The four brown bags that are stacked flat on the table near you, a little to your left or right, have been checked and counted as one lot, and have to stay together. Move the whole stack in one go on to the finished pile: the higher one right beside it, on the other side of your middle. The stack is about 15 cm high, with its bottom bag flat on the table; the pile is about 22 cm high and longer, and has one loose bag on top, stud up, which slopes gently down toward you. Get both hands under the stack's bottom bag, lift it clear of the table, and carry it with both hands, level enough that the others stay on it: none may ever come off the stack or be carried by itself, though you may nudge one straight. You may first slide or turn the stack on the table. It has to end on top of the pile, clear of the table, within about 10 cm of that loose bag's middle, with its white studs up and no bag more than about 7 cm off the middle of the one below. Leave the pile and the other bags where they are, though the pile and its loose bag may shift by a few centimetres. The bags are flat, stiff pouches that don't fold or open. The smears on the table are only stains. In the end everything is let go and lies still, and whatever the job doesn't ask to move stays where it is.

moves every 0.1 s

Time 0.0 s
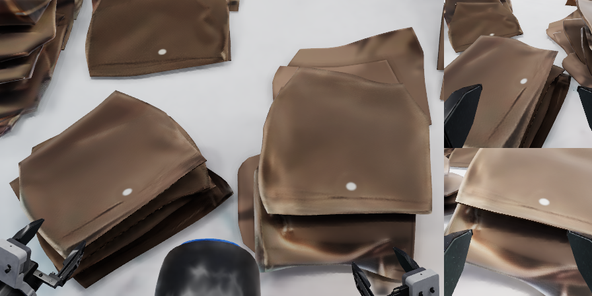C563 R568689300467525591594508532082e552696237 L436672306542527586590497457082e430691250

R495501501500499499500 L502505498500499503500
R489502503500499497500 L504509496499498506500
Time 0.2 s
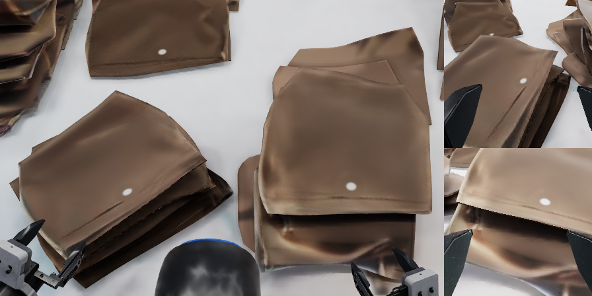C563 R568689300466525591594509533082e551696237 L437672306542527587590497457082e431692250

R485502504500499495493 L505512495499497509493
R484502505499499494493e496496489 L504511495500496511493
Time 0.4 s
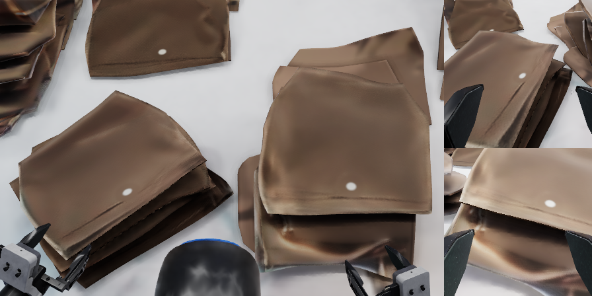C563 R565690301467526591594506533077e550696236 L438675305540530587591501458078e433694248

R484502504499498495493e498494488 L503512495500495511492e514505481
R482501504500496496500 L503511495500496511500e515503478
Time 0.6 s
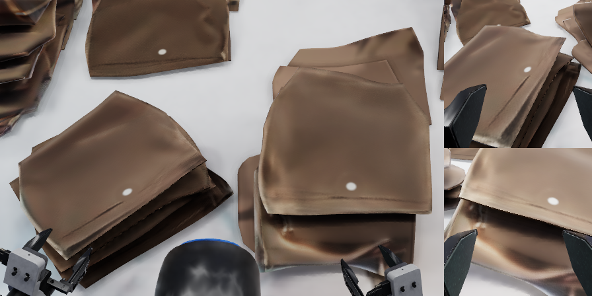C563 R563690302467528590594504534073e549695234 L438678304534533588592506462073e436695245

R482500505501497496494 L506511495500498510494
R483502504500498495500 L505509496501498511500
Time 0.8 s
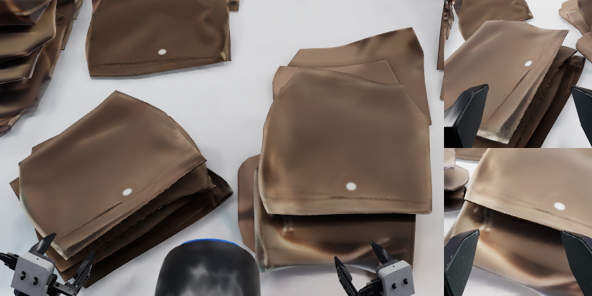C563 R559690303465528589593501536069e548696234 L439680303530535588593511464070e439694239

R484503504500498495495 L506510495500498511494
R485504504500498495500 L509509497501499510500
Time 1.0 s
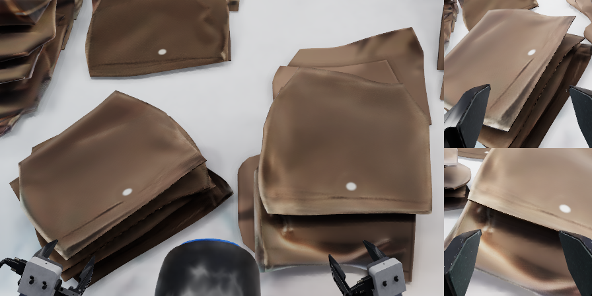C563 R557691304465529589593499537066e547696234 L439684301525541588593516466066e442689229

R485504503500498495494e496497493 L510506499503500509494
R484504503500498494500e497496491 L510504501505500508500
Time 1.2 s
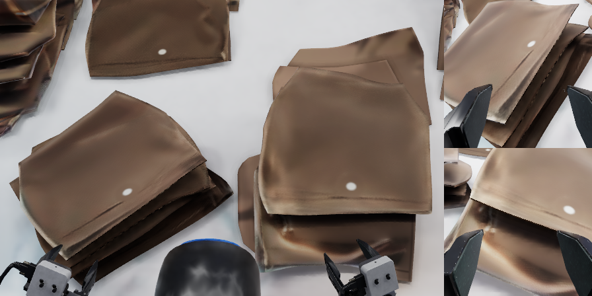C563 R554692304465530589593497537063e546696233 L440686300522543588592521467063e446678220

R483503504500497494494 L509504501505500508494
R483502505501497494500 L507506500504499509500
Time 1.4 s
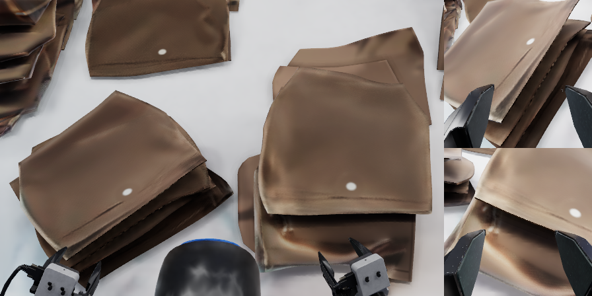C563 R552692305465532588592494539059e546695231 L441688300519543588591526468060e447669216

R484503504501497495495 L506507499503499510494
R481502503502496495500 L506509499503499510500
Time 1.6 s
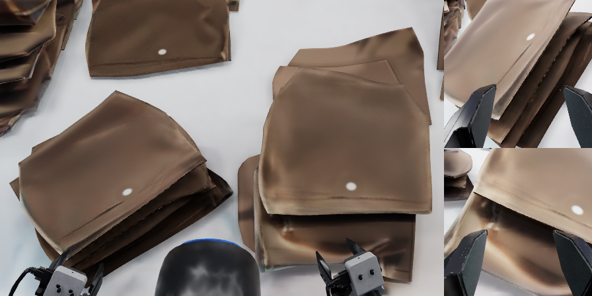C563 R551694306466534588592491539056e547692229 L442690299516544589590531468056e447661215

R478499504504495495494 L506509498502499509494
R477498505504495495500 L505510498501499509500
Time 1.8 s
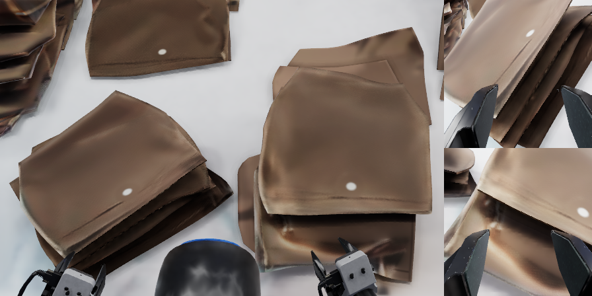C563 R548695306466536587590487541052e551688225 L442692299513544589588536469053e446657215

R477497505505495496494 L505511497500499510494
R477497505505495497500 L504511497501499510500
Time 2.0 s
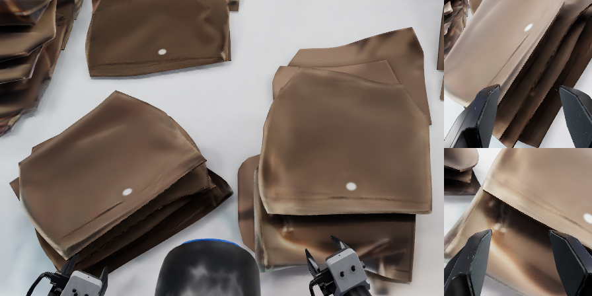C563 R546696307465536586589484543049e554684224 L443694298511545589587540470050e444654216

R478497504506495497495 L505512496500499510494
R479498504505495495500 L504511497501499510500e487489510
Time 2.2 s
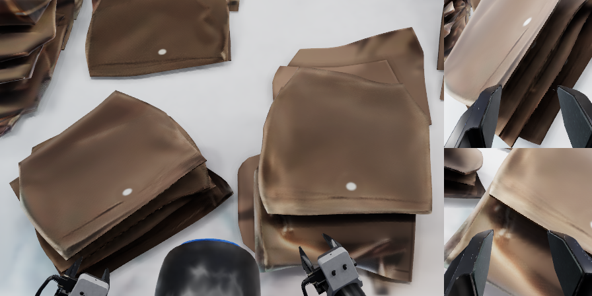C563 R542696309464535586588481545046e558681224 L444697298507546589583546470046e442651218

R480499503505496495495e518486505 L505512497500500510494
R479499502505495495500 L503511497501499510500
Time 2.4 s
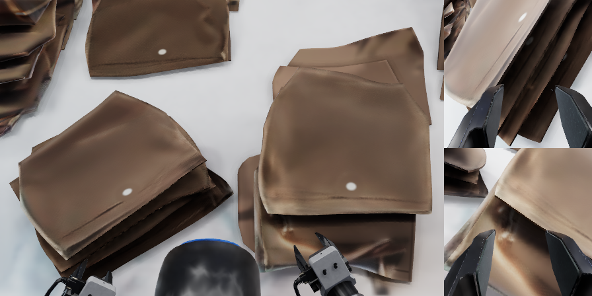C563 R540697309463535586586478546043e561679224 L444699297505545589581550470043e440650220

R481499503506496496494 L504513497499499510494e479494518
R481499503505495495495 L505513497499499510500e473493524
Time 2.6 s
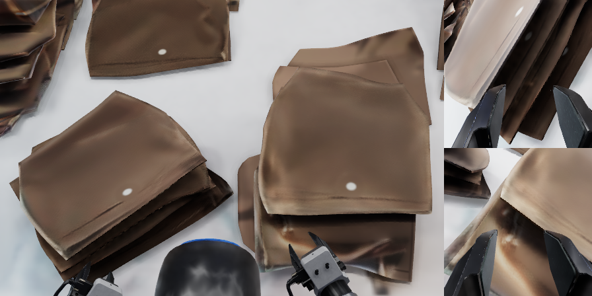C563 R537698310462534586584473548039e563678226 L445702297503546589577555469039e435650224

R481499503506495495494 L504513497499499510494
R480500502506494495500 L500511497501497511500
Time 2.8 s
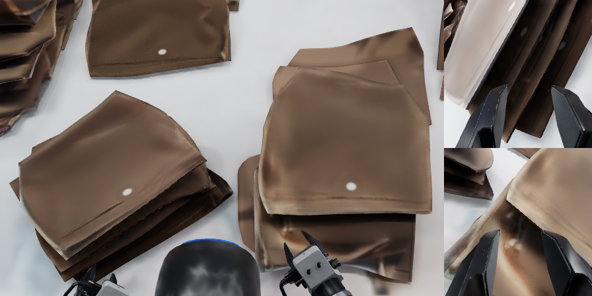C563 R534699311461534586581469549035e565678228 L446705297500546589574560469036e430650229

R481499503507495495495 L502511497500499511500
R482501502506495494500 L502512496499499511500
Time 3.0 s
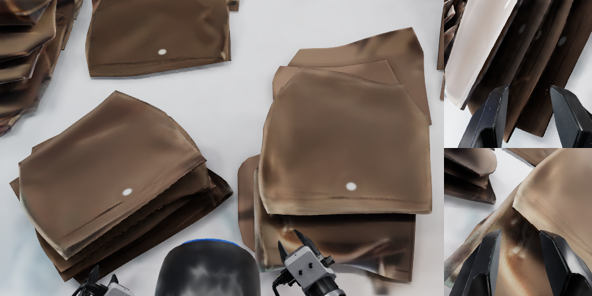C563 R531699312459532586579465551032e565679230 L446707297497546589569565469035e427652232

R483503502506495494500 L503512497499499510500
R483504502506495494500 L503513497499499510500e490520513
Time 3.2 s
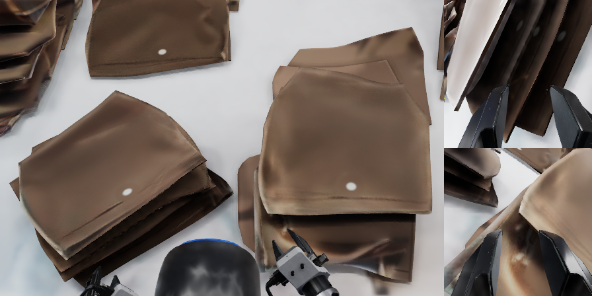C563 R528700312458531585576461552031e566681231 L446709297494545589565569470035e425656234

R484505502506496494500 L503514496498499511500e494523507
R484505502506496494500 L503515495497499511500
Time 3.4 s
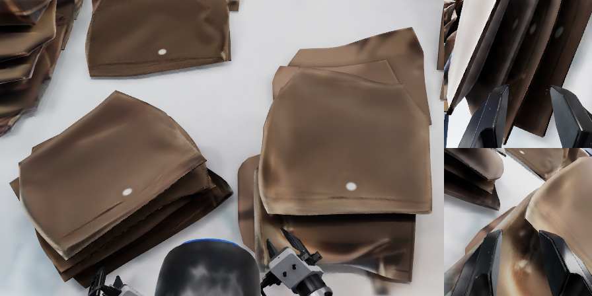C563 R525701313457529585573456552031e566682233 L447712297491544589561573469035e424660236

R485506502506496493500 L503514495498499511500
R485505502506495493500 L504514496497501511500
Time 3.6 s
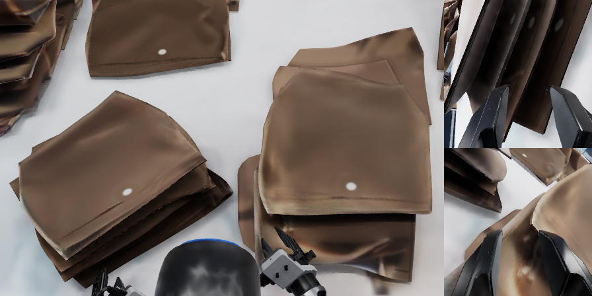C563 R523702313456528585570451553031e566684235 L447714297488544589556577470035e425665235

R485505502507495494500 L504515496497501511500
R484505502507495494500 L504515496498501511500
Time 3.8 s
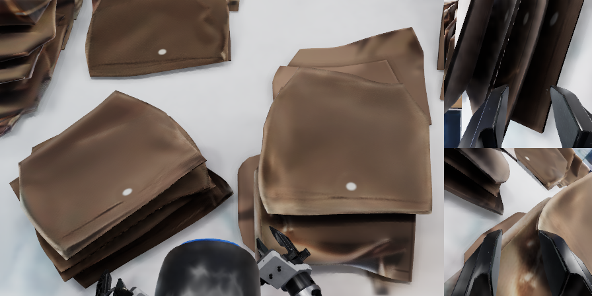C563 R521703314454528585566447553031e566685237 L447717297485543589550581469035e426669235

R484505502508495494500 L504515497498501512500
R484504502508495494500 L504514497498502511500
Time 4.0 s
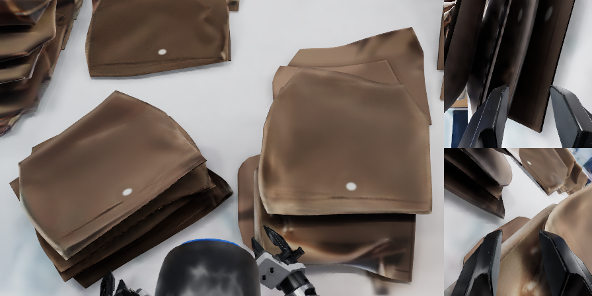C563 R518704315453526584562442553031e565687239 L448720297482543589544584468035e427674235

R489503501506497496500 L503509497498501508500
R489502500505497497500 L502508498499501507500
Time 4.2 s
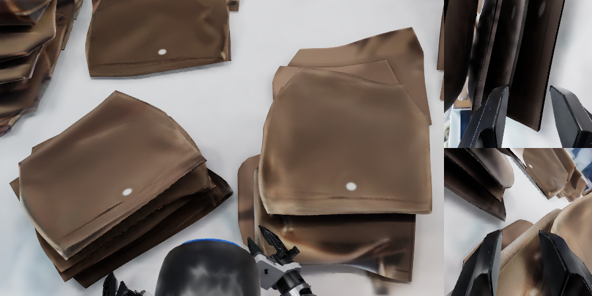C563 R516706315452525584560439552031e565688240 L448722296481542588539586467035e428677235

R489501501506497497500 L502507500500501507500
R489501501506497497500 L503507500500501507500e509511495
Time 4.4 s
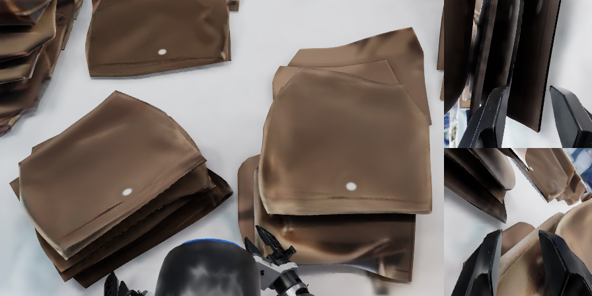C563 R515706315451524584557436551031e564689241 L448723297479541589535588467035e429679235

R490501501506497497500 L503507499499501506500e509510495
R490501501506497497500 L502505500500501506500
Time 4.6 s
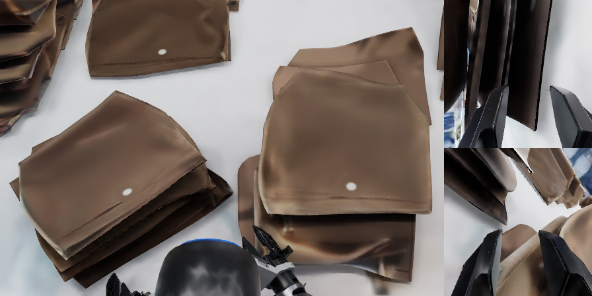C563 R513707316451523584555434550031e564690241 L448725296478541588532589467035e431681234

R490500501506497497500 L502505501500502506500
R491500501505497498500 L503504501500501506500
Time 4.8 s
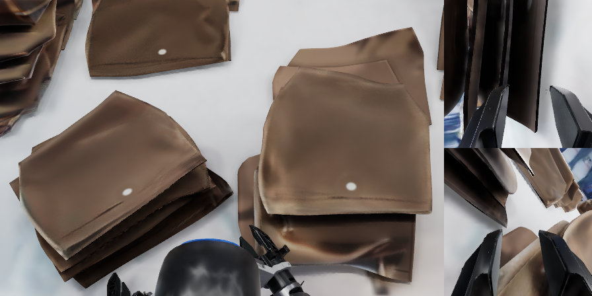C563 R512708316450522584553431550031e563691242 L448726297477540588528590466035e432683235

R491499501505497498500 L503504501500501505500
R492499501504498498500e494505500 L502503500500501504500
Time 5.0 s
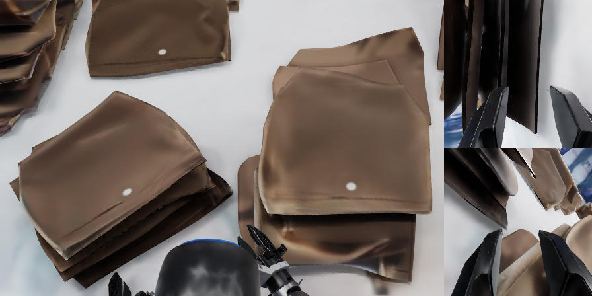C563 R511708316449521584552430549031e563691243 L448727297476540589525591466035e432684235

R492499500504498499500e493505499 L502503500500501504500
R493499500504498499500 L502503500500500503500
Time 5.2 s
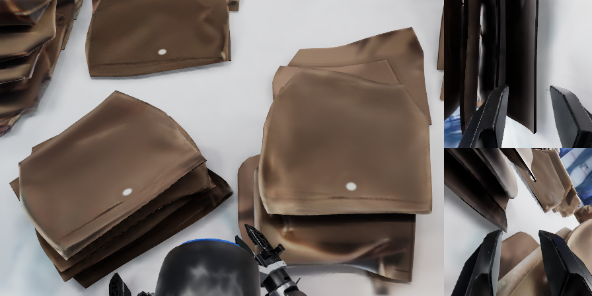C563 R510709317449520584550428548031e562692243 L448728297475539588522591466035e433685235

R494500500504498498500 L503502500500500503500
R494498500504498499500 L503502500500501503500
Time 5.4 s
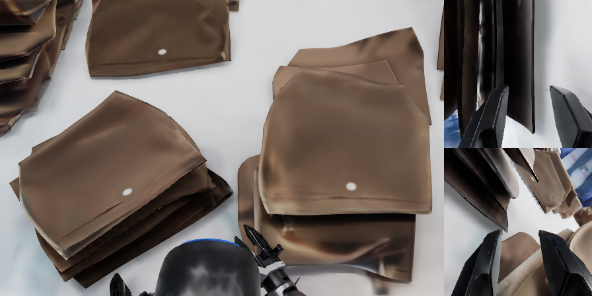C563 R510709317448520583549427548031e562693243 L448729297474539588520592465035e433686236

R494497500503498499500 L503500501
R494497500503498499500 L502501500501501502500
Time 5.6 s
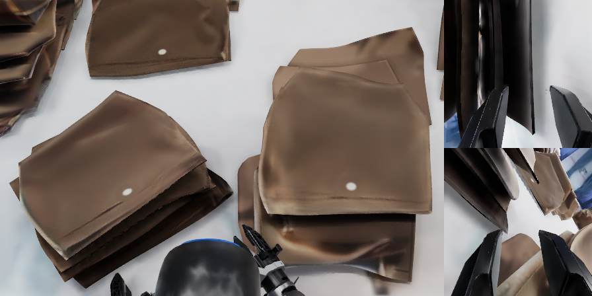C563 R509709317448519583548426547031e561693243 L447729297473539588518592465035e434686236

R494497500503498499500 L502501501
R494499500503498499500 L502501501501500502500
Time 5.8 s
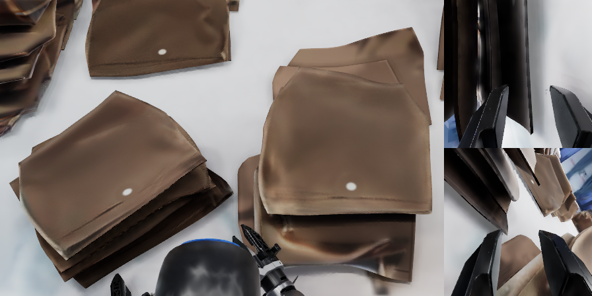C563 R508710317447519583546425547031e561693244 L447730297473539588517592465035e434687236

R494498500503499500500 L503500501501500502500
R494497501504499500500 L503500501501500503500
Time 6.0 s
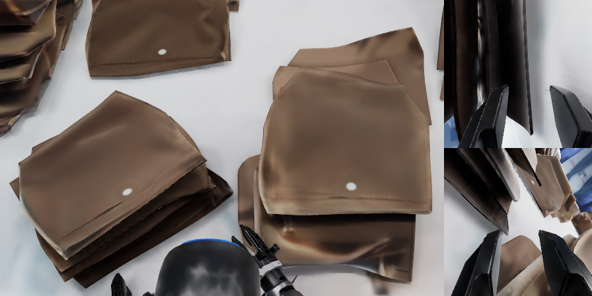C563 R508710317447519583546424547031e561693244 L447731297472538588516592465035e434688236

R494497500504498500500 L503500501501501503500
R494498500504498499500 L502501501500501503500
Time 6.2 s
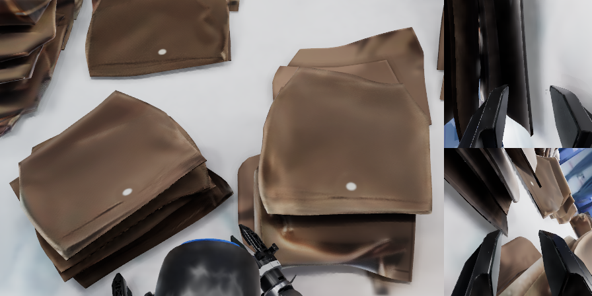C563 R507710317447518583545423545031e561694245 L447731297471537588513593465035e435689237

R493498500504498499500 L502501500
R494497500503499500500 L503500500e505502496
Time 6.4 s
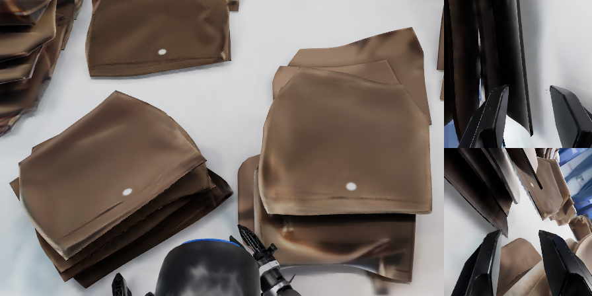C563 R507711317447518583544422545031e561694245 L447732297471538588512593464035e435689237

R495496500 L503499500
R497496500 L503497501
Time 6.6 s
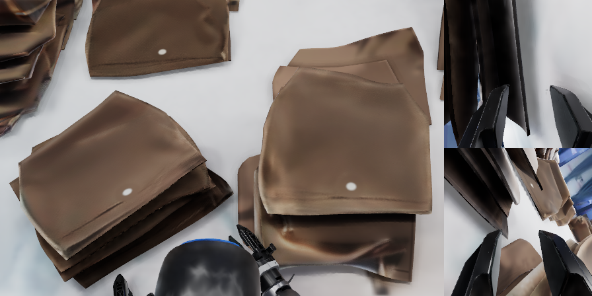C563 R507711317447517583544422545031e560694245 L448732297471538588512593464035e436689236

R497496500 L502497502
R497495500 L502497501
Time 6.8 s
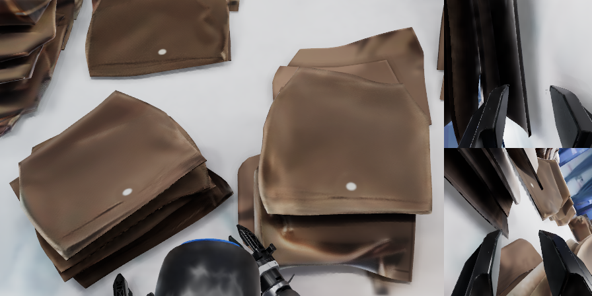C563 R507711317447517583544422545031e560694245 L448732297471538588512593464035e436689236

R497495500 L502498500
R498496500 L501498500
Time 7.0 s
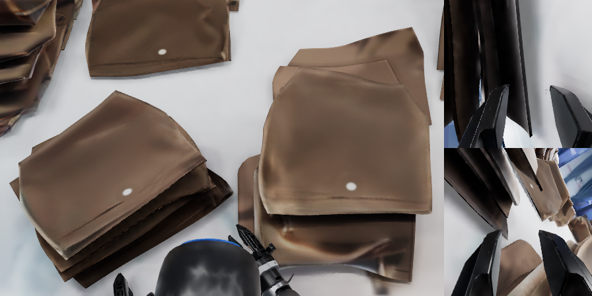C563 R506711317446517583544422544031e560694245 L448732297472537588512593465035e436689236

R498497500
R498497500
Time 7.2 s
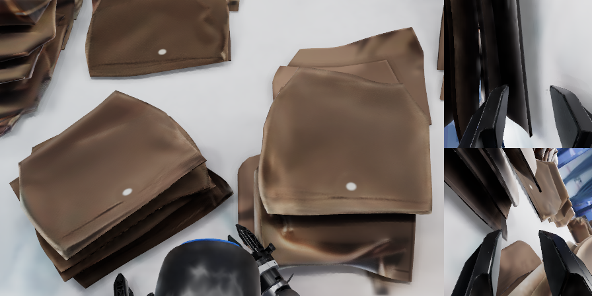C563 R506710317446516583544422544031e560694245 L448731297472537588512593465035e436689236

hold
hold
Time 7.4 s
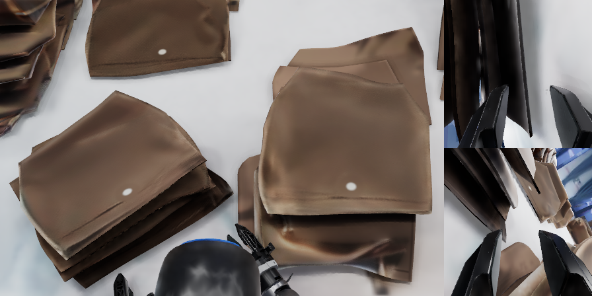C563 R506710317446515583544422544031e560694245 L448731297472537588512593465035e436689236

hold
hold
R497502502502499497500 L499502503501500501500
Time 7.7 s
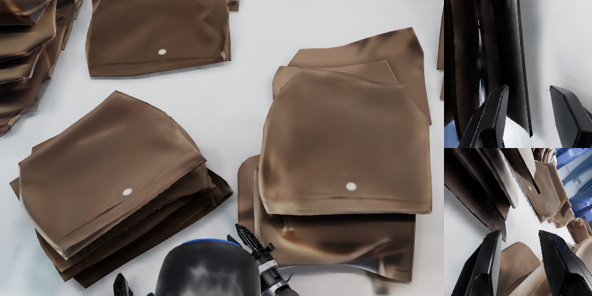C563 R506709318446515583544421543031e560695246 L448731297472537588512593465035e436689236

R493504504503498494500 L497503507
R491507505504498492500 L496505509
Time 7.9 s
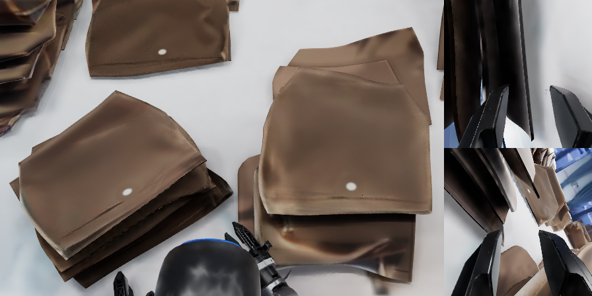C563 R504709319445515582541419542031e559695247 L448732299472536589512593466035e436690236

R492509504504499491500 L495506509501500501500
R492510504504499491500 L494505510
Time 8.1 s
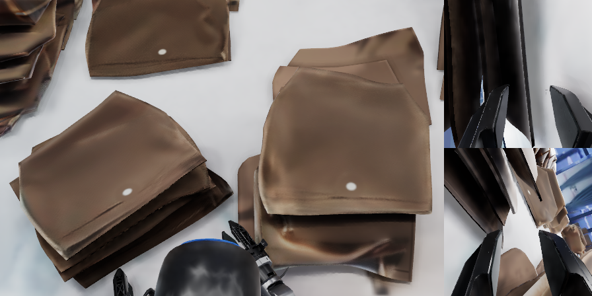C563 R502710319445515582536416540031e558696248 L447732301472535589511594467035e436690237

R492510504504499491500 L494503513
R495508503503499494500 L496502510
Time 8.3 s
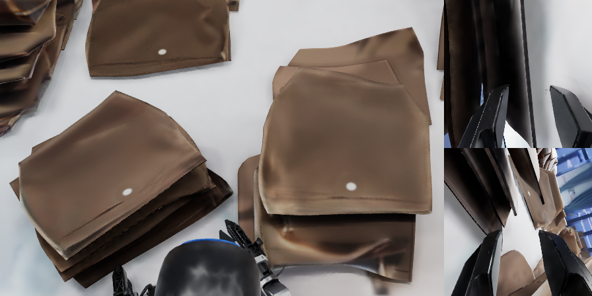C563 R501712320445516582532413538031e557697250 L446733303472534590511594468035e436691239

R495508503503499494500 L495502510
R493507504504498493500 L494502512
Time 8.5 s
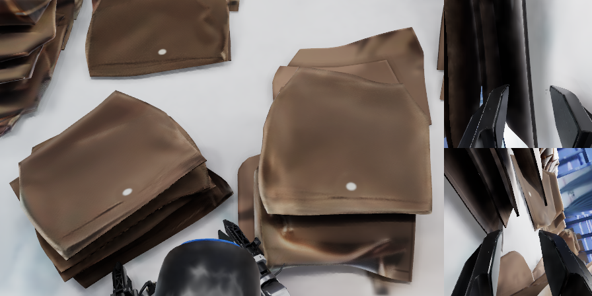C563 R500713321445516582529411537031e557698251 L446733305472535590511594467035e435691240

R495506503503499495500 L495501510
R495507503503499494500 L494501510
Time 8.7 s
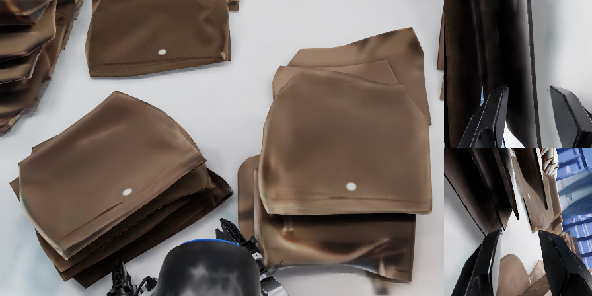C563 R499713321445516582526410535031e556698252 L445733306472535589511594467035e435692241

R494508503503499494500 L493501511
R492508505505498492500 L493501513
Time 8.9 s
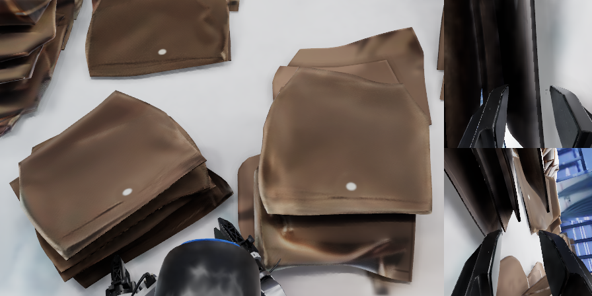C563 R498714322444516582522408533031e555699253 L445733308472535589511594467035e434692242

R492509505505498492500 L494501513
R492510505505498491500 L495501511
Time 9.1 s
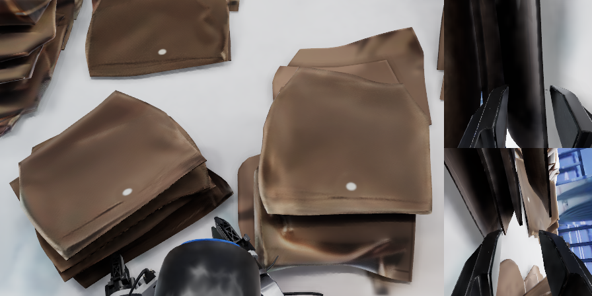C563 R496715323444516581518407531031e554699255 L444733310472535589511594467035e434692243

R492509505505498492500 L495501509
R495507503503499494500 L496501506
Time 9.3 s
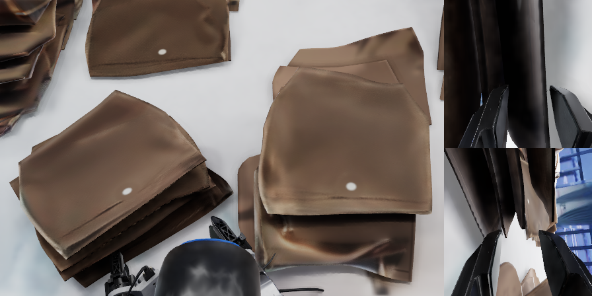C563 R495717324444517581512405528031e553700256 L444733311472535589511594467034e434693244

R495507503503499495500 L496497505503499501500
R495506503503499495500 L496493503505499501500
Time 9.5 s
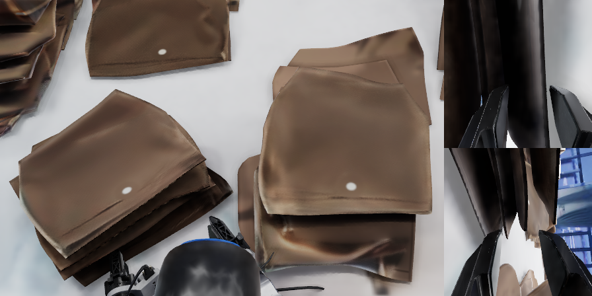C563 R494718324444517581510404527031e553700257 L444733311472534590511594467034e434693244

R495506504504498495500 L497492503506499501500
R496505503503499495500 L497489504508499502500
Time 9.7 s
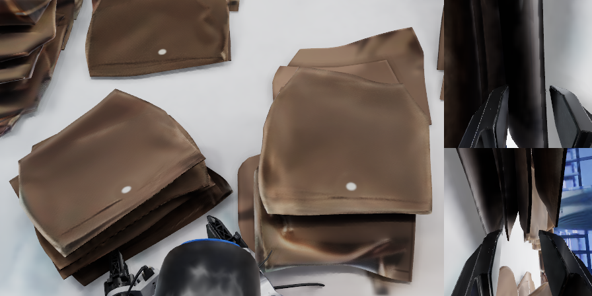C563 R493718325443517581507403525031e552701258 L443732311472532590511595470034e434693244

R496505503503499495500 L497488505508499502500
R496504503503499496500 L497487505509499503500
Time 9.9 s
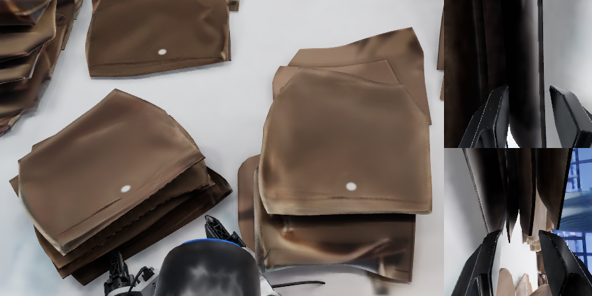C563 R492719325443517580505403524031e551701259 L443732311471530591511595472034e434693244

R497505503503499496500 L497487505509500503500
R497503502502499497500 L497489505507500502500
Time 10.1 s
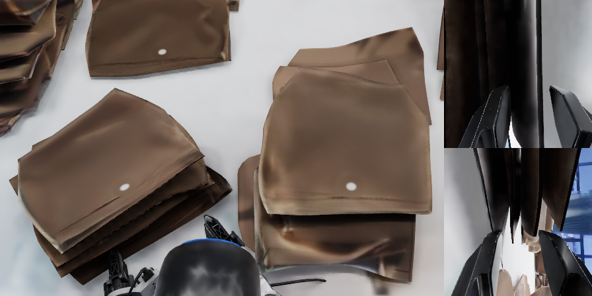C563 R491720326443517580502403522031e551701260 L443730311471527592510596475034e435693243

R497503502502499497500 L497489505507500502493
R498503503502499497500 L497489505507499502493
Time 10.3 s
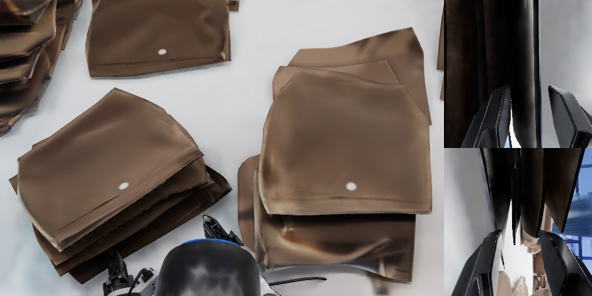C563 R491720326442517580500402521031e551701260 L443729311471525592510597477030e435693243

R498503503502499497500 L498489505507499502495
R498503502502499498500 L498490505506500502500
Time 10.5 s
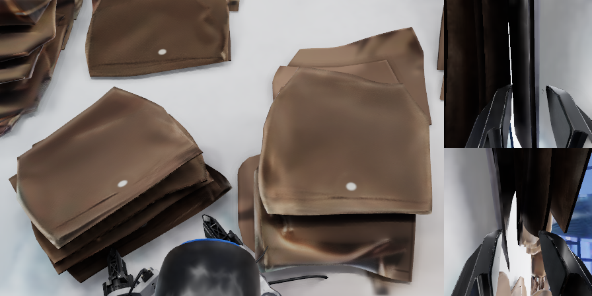C563 R491721326442517580499402520031e551701261 L443729312470523593510597480028e435693243

R497503502502499498500 L498490505506500503500
R497502502502499498500 L497490505506500503500
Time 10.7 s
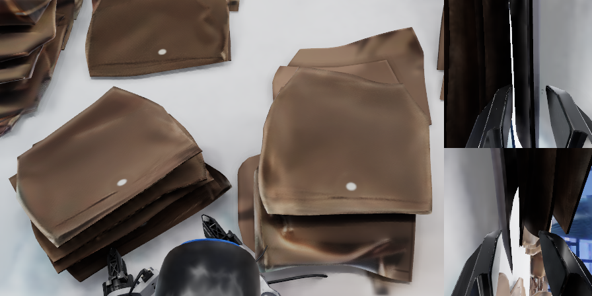C563 R490721327442517580498402520031e550701261 L443728312470521593510598481028e435693242

R497501502 L497491504506500502500
R498502502502499498500 L498491504506500502500
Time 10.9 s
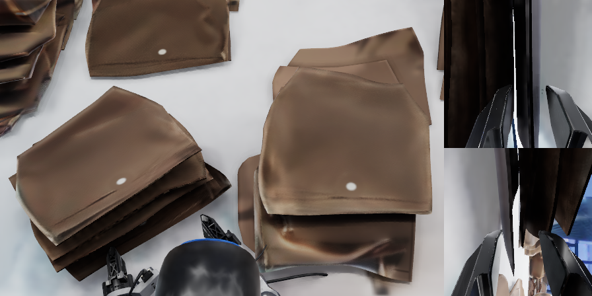C563 R490721327442517579497402519031e550701262 L443727312470519593509598483028e435693242

R498502503502499497500 L498491504505500502500
R497502503503499497500 L498492504505499502500
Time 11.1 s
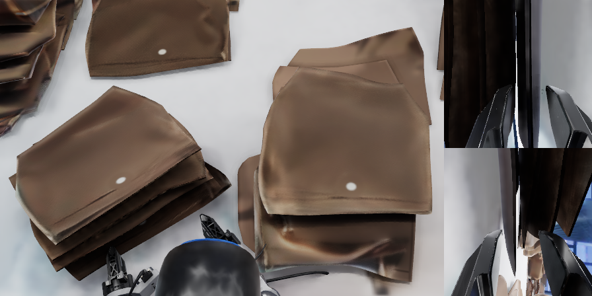C563 R489722327442517579495402518031e550701262 L443727312470518594508598484028e435693242

R497502503502499498500 L498492504505499501500
R498503503502499497500 L498491504506499502500
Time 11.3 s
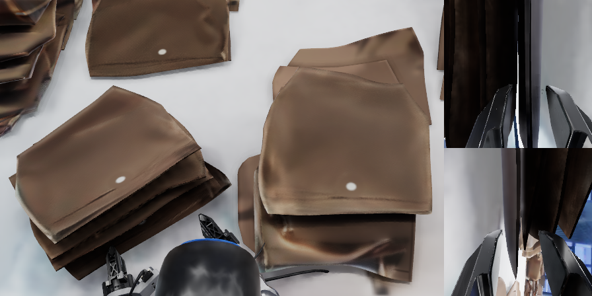C563 R489722328441517579493402517031e549701263 L443726312470516594508599486028e436693242

R498503503502499497500 L498492504505500502500
R497502502 L498492504505500502500
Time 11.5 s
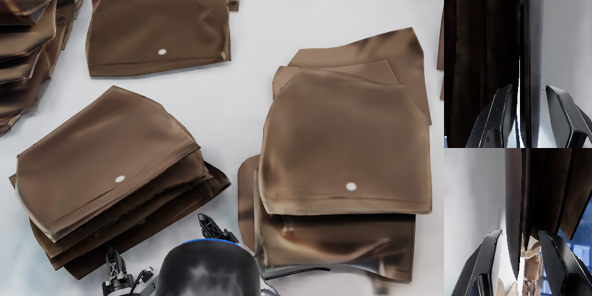C563 R489722328441518579492402516031e549701263 L443726312470515594508599487028e436693242

R498501502 L498493504504500501500
R500501501 L498494503503500501500
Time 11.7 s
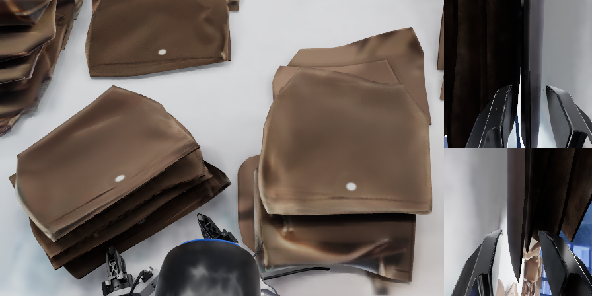C563 R488723328441518579491402516031e549701264 L443725312470514594508599488028e436693242

L498495503503500501472
L498494504503500501472
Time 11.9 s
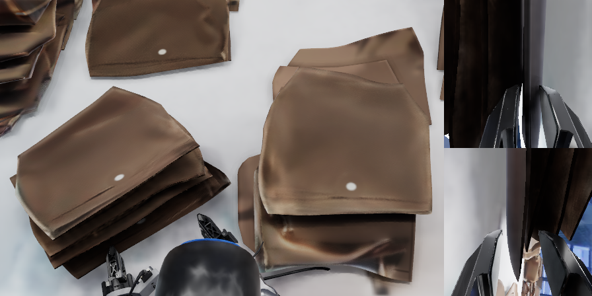C563 R488723328441518579491402516031e549701264 L443725313470514594508599488014e436693242

L498496503502500501484
L499496502502500501489
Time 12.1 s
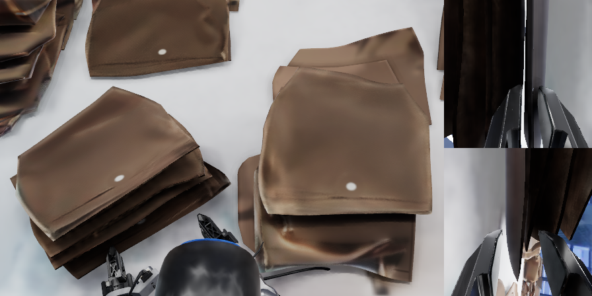C563 R488723328441518579491402516031e549701264 L442725313470514594508599488012e436693242

L499496502502500501489
L499496502502500501489
L499497501
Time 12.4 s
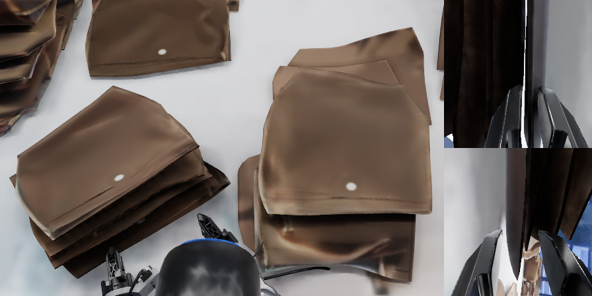C563 R488723328441518579491402515031e549701264 L442725313470513594507599489012e436693242

L500497501
L500498501
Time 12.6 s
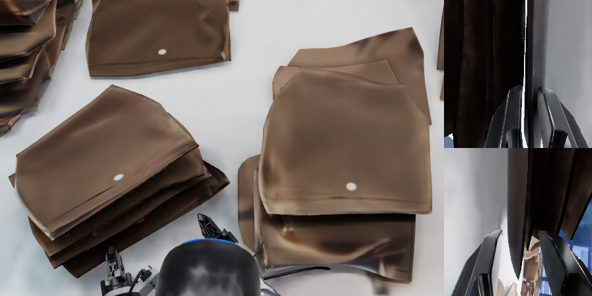C563 R488723328441518579491402515031e549701264 L442724313470512594507599489012e436693242

hold
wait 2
R498499504
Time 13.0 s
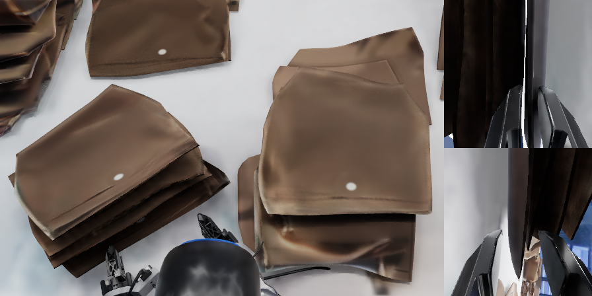C563 R488723328441518579491402515031e549701264 L442724313470512595507599490012e435693242

R496499508
R495500510
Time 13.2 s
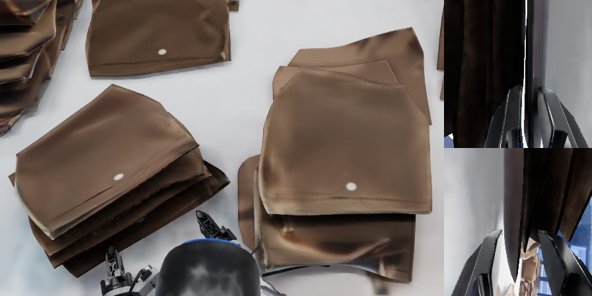C563 R487722330441516579491401514031e548702265 L442724313470512595507599490012e435693242

R496502510
R496504510
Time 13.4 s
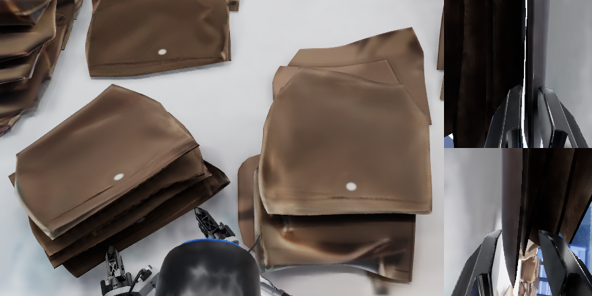C563 R487722332441516579491401514031e547702267 L442724313470512595507599490012e435693242

R496504511
R495505510
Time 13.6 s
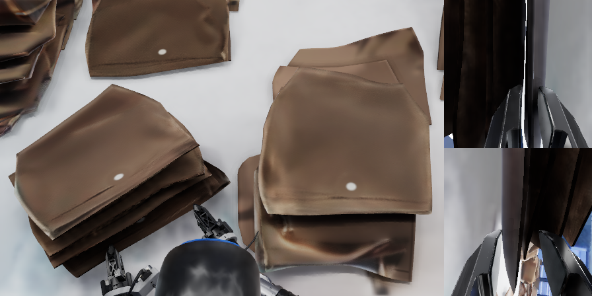C563 R486722334441517579490401514031e545702269 L442724313470512595507599490012e435693242

R494504510
R494504509
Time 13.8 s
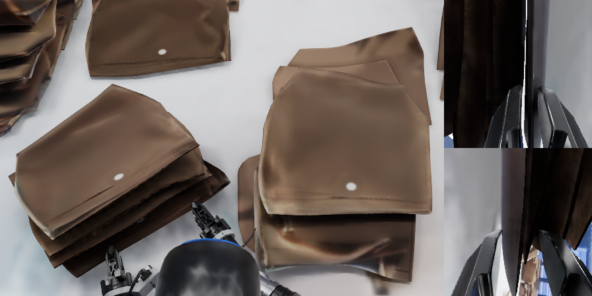C563 R484723335441517579490401514031e544701270 L442724313470512595507599490012e435693242

R494504509
R495504509
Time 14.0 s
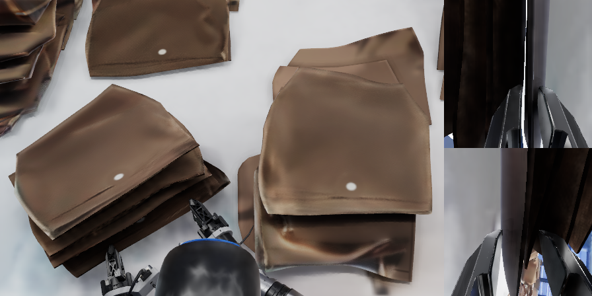C563 R483723337441517579490401514031e543701272 L442724313470512595507599490012e435693242

R495503508
R497503507
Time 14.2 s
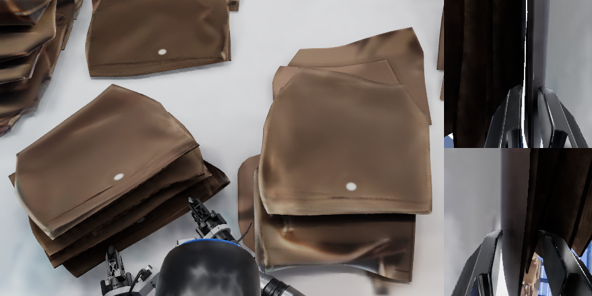C563 R482724338441517579490402514031e541701273 L442724313470512595507599490012e435693242

R497502505
R498501503
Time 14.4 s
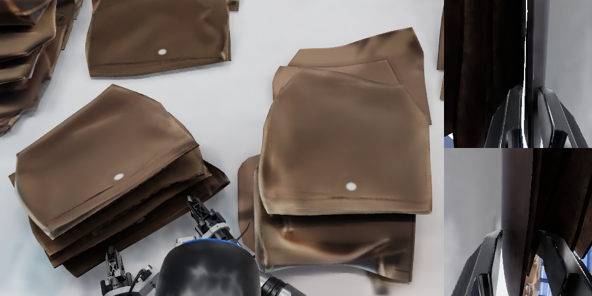C563 R482724339441517579490402514031e541701273 L442724313470512595507599490012e435693242

R499500502
R500500501500501501468
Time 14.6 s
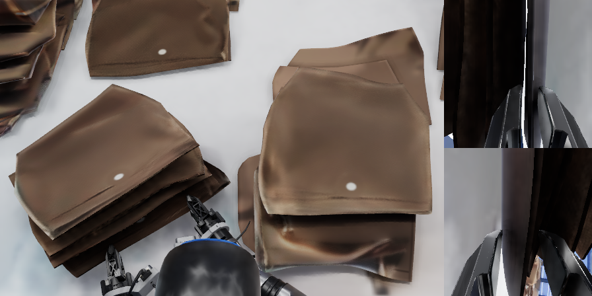C563 R482724339441518579490402515024e540701274 L442724313470512595507599490012e435693242

R500500501500500501468
R500500501500500500484
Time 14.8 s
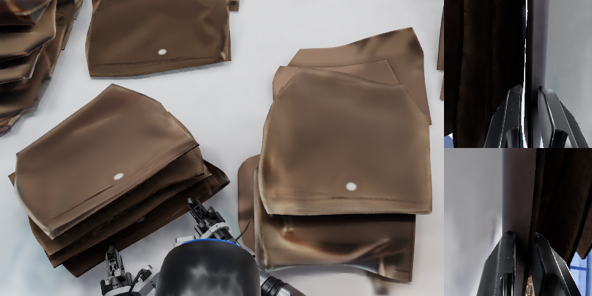C563 R482724339441517579491401514010e540701274 L442724313470512595507599490012e435693242

R500500501500500500490
R500500501500500500490
R500500500500500500490
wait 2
R500495500503500503491 L500496500502500502490
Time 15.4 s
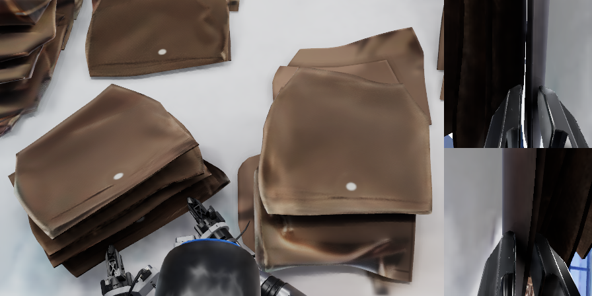C563 R482724339441517579491401514010e540701274 L442724313470511595507599490012e435693242

R500490500507500505491 L500491500505500503490
R500486501509500507491 L500487499506499504490
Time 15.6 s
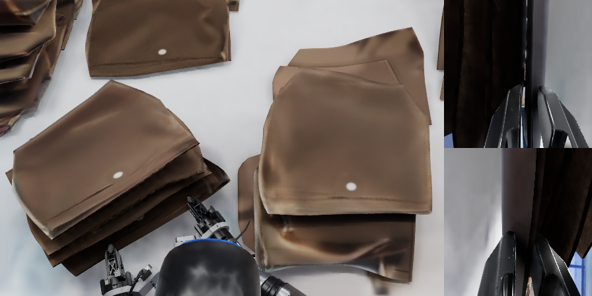C563 R482722340441511580494401510010e540701274 L442722314470507595504600494012e436693242

R500486500508500506491 L500487499505499504490
R501485499507500506491 L501486499504500503490
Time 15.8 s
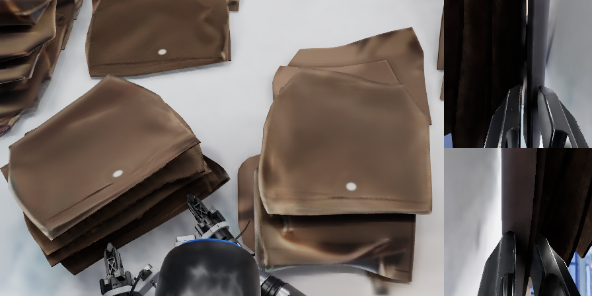C563 R482719340440506580498400505010e540701274 L442719314469503595502600498012e436693242

R502484499507501505491 L501485500504501503490
R503483499507500505491 L502485500504502503490
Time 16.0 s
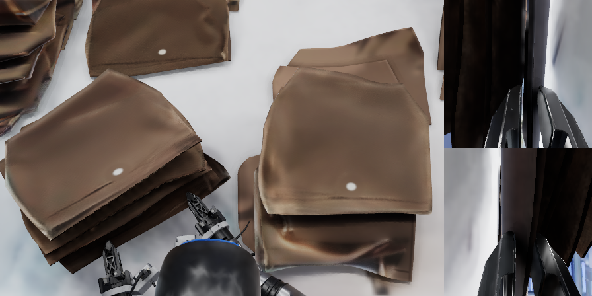C563 R482717340441501580501400502010e540701273 L442716314470499595500600501012e435693242

R504483498506500503491 L502486501503503502490
R504483498505500503491 L502486501502503502490
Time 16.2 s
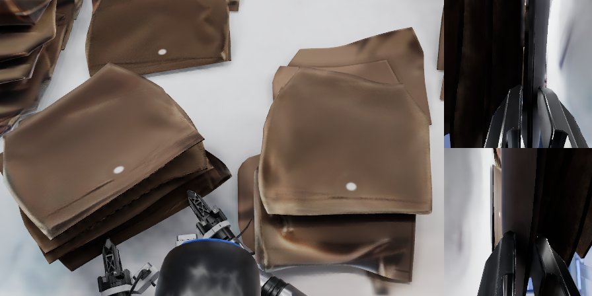C563 R482714340441497580503400499010e541701273 L443713314472496596499600503012e434692242

R504483497505500502490 L502486501502503502490
R504484497505500502490 L502487501502503502490
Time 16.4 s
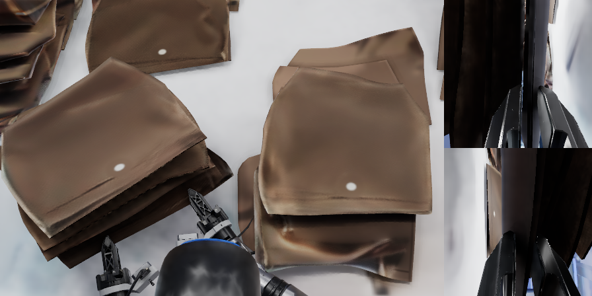C563 R483711340441495580504400496010e542701273 L443711315474494596497600506012e433691243

R504484497505500502490 L502488502502503501490
R504485497504500501490 L502488502502504501490
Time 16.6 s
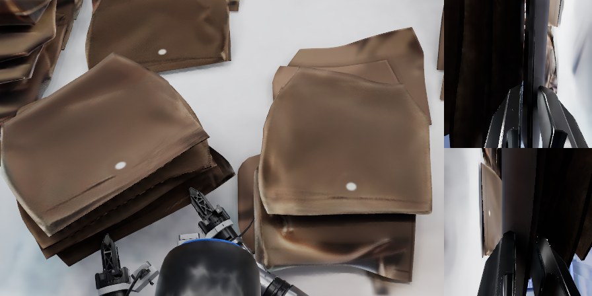C563 R484709340441492580505400494010e543701272 L443708315476492597496600507012e432690243

R504484497504500501490 L502487503502504501490
R505484497504500502490 L502487503502504502490
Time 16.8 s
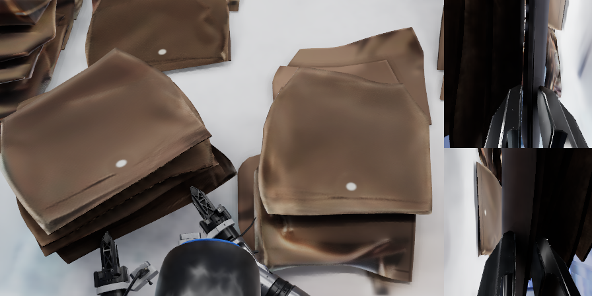C563 R485706339441490580506400492010e544701272 L444706316479490597495599509012e431688243

R505484497504500502490 L502486503502504501490
R505484497504499501490 L501486503501504501490
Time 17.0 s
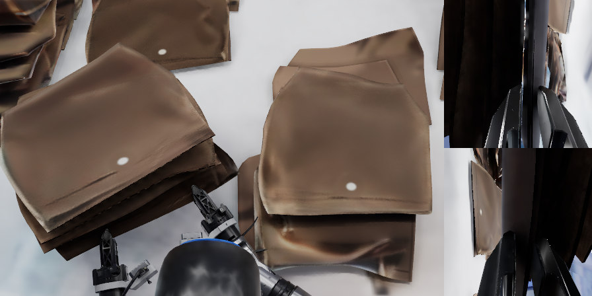C563 R485704339441488580507401491010e545701272 L444703316482488598494599511011e429687244

R505483497504499501490 L501486503502504501490
R503488497503500501490 L501492502
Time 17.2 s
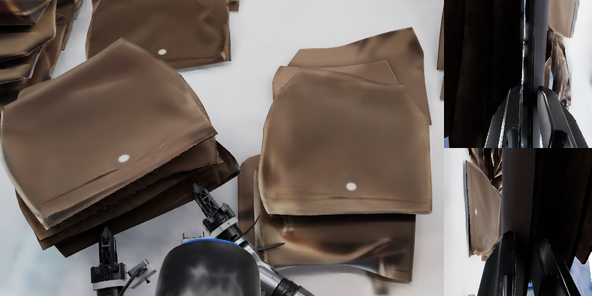C563 R486701339441487580507401489010e546701272 L445701317485487598494599513011e428685244

R502494498 L500497501
R501498499
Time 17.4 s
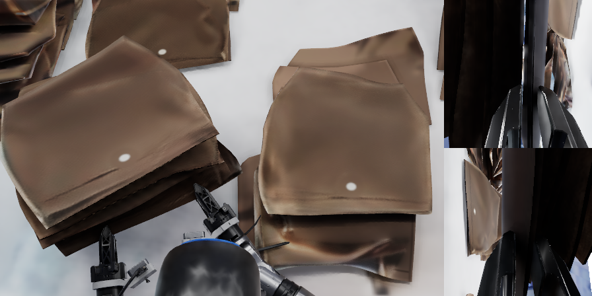C563 R486701339441486580507401489010e547701271 L445700317485486598494599513011e428685244

R500498499
R500498499
R500498499
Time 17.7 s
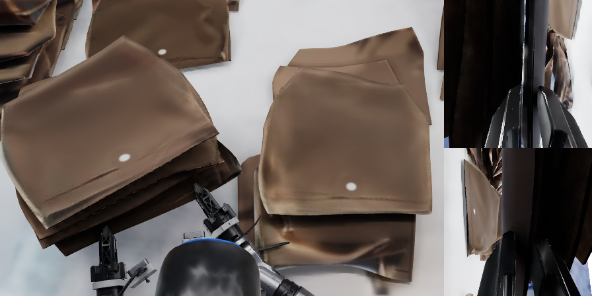C563 R487701339441486580507401488010e547701271 L445700317485486598494599513011e428685244

R500498499
hold
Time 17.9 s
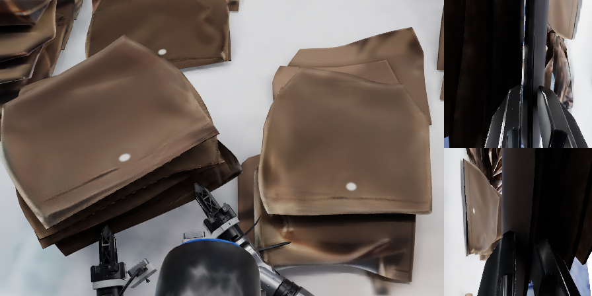C563 R487701339441486580507401488010e547701271 L445700317485486598494599513011e428685244

hold
hold
R504496498501500500491 L503498501500501500490
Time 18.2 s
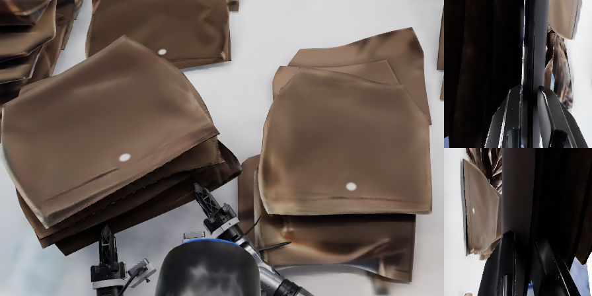C563 R487700338442486580507401488010e547701271 L445700317485486598494599513011e428685244

R509493497502500500491 L507495502500503500490
R512490496 L510493503501504501490
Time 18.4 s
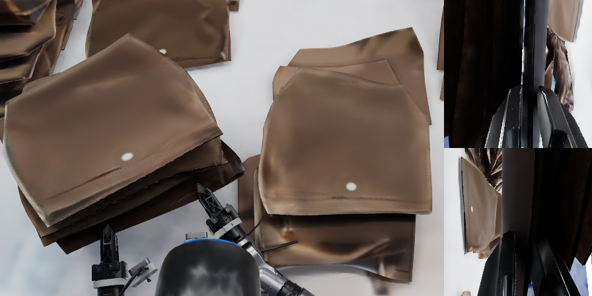C563 R489699338442485580507401487010e548700270 L446699318487486598495599514011e428685245

R512490497502501500491 L511493503501505501490
R512490497 L511493503501505501490
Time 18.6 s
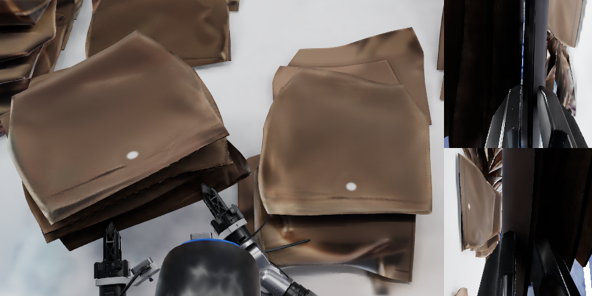C563 R491698337443484580507401486010e550700269 L448698318490485598495599515011e427685246

R513490497502501500490 L511492503501505501490
R513489497 L512492503501505500490
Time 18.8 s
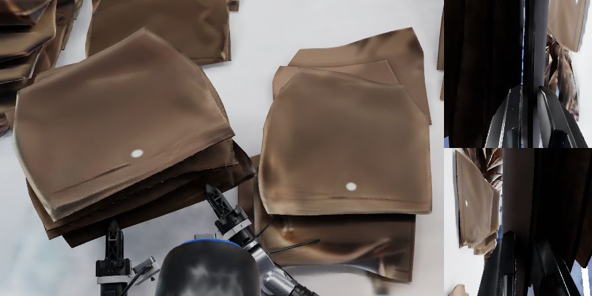C563 R493696337443484581507401485010e552699268 L450696319493484598495599516011e427685247

R513490497502501500491 L512493503501505500490
R513490498502501501490 L512494502501505501490
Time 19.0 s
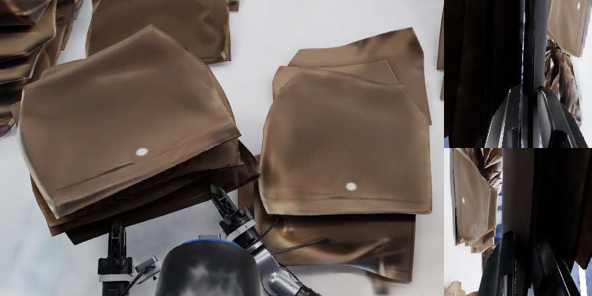C563 R495694336444483581506402483010e554699267 L452695319496483598495598517011e427685247

R514491498502502501490 L513493502501505501490
R514490498 L514493502501505501490
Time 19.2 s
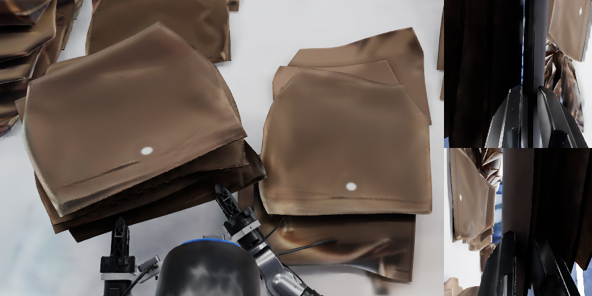C563 R497693336444482581506402482010e555699266 L453694320498482598495598518011e427685248

R514491498501502501491 L514493503500506501490e502503500
R515491498 L514494503500506501490e502503499
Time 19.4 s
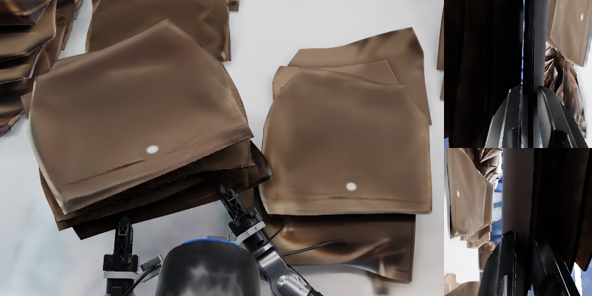C563 R500692335446481582506402482010e557698265 L456692320501482598495598518011e427686249

R515491498501502500491 L514494503501506501490
R515490498 L514493503501506500490
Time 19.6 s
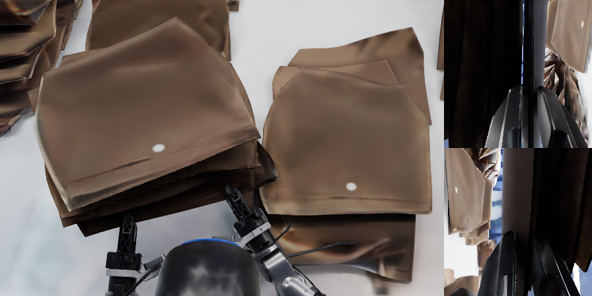C563 R503690334446481582505402481010e559697264 L458691321505481598495598520011e427686249

R515492498502502501491 L515494502501505500490
R516493498 L516495502500506500490
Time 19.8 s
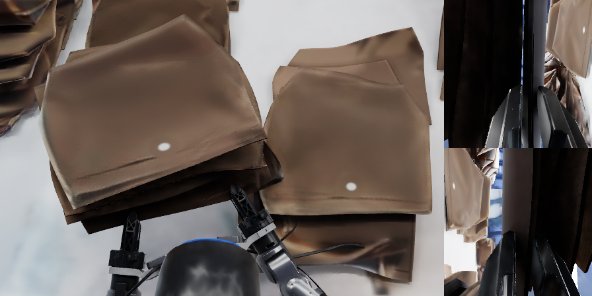C563 R505689334447480583505402480010e560696263 L460690321507480598496598520011e427686249

R516493498501501501491 L516495502501506501490
R516493498501501500491 L516496502501506501490
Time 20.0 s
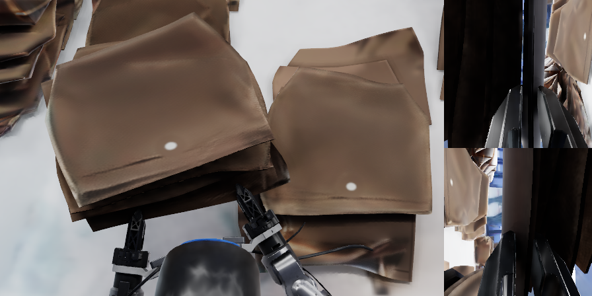C563 R508688333448479583505402479010e562695261 L463688322511480597496598521011e427687251

R516494498501502500491 L516496502501506501490
R516495498 L516497502500506500490
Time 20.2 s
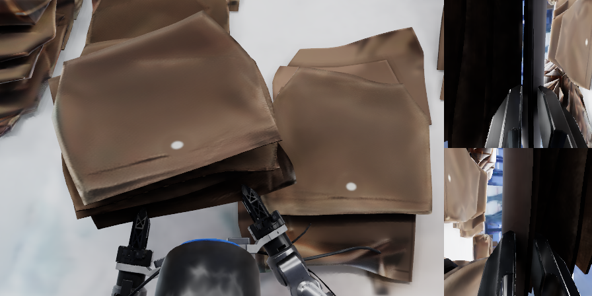C563 R511687333449479584505403478010e564693260 L466688322514479597496598522011e428688252

R516497498501502501491 L517498502500506500490
R517497499 L518499502500506500490e505508501
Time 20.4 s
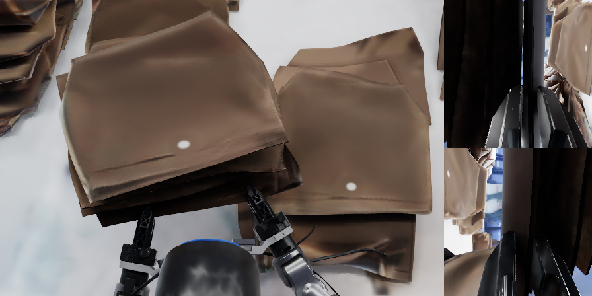C563 R514687332450478584504403478010e566692259 L468687323517479596497598522011e428689253

R517497499501502501491 L518499502500506501490e506508500
R518498499 L518500502500507501490
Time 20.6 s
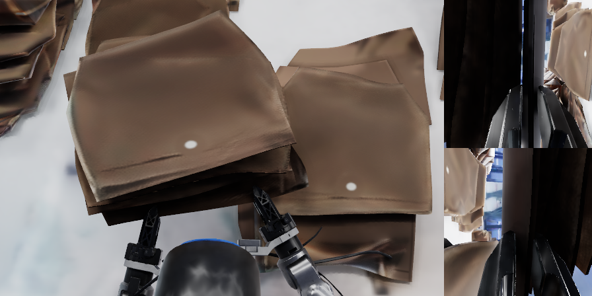C563 R517687332451478585504403477010e567691258 L471687323520479596497598522011e429690253

R518498499 L518499502501507502490
R517498499500501500491 L518500502500506501490
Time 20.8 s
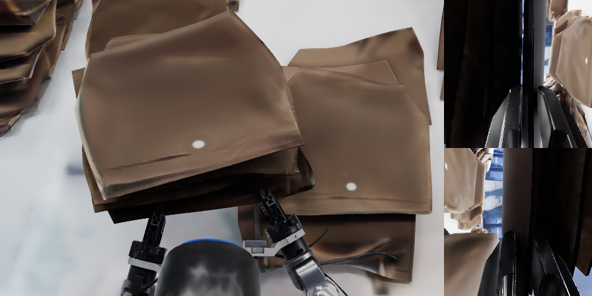C563 R519686332452478585504403477010e568689256 L474687323523479595497597523011e430691253

R517499499500502500491 L518501502500506501490
R518500499 L518501502499507501490
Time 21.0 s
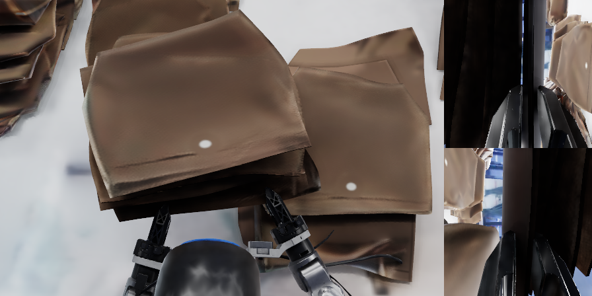C563 R522686331453478585504403477010e570688255 L477687324526479594497597523011e431692255

R518500500500502501491 L519501502500507502490
R519500501 L519502501499507502490
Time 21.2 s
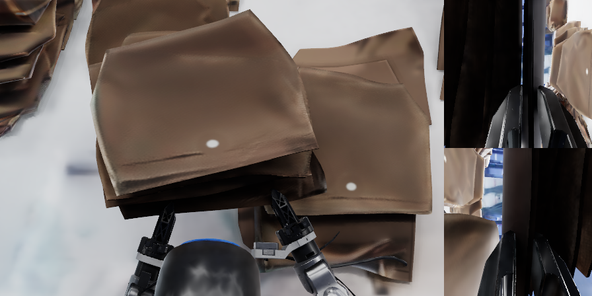C563 R524686331453477585504403476010e571687254 L479686324529479593497597523011e431693256

R519501501500503501491 L520502501499507502490
R519501501 L520502501499507502490
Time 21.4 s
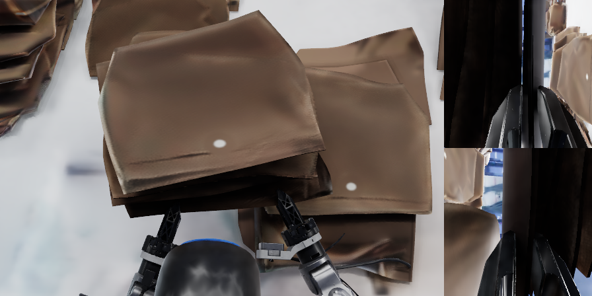C563 R528687330455477586505403477010e572685253 L482686325532479592496597523011e432694257

R520500501500503501491 L521502501499507502490
R520500501 L521502501499507502490
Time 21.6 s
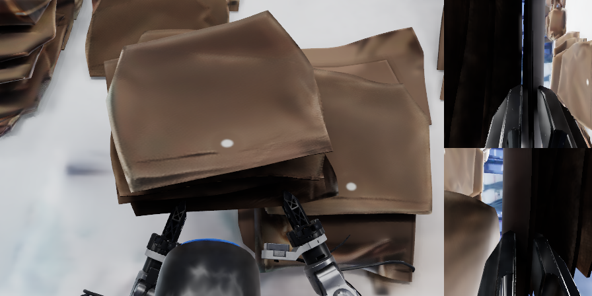C563 R531687330456477587505403476010e573684252 L485686325535479591496597523011e433695259

R520501501500502501491 L521502501499507502490
R520501502500502501491 L521502501499507502490
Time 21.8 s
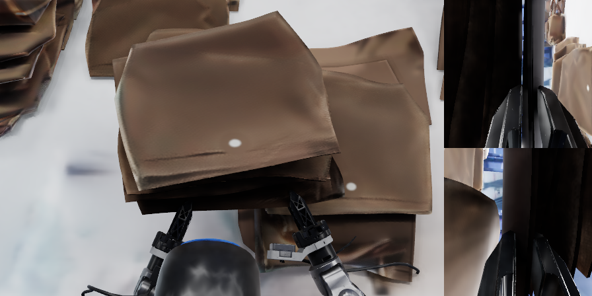C563 R534687330457476587505403476010e573682252 L488686325538480590496597524011e434696260

R520501502500503501491 L521501501499507502490
R520500501500503501491 L521501500499507502490
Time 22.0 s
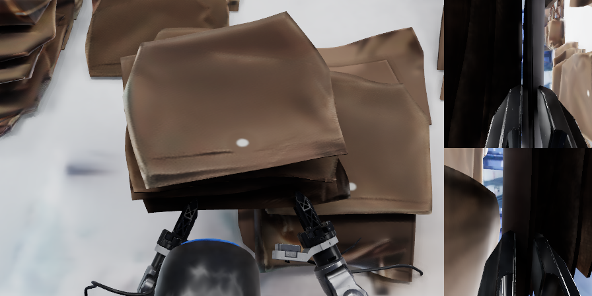C563 R536687330458476588506403476010e574681251 L490686326541480589495597523011e435697262

R520500501500503501491 L521501500499507502490
R521500502 L522502500499508502490
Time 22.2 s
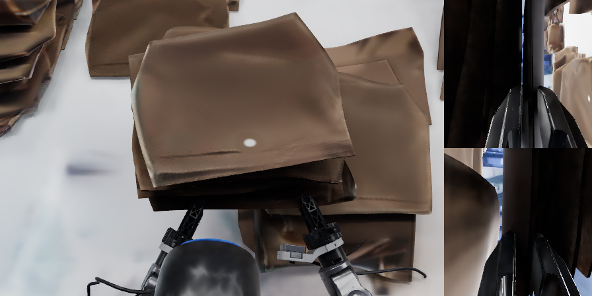C563 R539687330460476588506403476010e574680250 L493686326544481588495597524011e436698263

R520500502500503501491 L522501500499507502490
R521501502500503501491e501497496 L522502500499507502490e510507506
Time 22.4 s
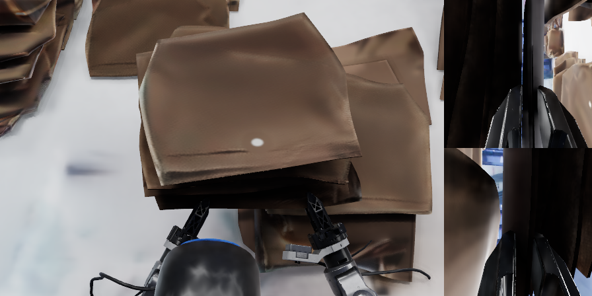C563 R542688329461476589507403476010e575679250 L496686327546482587494597523011e437699264

R521501501500503502491 L523502499499507503490
R521500502501503502491 L523501499499508503490
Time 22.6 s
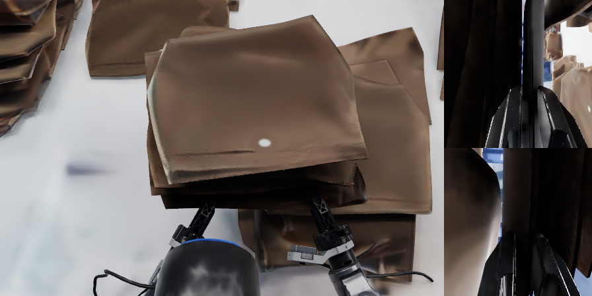C563 R544689329462476589507403477010e575679249 L498686327548483586494597523011e438700265

R521498502501503501491 L523499499500508503490
R522499501500503501491 L524501499499508502490
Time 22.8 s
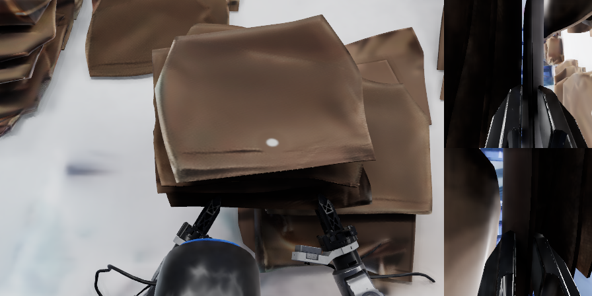C563 R547689329463474589508403476010e575679249 L502686327551483584493597524011e440700267

R522499501500504501491 L524502498499507502490
R522500501500504501491 L523502498499507502490
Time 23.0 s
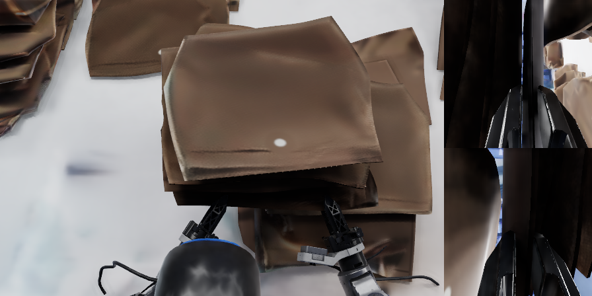C563 R550689329465475590508403476010e575678248 L504686328553484583492597524011e441701269

R522499501501504501491 L523502497499507502490
R522499501501504501491 L524502497499507502490
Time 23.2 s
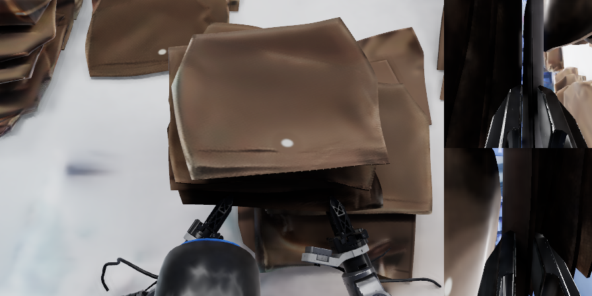C563 R553689328466474591509403476010e576677248 L507686328555484582492597524011e443702270

R523499501500505501491 L524502497499507502490
R523499501501505501491 L525502497499507503490
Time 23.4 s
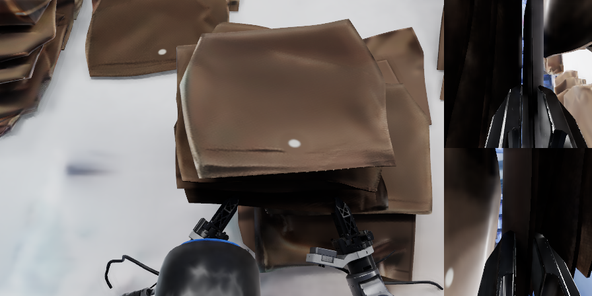C563 R556690328468474591510403476010e576677248 L510686328557485581491597524011e445702271

R523499501501505501491 L525502496499507503490
R524499501501505501491 L525503496500508503490
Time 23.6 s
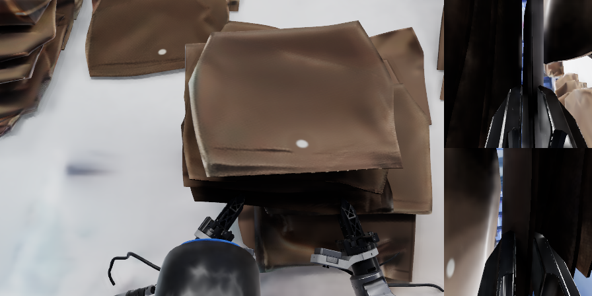C563 R558690327470473592510404475010e576677248 L513686328558486580490597524011e446703273

R524500501501506501491 L525504495499508502490
R524500501500506501491 L526504495499508502490
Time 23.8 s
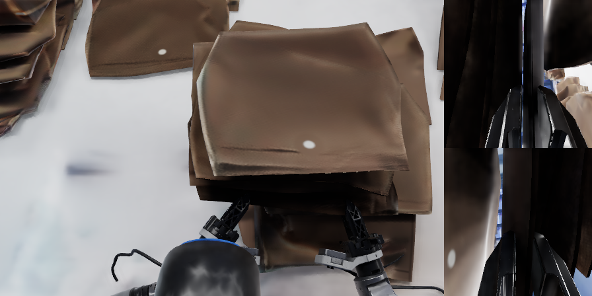C563 R561691327472473592511404475010e576676248 L515686329560486579490596525011e448703274

R525500501500507502491 L526504495499508502490
R526500501501507502491 L526503495499508503490
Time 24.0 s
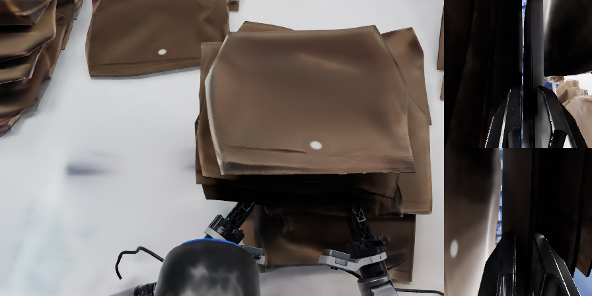C563 R564692327474473593512404475010e576676247 L518687329561487578489596525011e450703275

R525500502501507502491 L526503495499508503490
R525501502501508502491 L526504494499508503490
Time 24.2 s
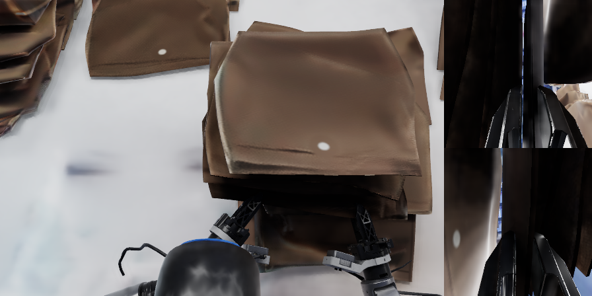C563 R566693326476473593513404476010e576677247 L520687329563488577488596525011e451704277

R526501502501508502491 L526505494500508502490
R526500502501508501491 L526505493500508502490
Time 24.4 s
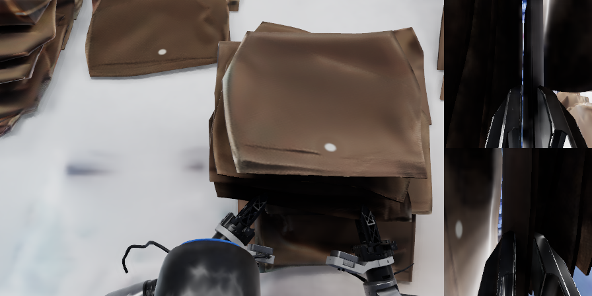C563 R569694326480473594513404476010e575677247 L524688329564489576487596525011e454704278

R526500503501508502491 L526505493500508502490
R526501503502508502491 L526505492499508503490
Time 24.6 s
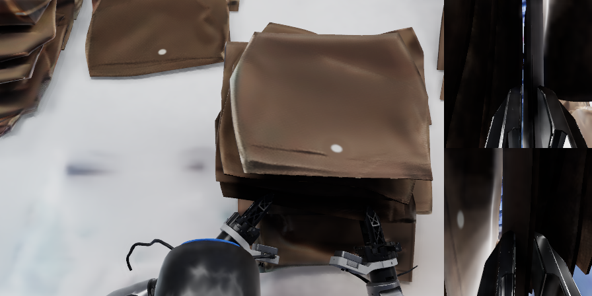C563 R572695326482473595514404475010e575678248 L526688329565489575487596525011e455704279

R526501503502508502490 L526505492499508503490
R526502502501508502490 L526506491499508503490
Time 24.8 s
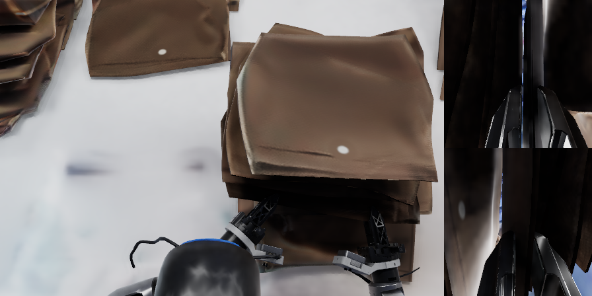C563 R574696326485473595515404475010e575679249 L529689329567490574486596525011e457704280

R525503502501509502490 L525507491499508503490
R525503502501509503490 L525507490500507503490
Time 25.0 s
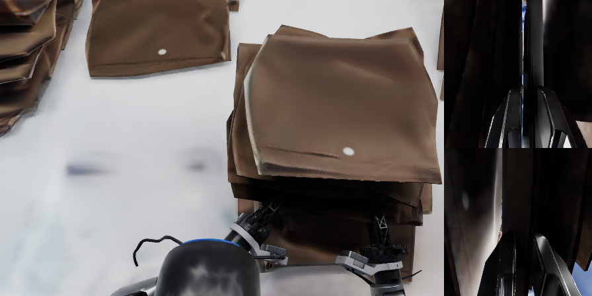C563 R577698326489473596516404475010e574680249 L531690329568492573485596525011e459704280

R525503502502509502490 L525508489500507503490
R524503501502508502490 L524508489500507503490
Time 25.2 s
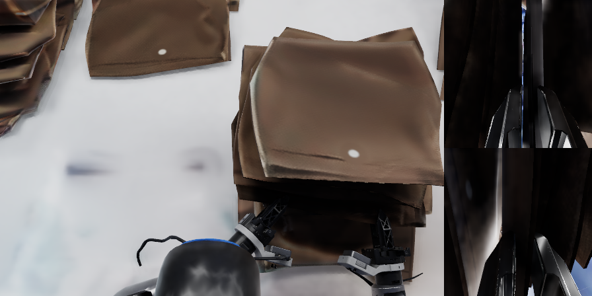C563 R578700325491473596517405475010e574681249 L533691329568492573484595525011e460704280

R522503501502507502490 L522508489500507502490
R519500500502506501490 L519506489500507502490
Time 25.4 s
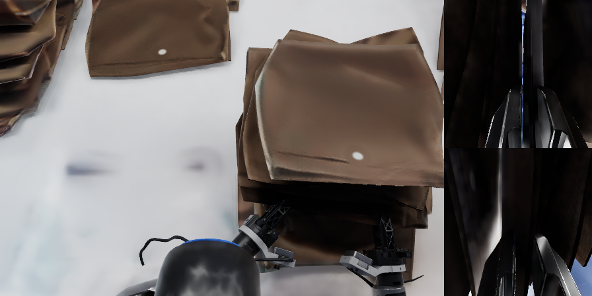C563 R581702325495473596518405475010e573682251 L536693329570493572483595525011e462704281

R517500500502506501490 L517506489500507502490e505498506
R516501501502506500490 L516506489500506501490
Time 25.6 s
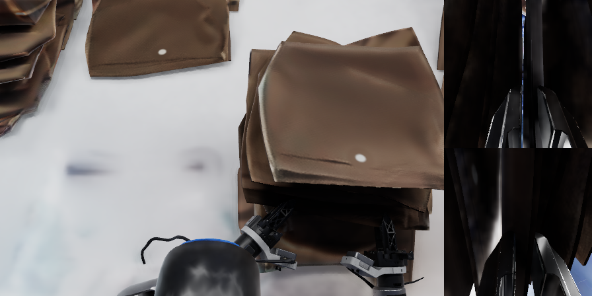C563 R582703325497473596519405474010e573683251 L537694328570494571482595527011e462704281

R516502501501506500490 L516508490499506501490
R515502501501505500490 L515509490499506501490
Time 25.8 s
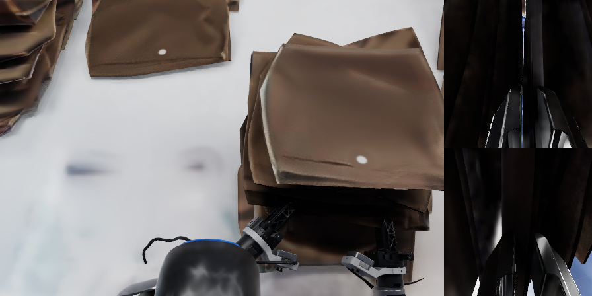C563 R583704325498473596519405474010e573684252 L537695328571494571482595527011e463704281

R514501501501505500490 L515507490499506501490
R513499501502504500490 L513505490499505501490
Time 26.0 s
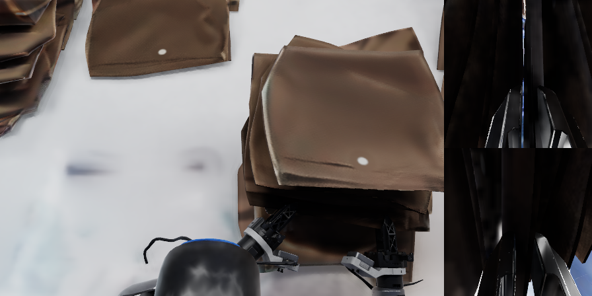C563 R584706325499474597520405474010e572684252 L538696328571494570481594527011e463704281

R512498501502504499490 L512505490499505500490
R511498501502504499490 L511505491499505500490
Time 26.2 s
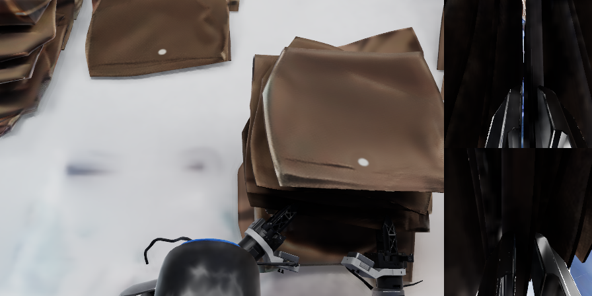C563 R584707325500474597520405474010e572685253 L539697328571495570481594527011e463704281

R511499501502504499490 L511505491499505500490
R511499501502504499490 L511506491499505500490
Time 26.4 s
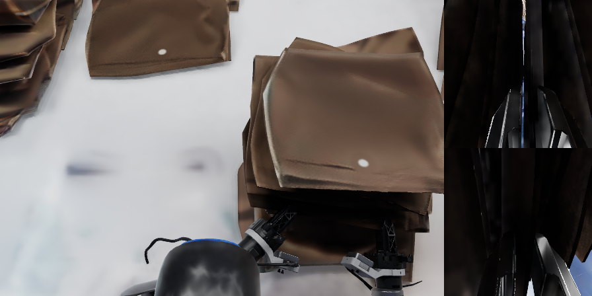C563 R584707325500474596520406474010e571686254 L539698328571494570481594527011e463704281

R511499501501504499490 L511505491499505500490
R511498501501504499490 L511505491498505500490
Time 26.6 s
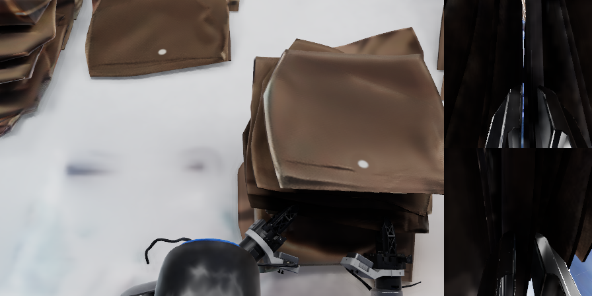C563 R584708325501474596520405474010e571686254 L539699328572494570481594527011e464704281

R510498501502503499490 L510504491498505500490
R510498501502503499490 L510505491498505500490
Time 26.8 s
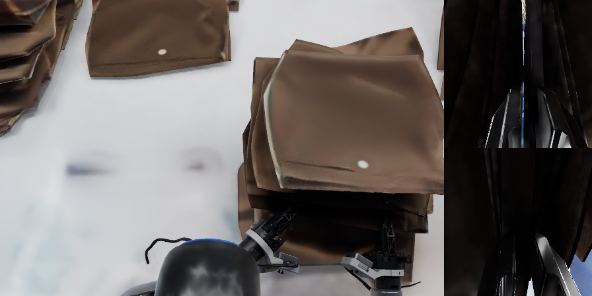C563 R584709325501474596520406474010e571687255 L539699328572495570480594527011e464704281

R510498501502503499490 L511505491499505500490
R510499501501503499490 L510505491499504500490
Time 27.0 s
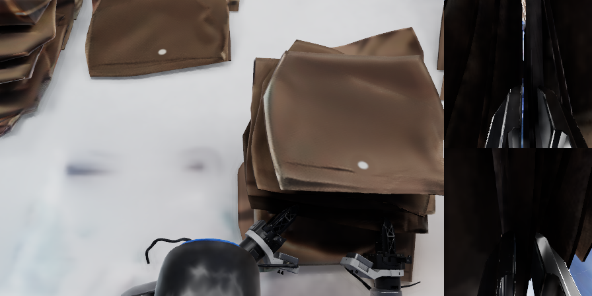C563 R585709325501473596520406473010e570687255 L539700327572494569481594528011e464704280

R510499501501503499490 L510506491498504500490
R509499501500503499491 L510505492498504501490
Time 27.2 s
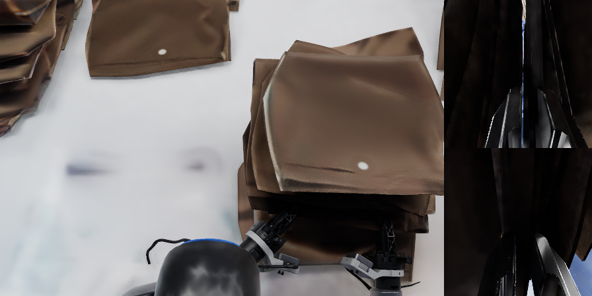C563 R585709325501472596520406473010e570687256 L539700327572494569481594528011e464704280

R509500501500504499491 L510505492498504501490
R509501501500504499491 L510506492498504501490
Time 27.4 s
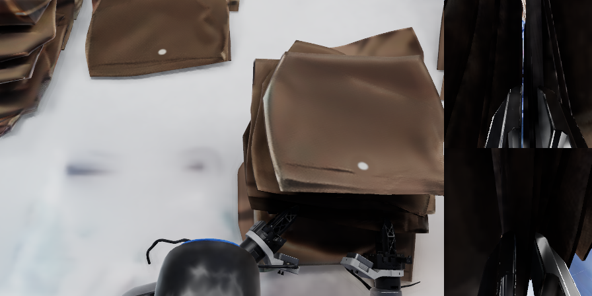C563 R585709325502472596520406472010e570687256 L539700327572494569481594528011e464704280

R509502501500503499491 L510507492498504501490
R508503501500503499491 L509508492498504501490
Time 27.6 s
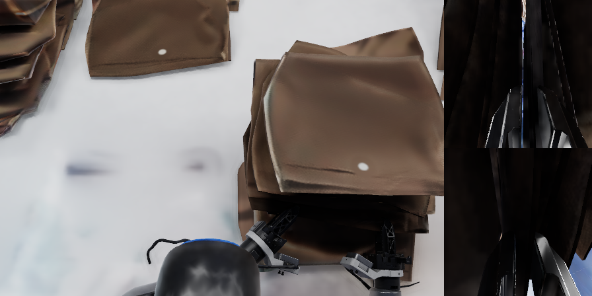C563 R585710325502471596521406471010e570688257 L539700327572493569481594529011e464704280

R508503501499503498491 L509508492497505501490
R508502501499503498491 L509507492497504501490
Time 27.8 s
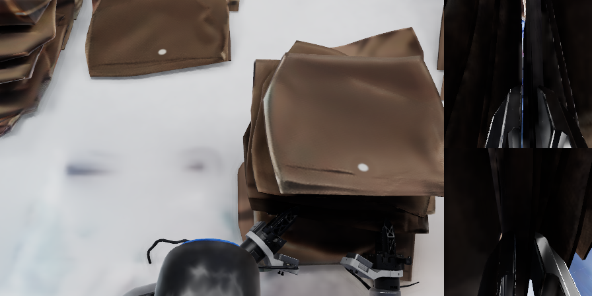C563 R585710325502471596521407471010e569688257 L539701327572493569481594529011e464705280

R507502501498503498491 L509506492497504501490
R508502501498503498491 L509506492497504501490
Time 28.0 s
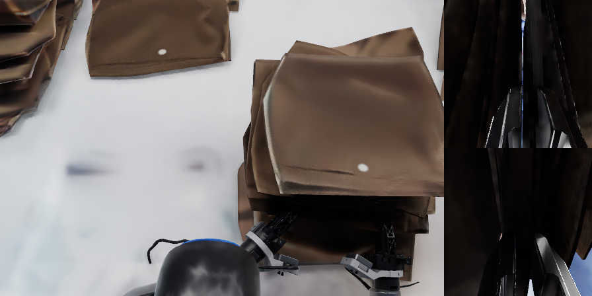C563 R585710325502470595521407470010e569688258 L539701327572493569482594529011e464705280

R507502501498503498491 L509506493497504501490
R508501501498503498491 L509506492496504501490
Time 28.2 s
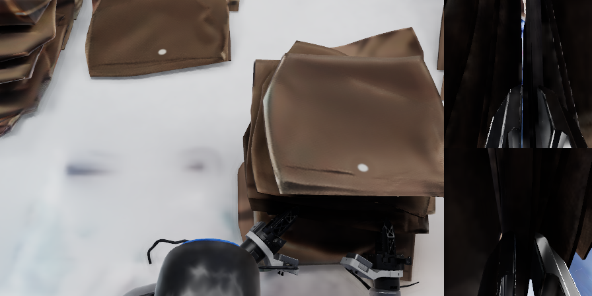C563 R585710325502470595521407470010e569688258 L539701327572493569482594529011e464705280

R508502501498503498491 L509505493497504502490
R507501501498503499491 L508505493497504502490
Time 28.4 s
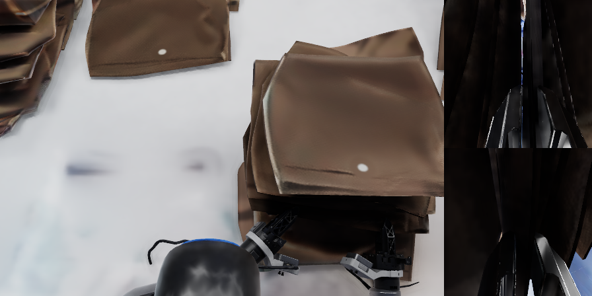C563 R585710325502470595521407470010e569688258 L540701327572493569482594528011e464705280

R507501501498503499491 L508504493498504502490
R507501501498503499491 L508504493498504501490
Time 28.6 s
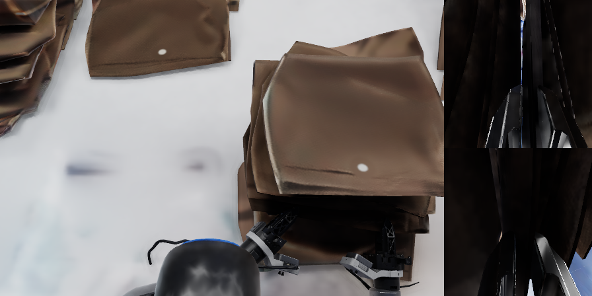C563 R585710325503471596520407471010e569688257 L540701327572493569482594528011e464705280

R507501501498502499491 L508504493498504502490
R507501501 L508504493498504502490
R507501501 L508504493498504502490
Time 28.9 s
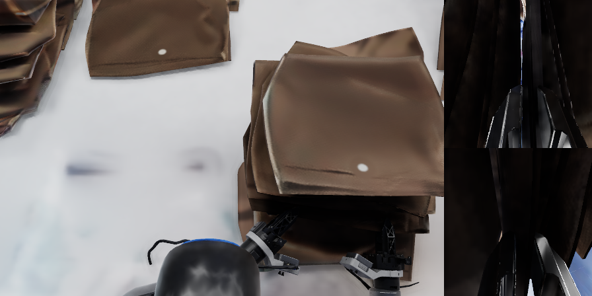C563 R585710325503471596521407471010e569688257 L540701327572493569482594528011e464705280

R507501501498502498491 L508504493498504501490
R507502501498502498491 L508504493498504501490
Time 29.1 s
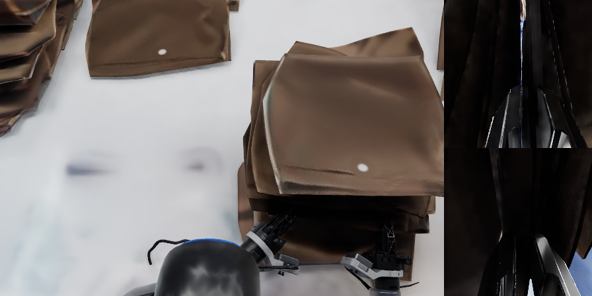C563 R585710325503471596521407471010e569688257 L540701327572494569482594528011e464705280

R507502501498502498491 L508504493498504501490
R507502501498502498491 L508504493498504502490
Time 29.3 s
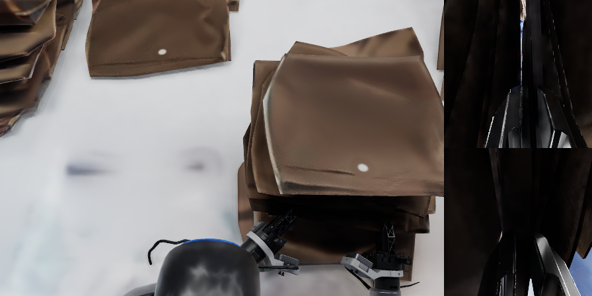C563 R585710325503471596521407471010e569688258 L540701327572494569482594528011e464705280

R507501501498502498491 L507504493499504502490
R507501501498502498491 L507504493499504502490
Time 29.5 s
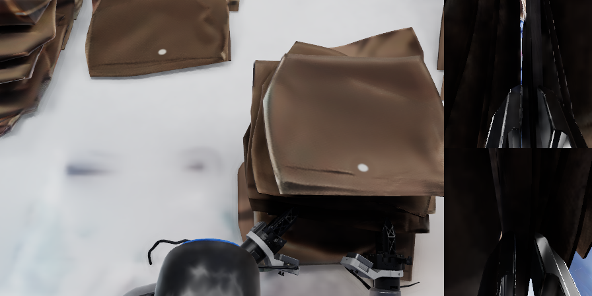C563 R585710325503470596521407471010e569688258 L540701327572494569482594528011e464705280

R503501500499501499491 L504502497499502501514
R499500500500500500491 L500500500500500500514
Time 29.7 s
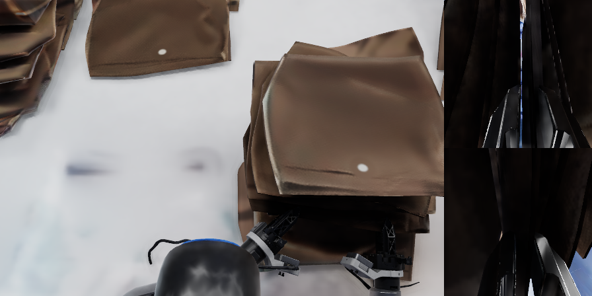C563 R585710325503470595521407470010e569688258 L541702326574495567482594528018e464705280

L499501497500501500511
L492498500500499499500
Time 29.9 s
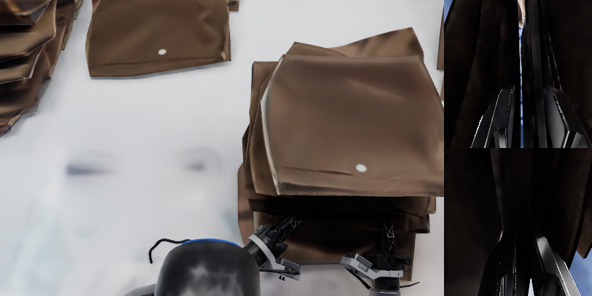C563 R585710325503470595520407470010e569688257 L541703325575495566481594528024e464705280

L494499493499502500500
L496500489499504500500
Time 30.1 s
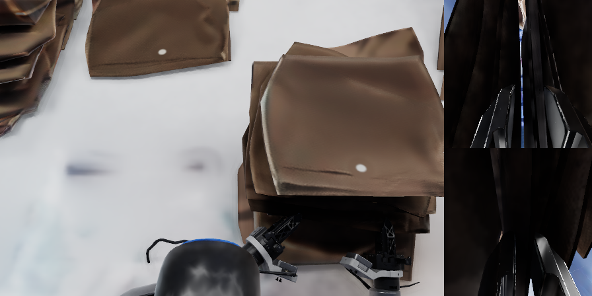C563 R585710325503470595520407470010e569688257 L540703323576496564482594528024e462705279

L497501487498505501500
L496500487498504501500
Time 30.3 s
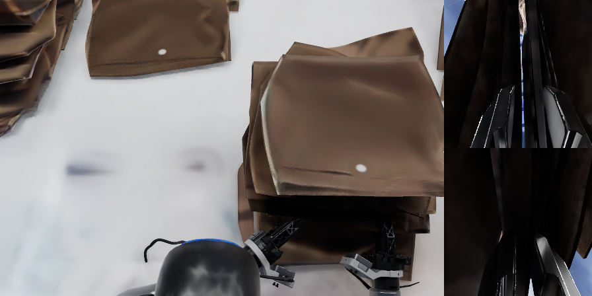C563 R585710325503470595520407470010e569688257 L540703321579497561481594528024e460705279

R501501500499500501514 L496499487498504501500
R501501500500500500507 L496498487498504501500
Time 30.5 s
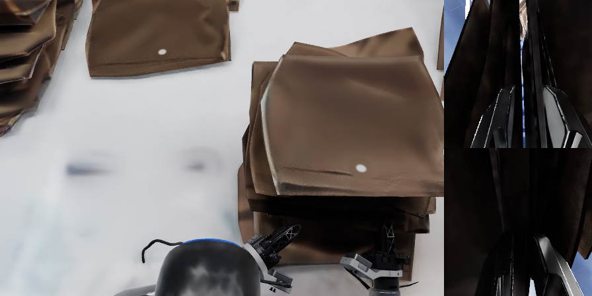C563 R584710325502471596522407471015e569688258 L539703318581499559481594528024e458704279

R502501500500501499513 L497497490499504500500
R506500499500502498508 L497496491499503500500
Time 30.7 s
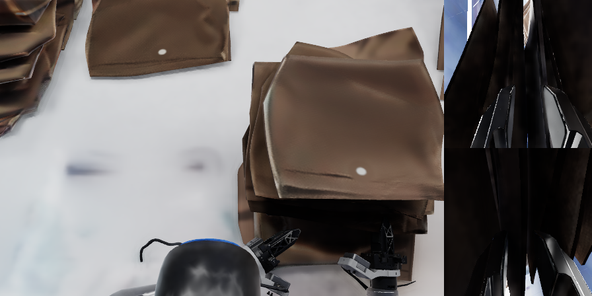C563 R584711325501471596523407471023e569689258 L539703316583499556482594529024e457704279

R506500499500502498514 L497496494
R505500499500502498510 L497496496498501500500
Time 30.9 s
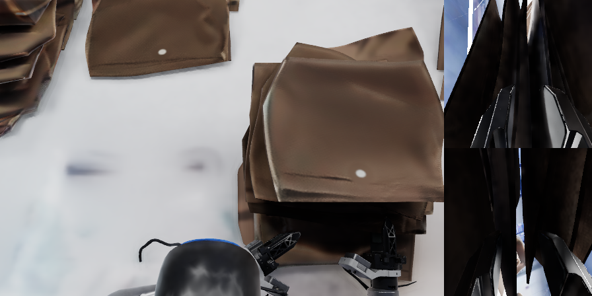C563 R584710325502471596523407471030e569689258 L539702314584499555482594528024e456704279

R503501499500502498512 L497497499
R502501499500501498508 L498499501
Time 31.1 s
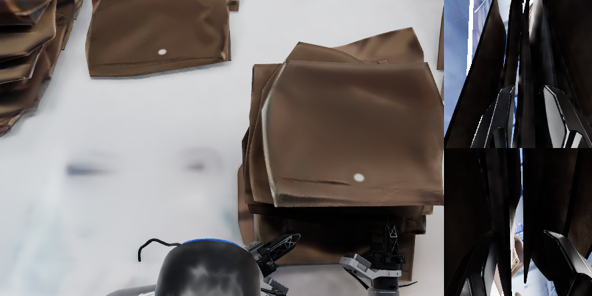C563 R585711325502471596522407471040e569689258 L539702313584500554482594528024e456704279

R502501499500501499512 L498499503
R501502500500500499509 L498499504
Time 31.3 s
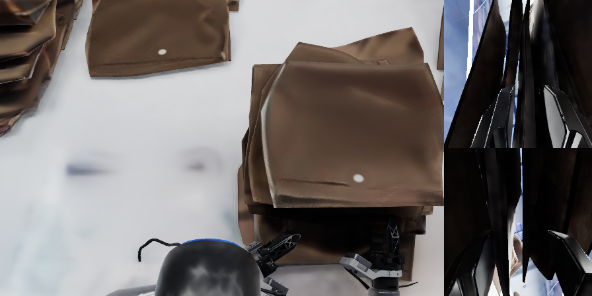C563 R585711325503470595521407470047e569689258 L539702313584500554482594528024e456704279

R500502500500500500519 L498499504
R500502500499500500516 L498499504
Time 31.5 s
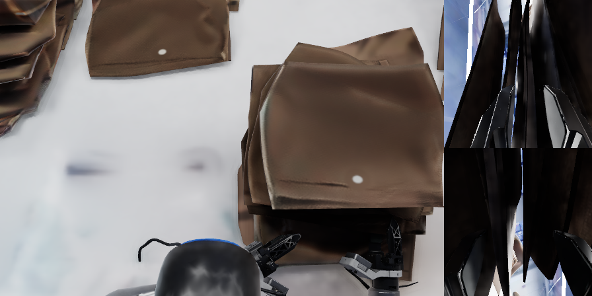C563 R585710325503469595521407469060e569689259 L539702313584500554482594528024e456704279

R500503496499500500508 L498499503
R500505493498501501500 L498499503
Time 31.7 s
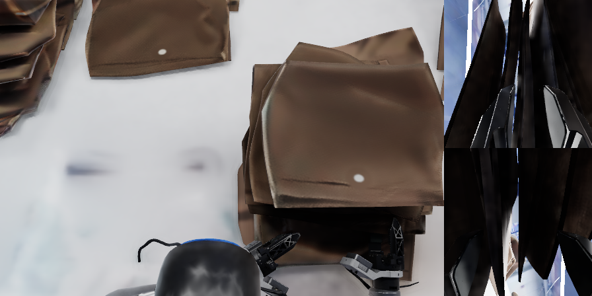C563 R585710325503469595520407469063e569689258 L539702314584500554482594527024e456704279

R500506489 L499499502
R501507487498502501500
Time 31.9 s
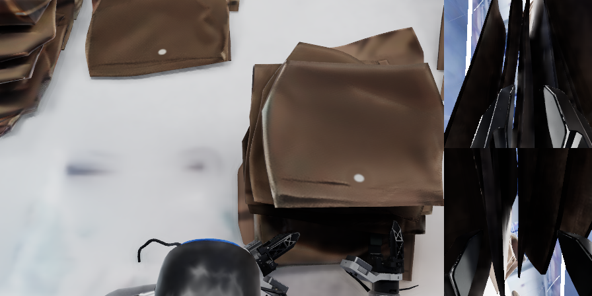C563 R585710323504469595520407469064e569689257 L539702314584500555482594527024e456704279

R501506488
R501505490
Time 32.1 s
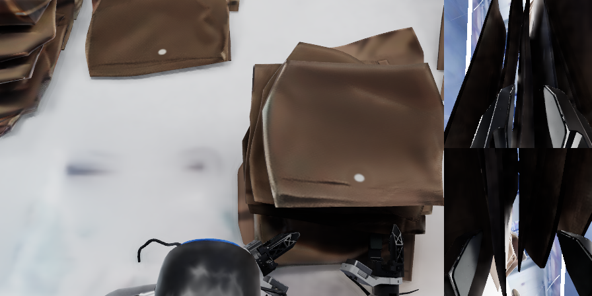C563 R585711321504470595520407470064e569689255 L539702314584500555482594527024e456704279

R501504490499502501500
R501504490
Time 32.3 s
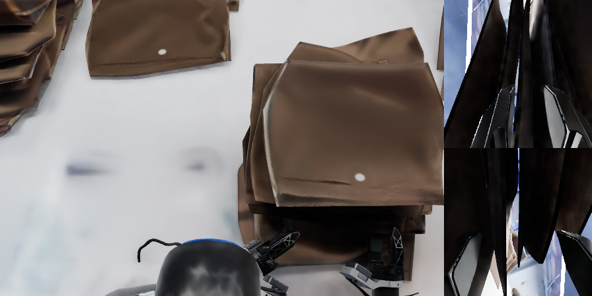C563 R585712320505471596520407471064e569689254 L538702314584500555482594527024e456704279

R501503491
R501502492500502501500
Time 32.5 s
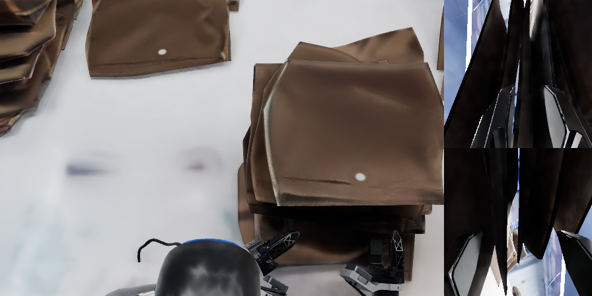C563 R585712319505471596520406471064e569688253 L538702314584500555482594527024e456704279

R501501492
R501500493
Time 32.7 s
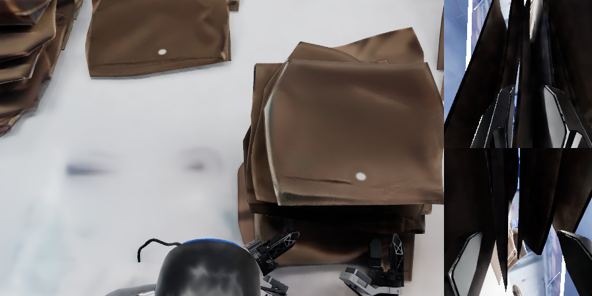C563 R585713317506472596520406471064e569688252 L538702314584500555482594527024e456704279

R502500494
R502499494501501501500
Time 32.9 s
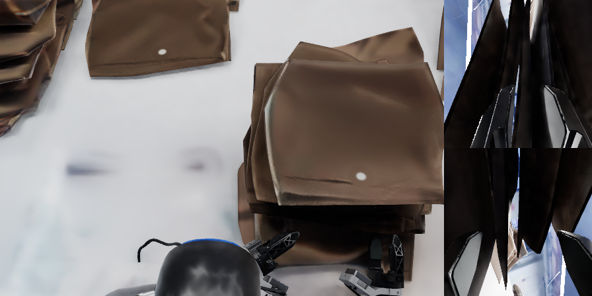C563 R585713317506472596520406471064e569688252 L538702314584500555482594527024e456704279

R502498494e497502492
R501498494501501501500e497502491
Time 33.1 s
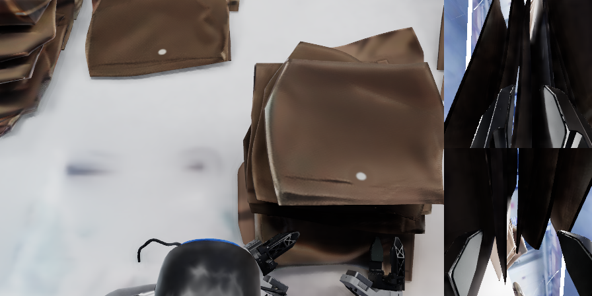C563 R586713315508472596520406471064e568689251 L538702314584500555482594527024e456704279

R501497496
R501496496501501501500
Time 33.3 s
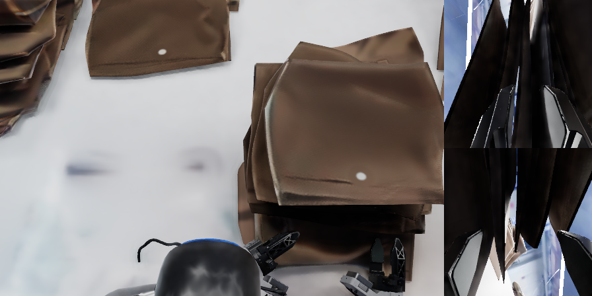C563 R586713315508472596520406471064e568689249 L538702314584500555482594527024e456704279

R500498495
R500497495
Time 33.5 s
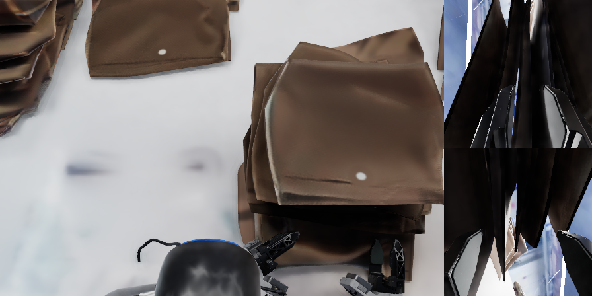C563 R585713314508473596520406471064e568688248 L538702314584500555482594527024e456704279

R502497496
R502497496
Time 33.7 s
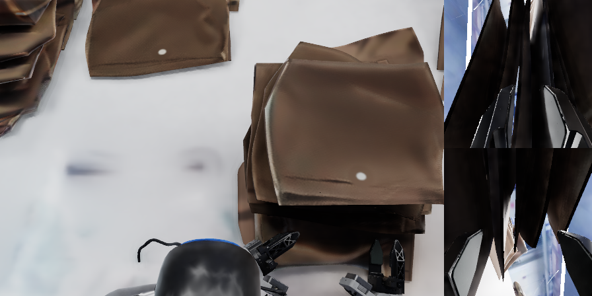C563 R585712314508472596521406471064e568688248 L538702314584500555482594527024e456704279

R503497495
R503496495
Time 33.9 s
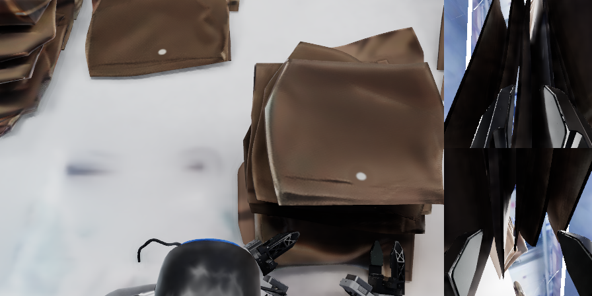C563 R585712313508473596521406472064e568688248 L538702314584500555482594527024e456704279

R503496496
R502497498
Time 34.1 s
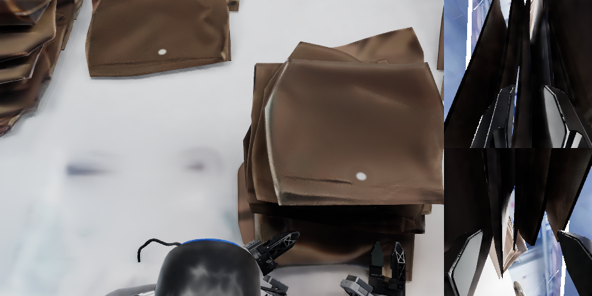C563 R585712313508473596521406471064e568688247 L538702314584500555482594527024e456704279

R502497498
R502497498
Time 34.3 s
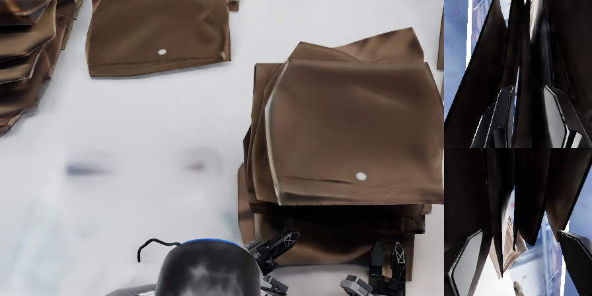C563 R585712313508472596521406471064e568688247 L538702314584500555482594527024e456704279

R502497498
R502498499
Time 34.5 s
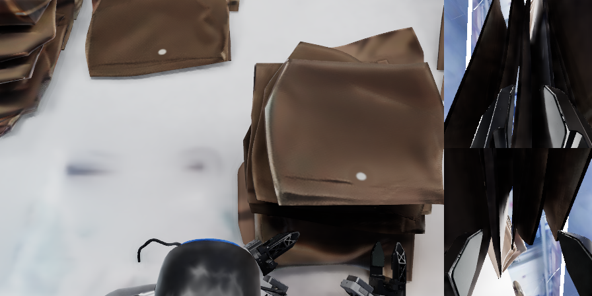C563 R586712313509472596521407471064e568688247 L538702314584500555482594527024e456704279

hold
hold
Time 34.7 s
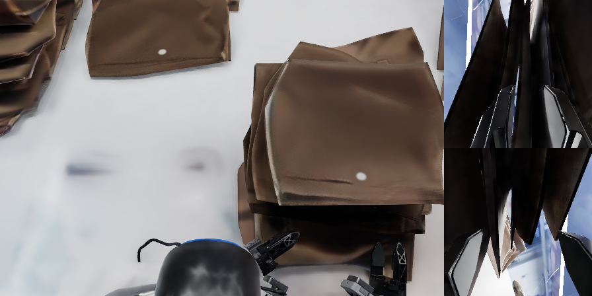C563 R586712313509471595521407470064e568688247 L538702314584500555482594527024e456704279

hold
hold
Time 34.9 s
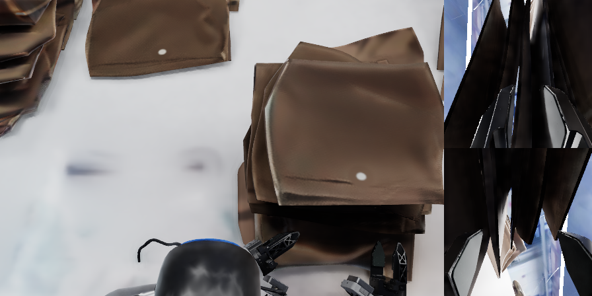C563 R586712313509471595521407470064e568688247 L538702314584500555482594527024e456704279

hold
hold
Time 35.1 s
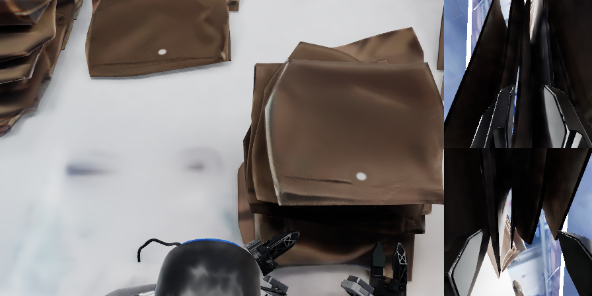C563 R586712313509471595521407470064e568688247 L538702314584500555482594527024e456704279

hold
hold
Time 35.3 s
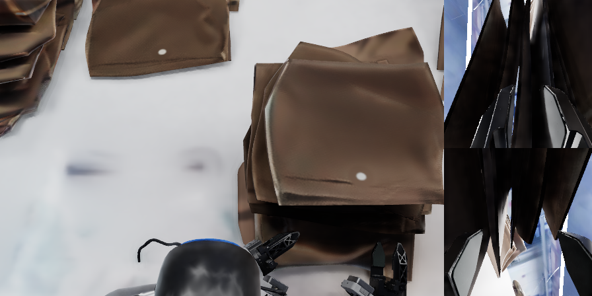C563 R586712313509471595521407470064e568688247 L538702314584500555482594527024e456704279

hold
hold
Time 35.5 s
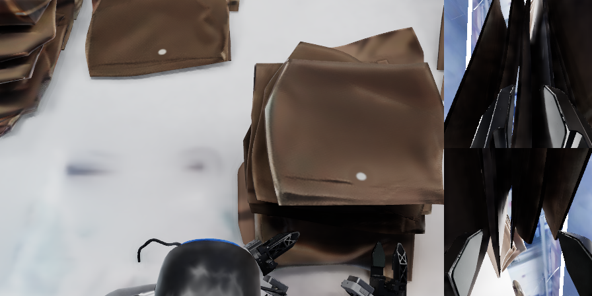C563 R586712313509471595521407470064e568688247 L538702314584500555482594527024e456704279

hold
hold
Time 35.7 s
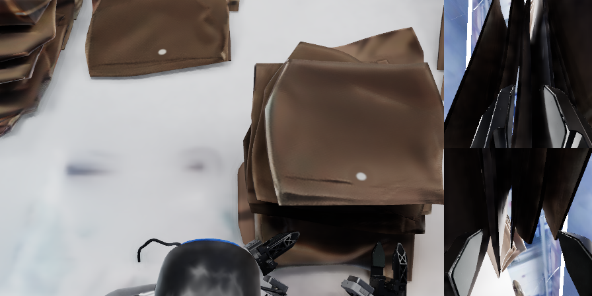C563 R586712313509471595521407470064e568688247 L538702314584500555482594527024e456704279

hold
hold
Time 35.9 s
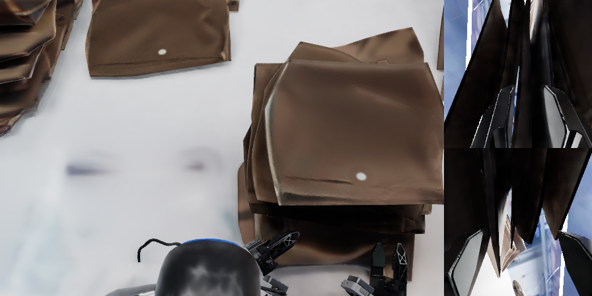C563 R586712313509471595521407470064e568688247 L538702314584500555482594527024e456704279

done
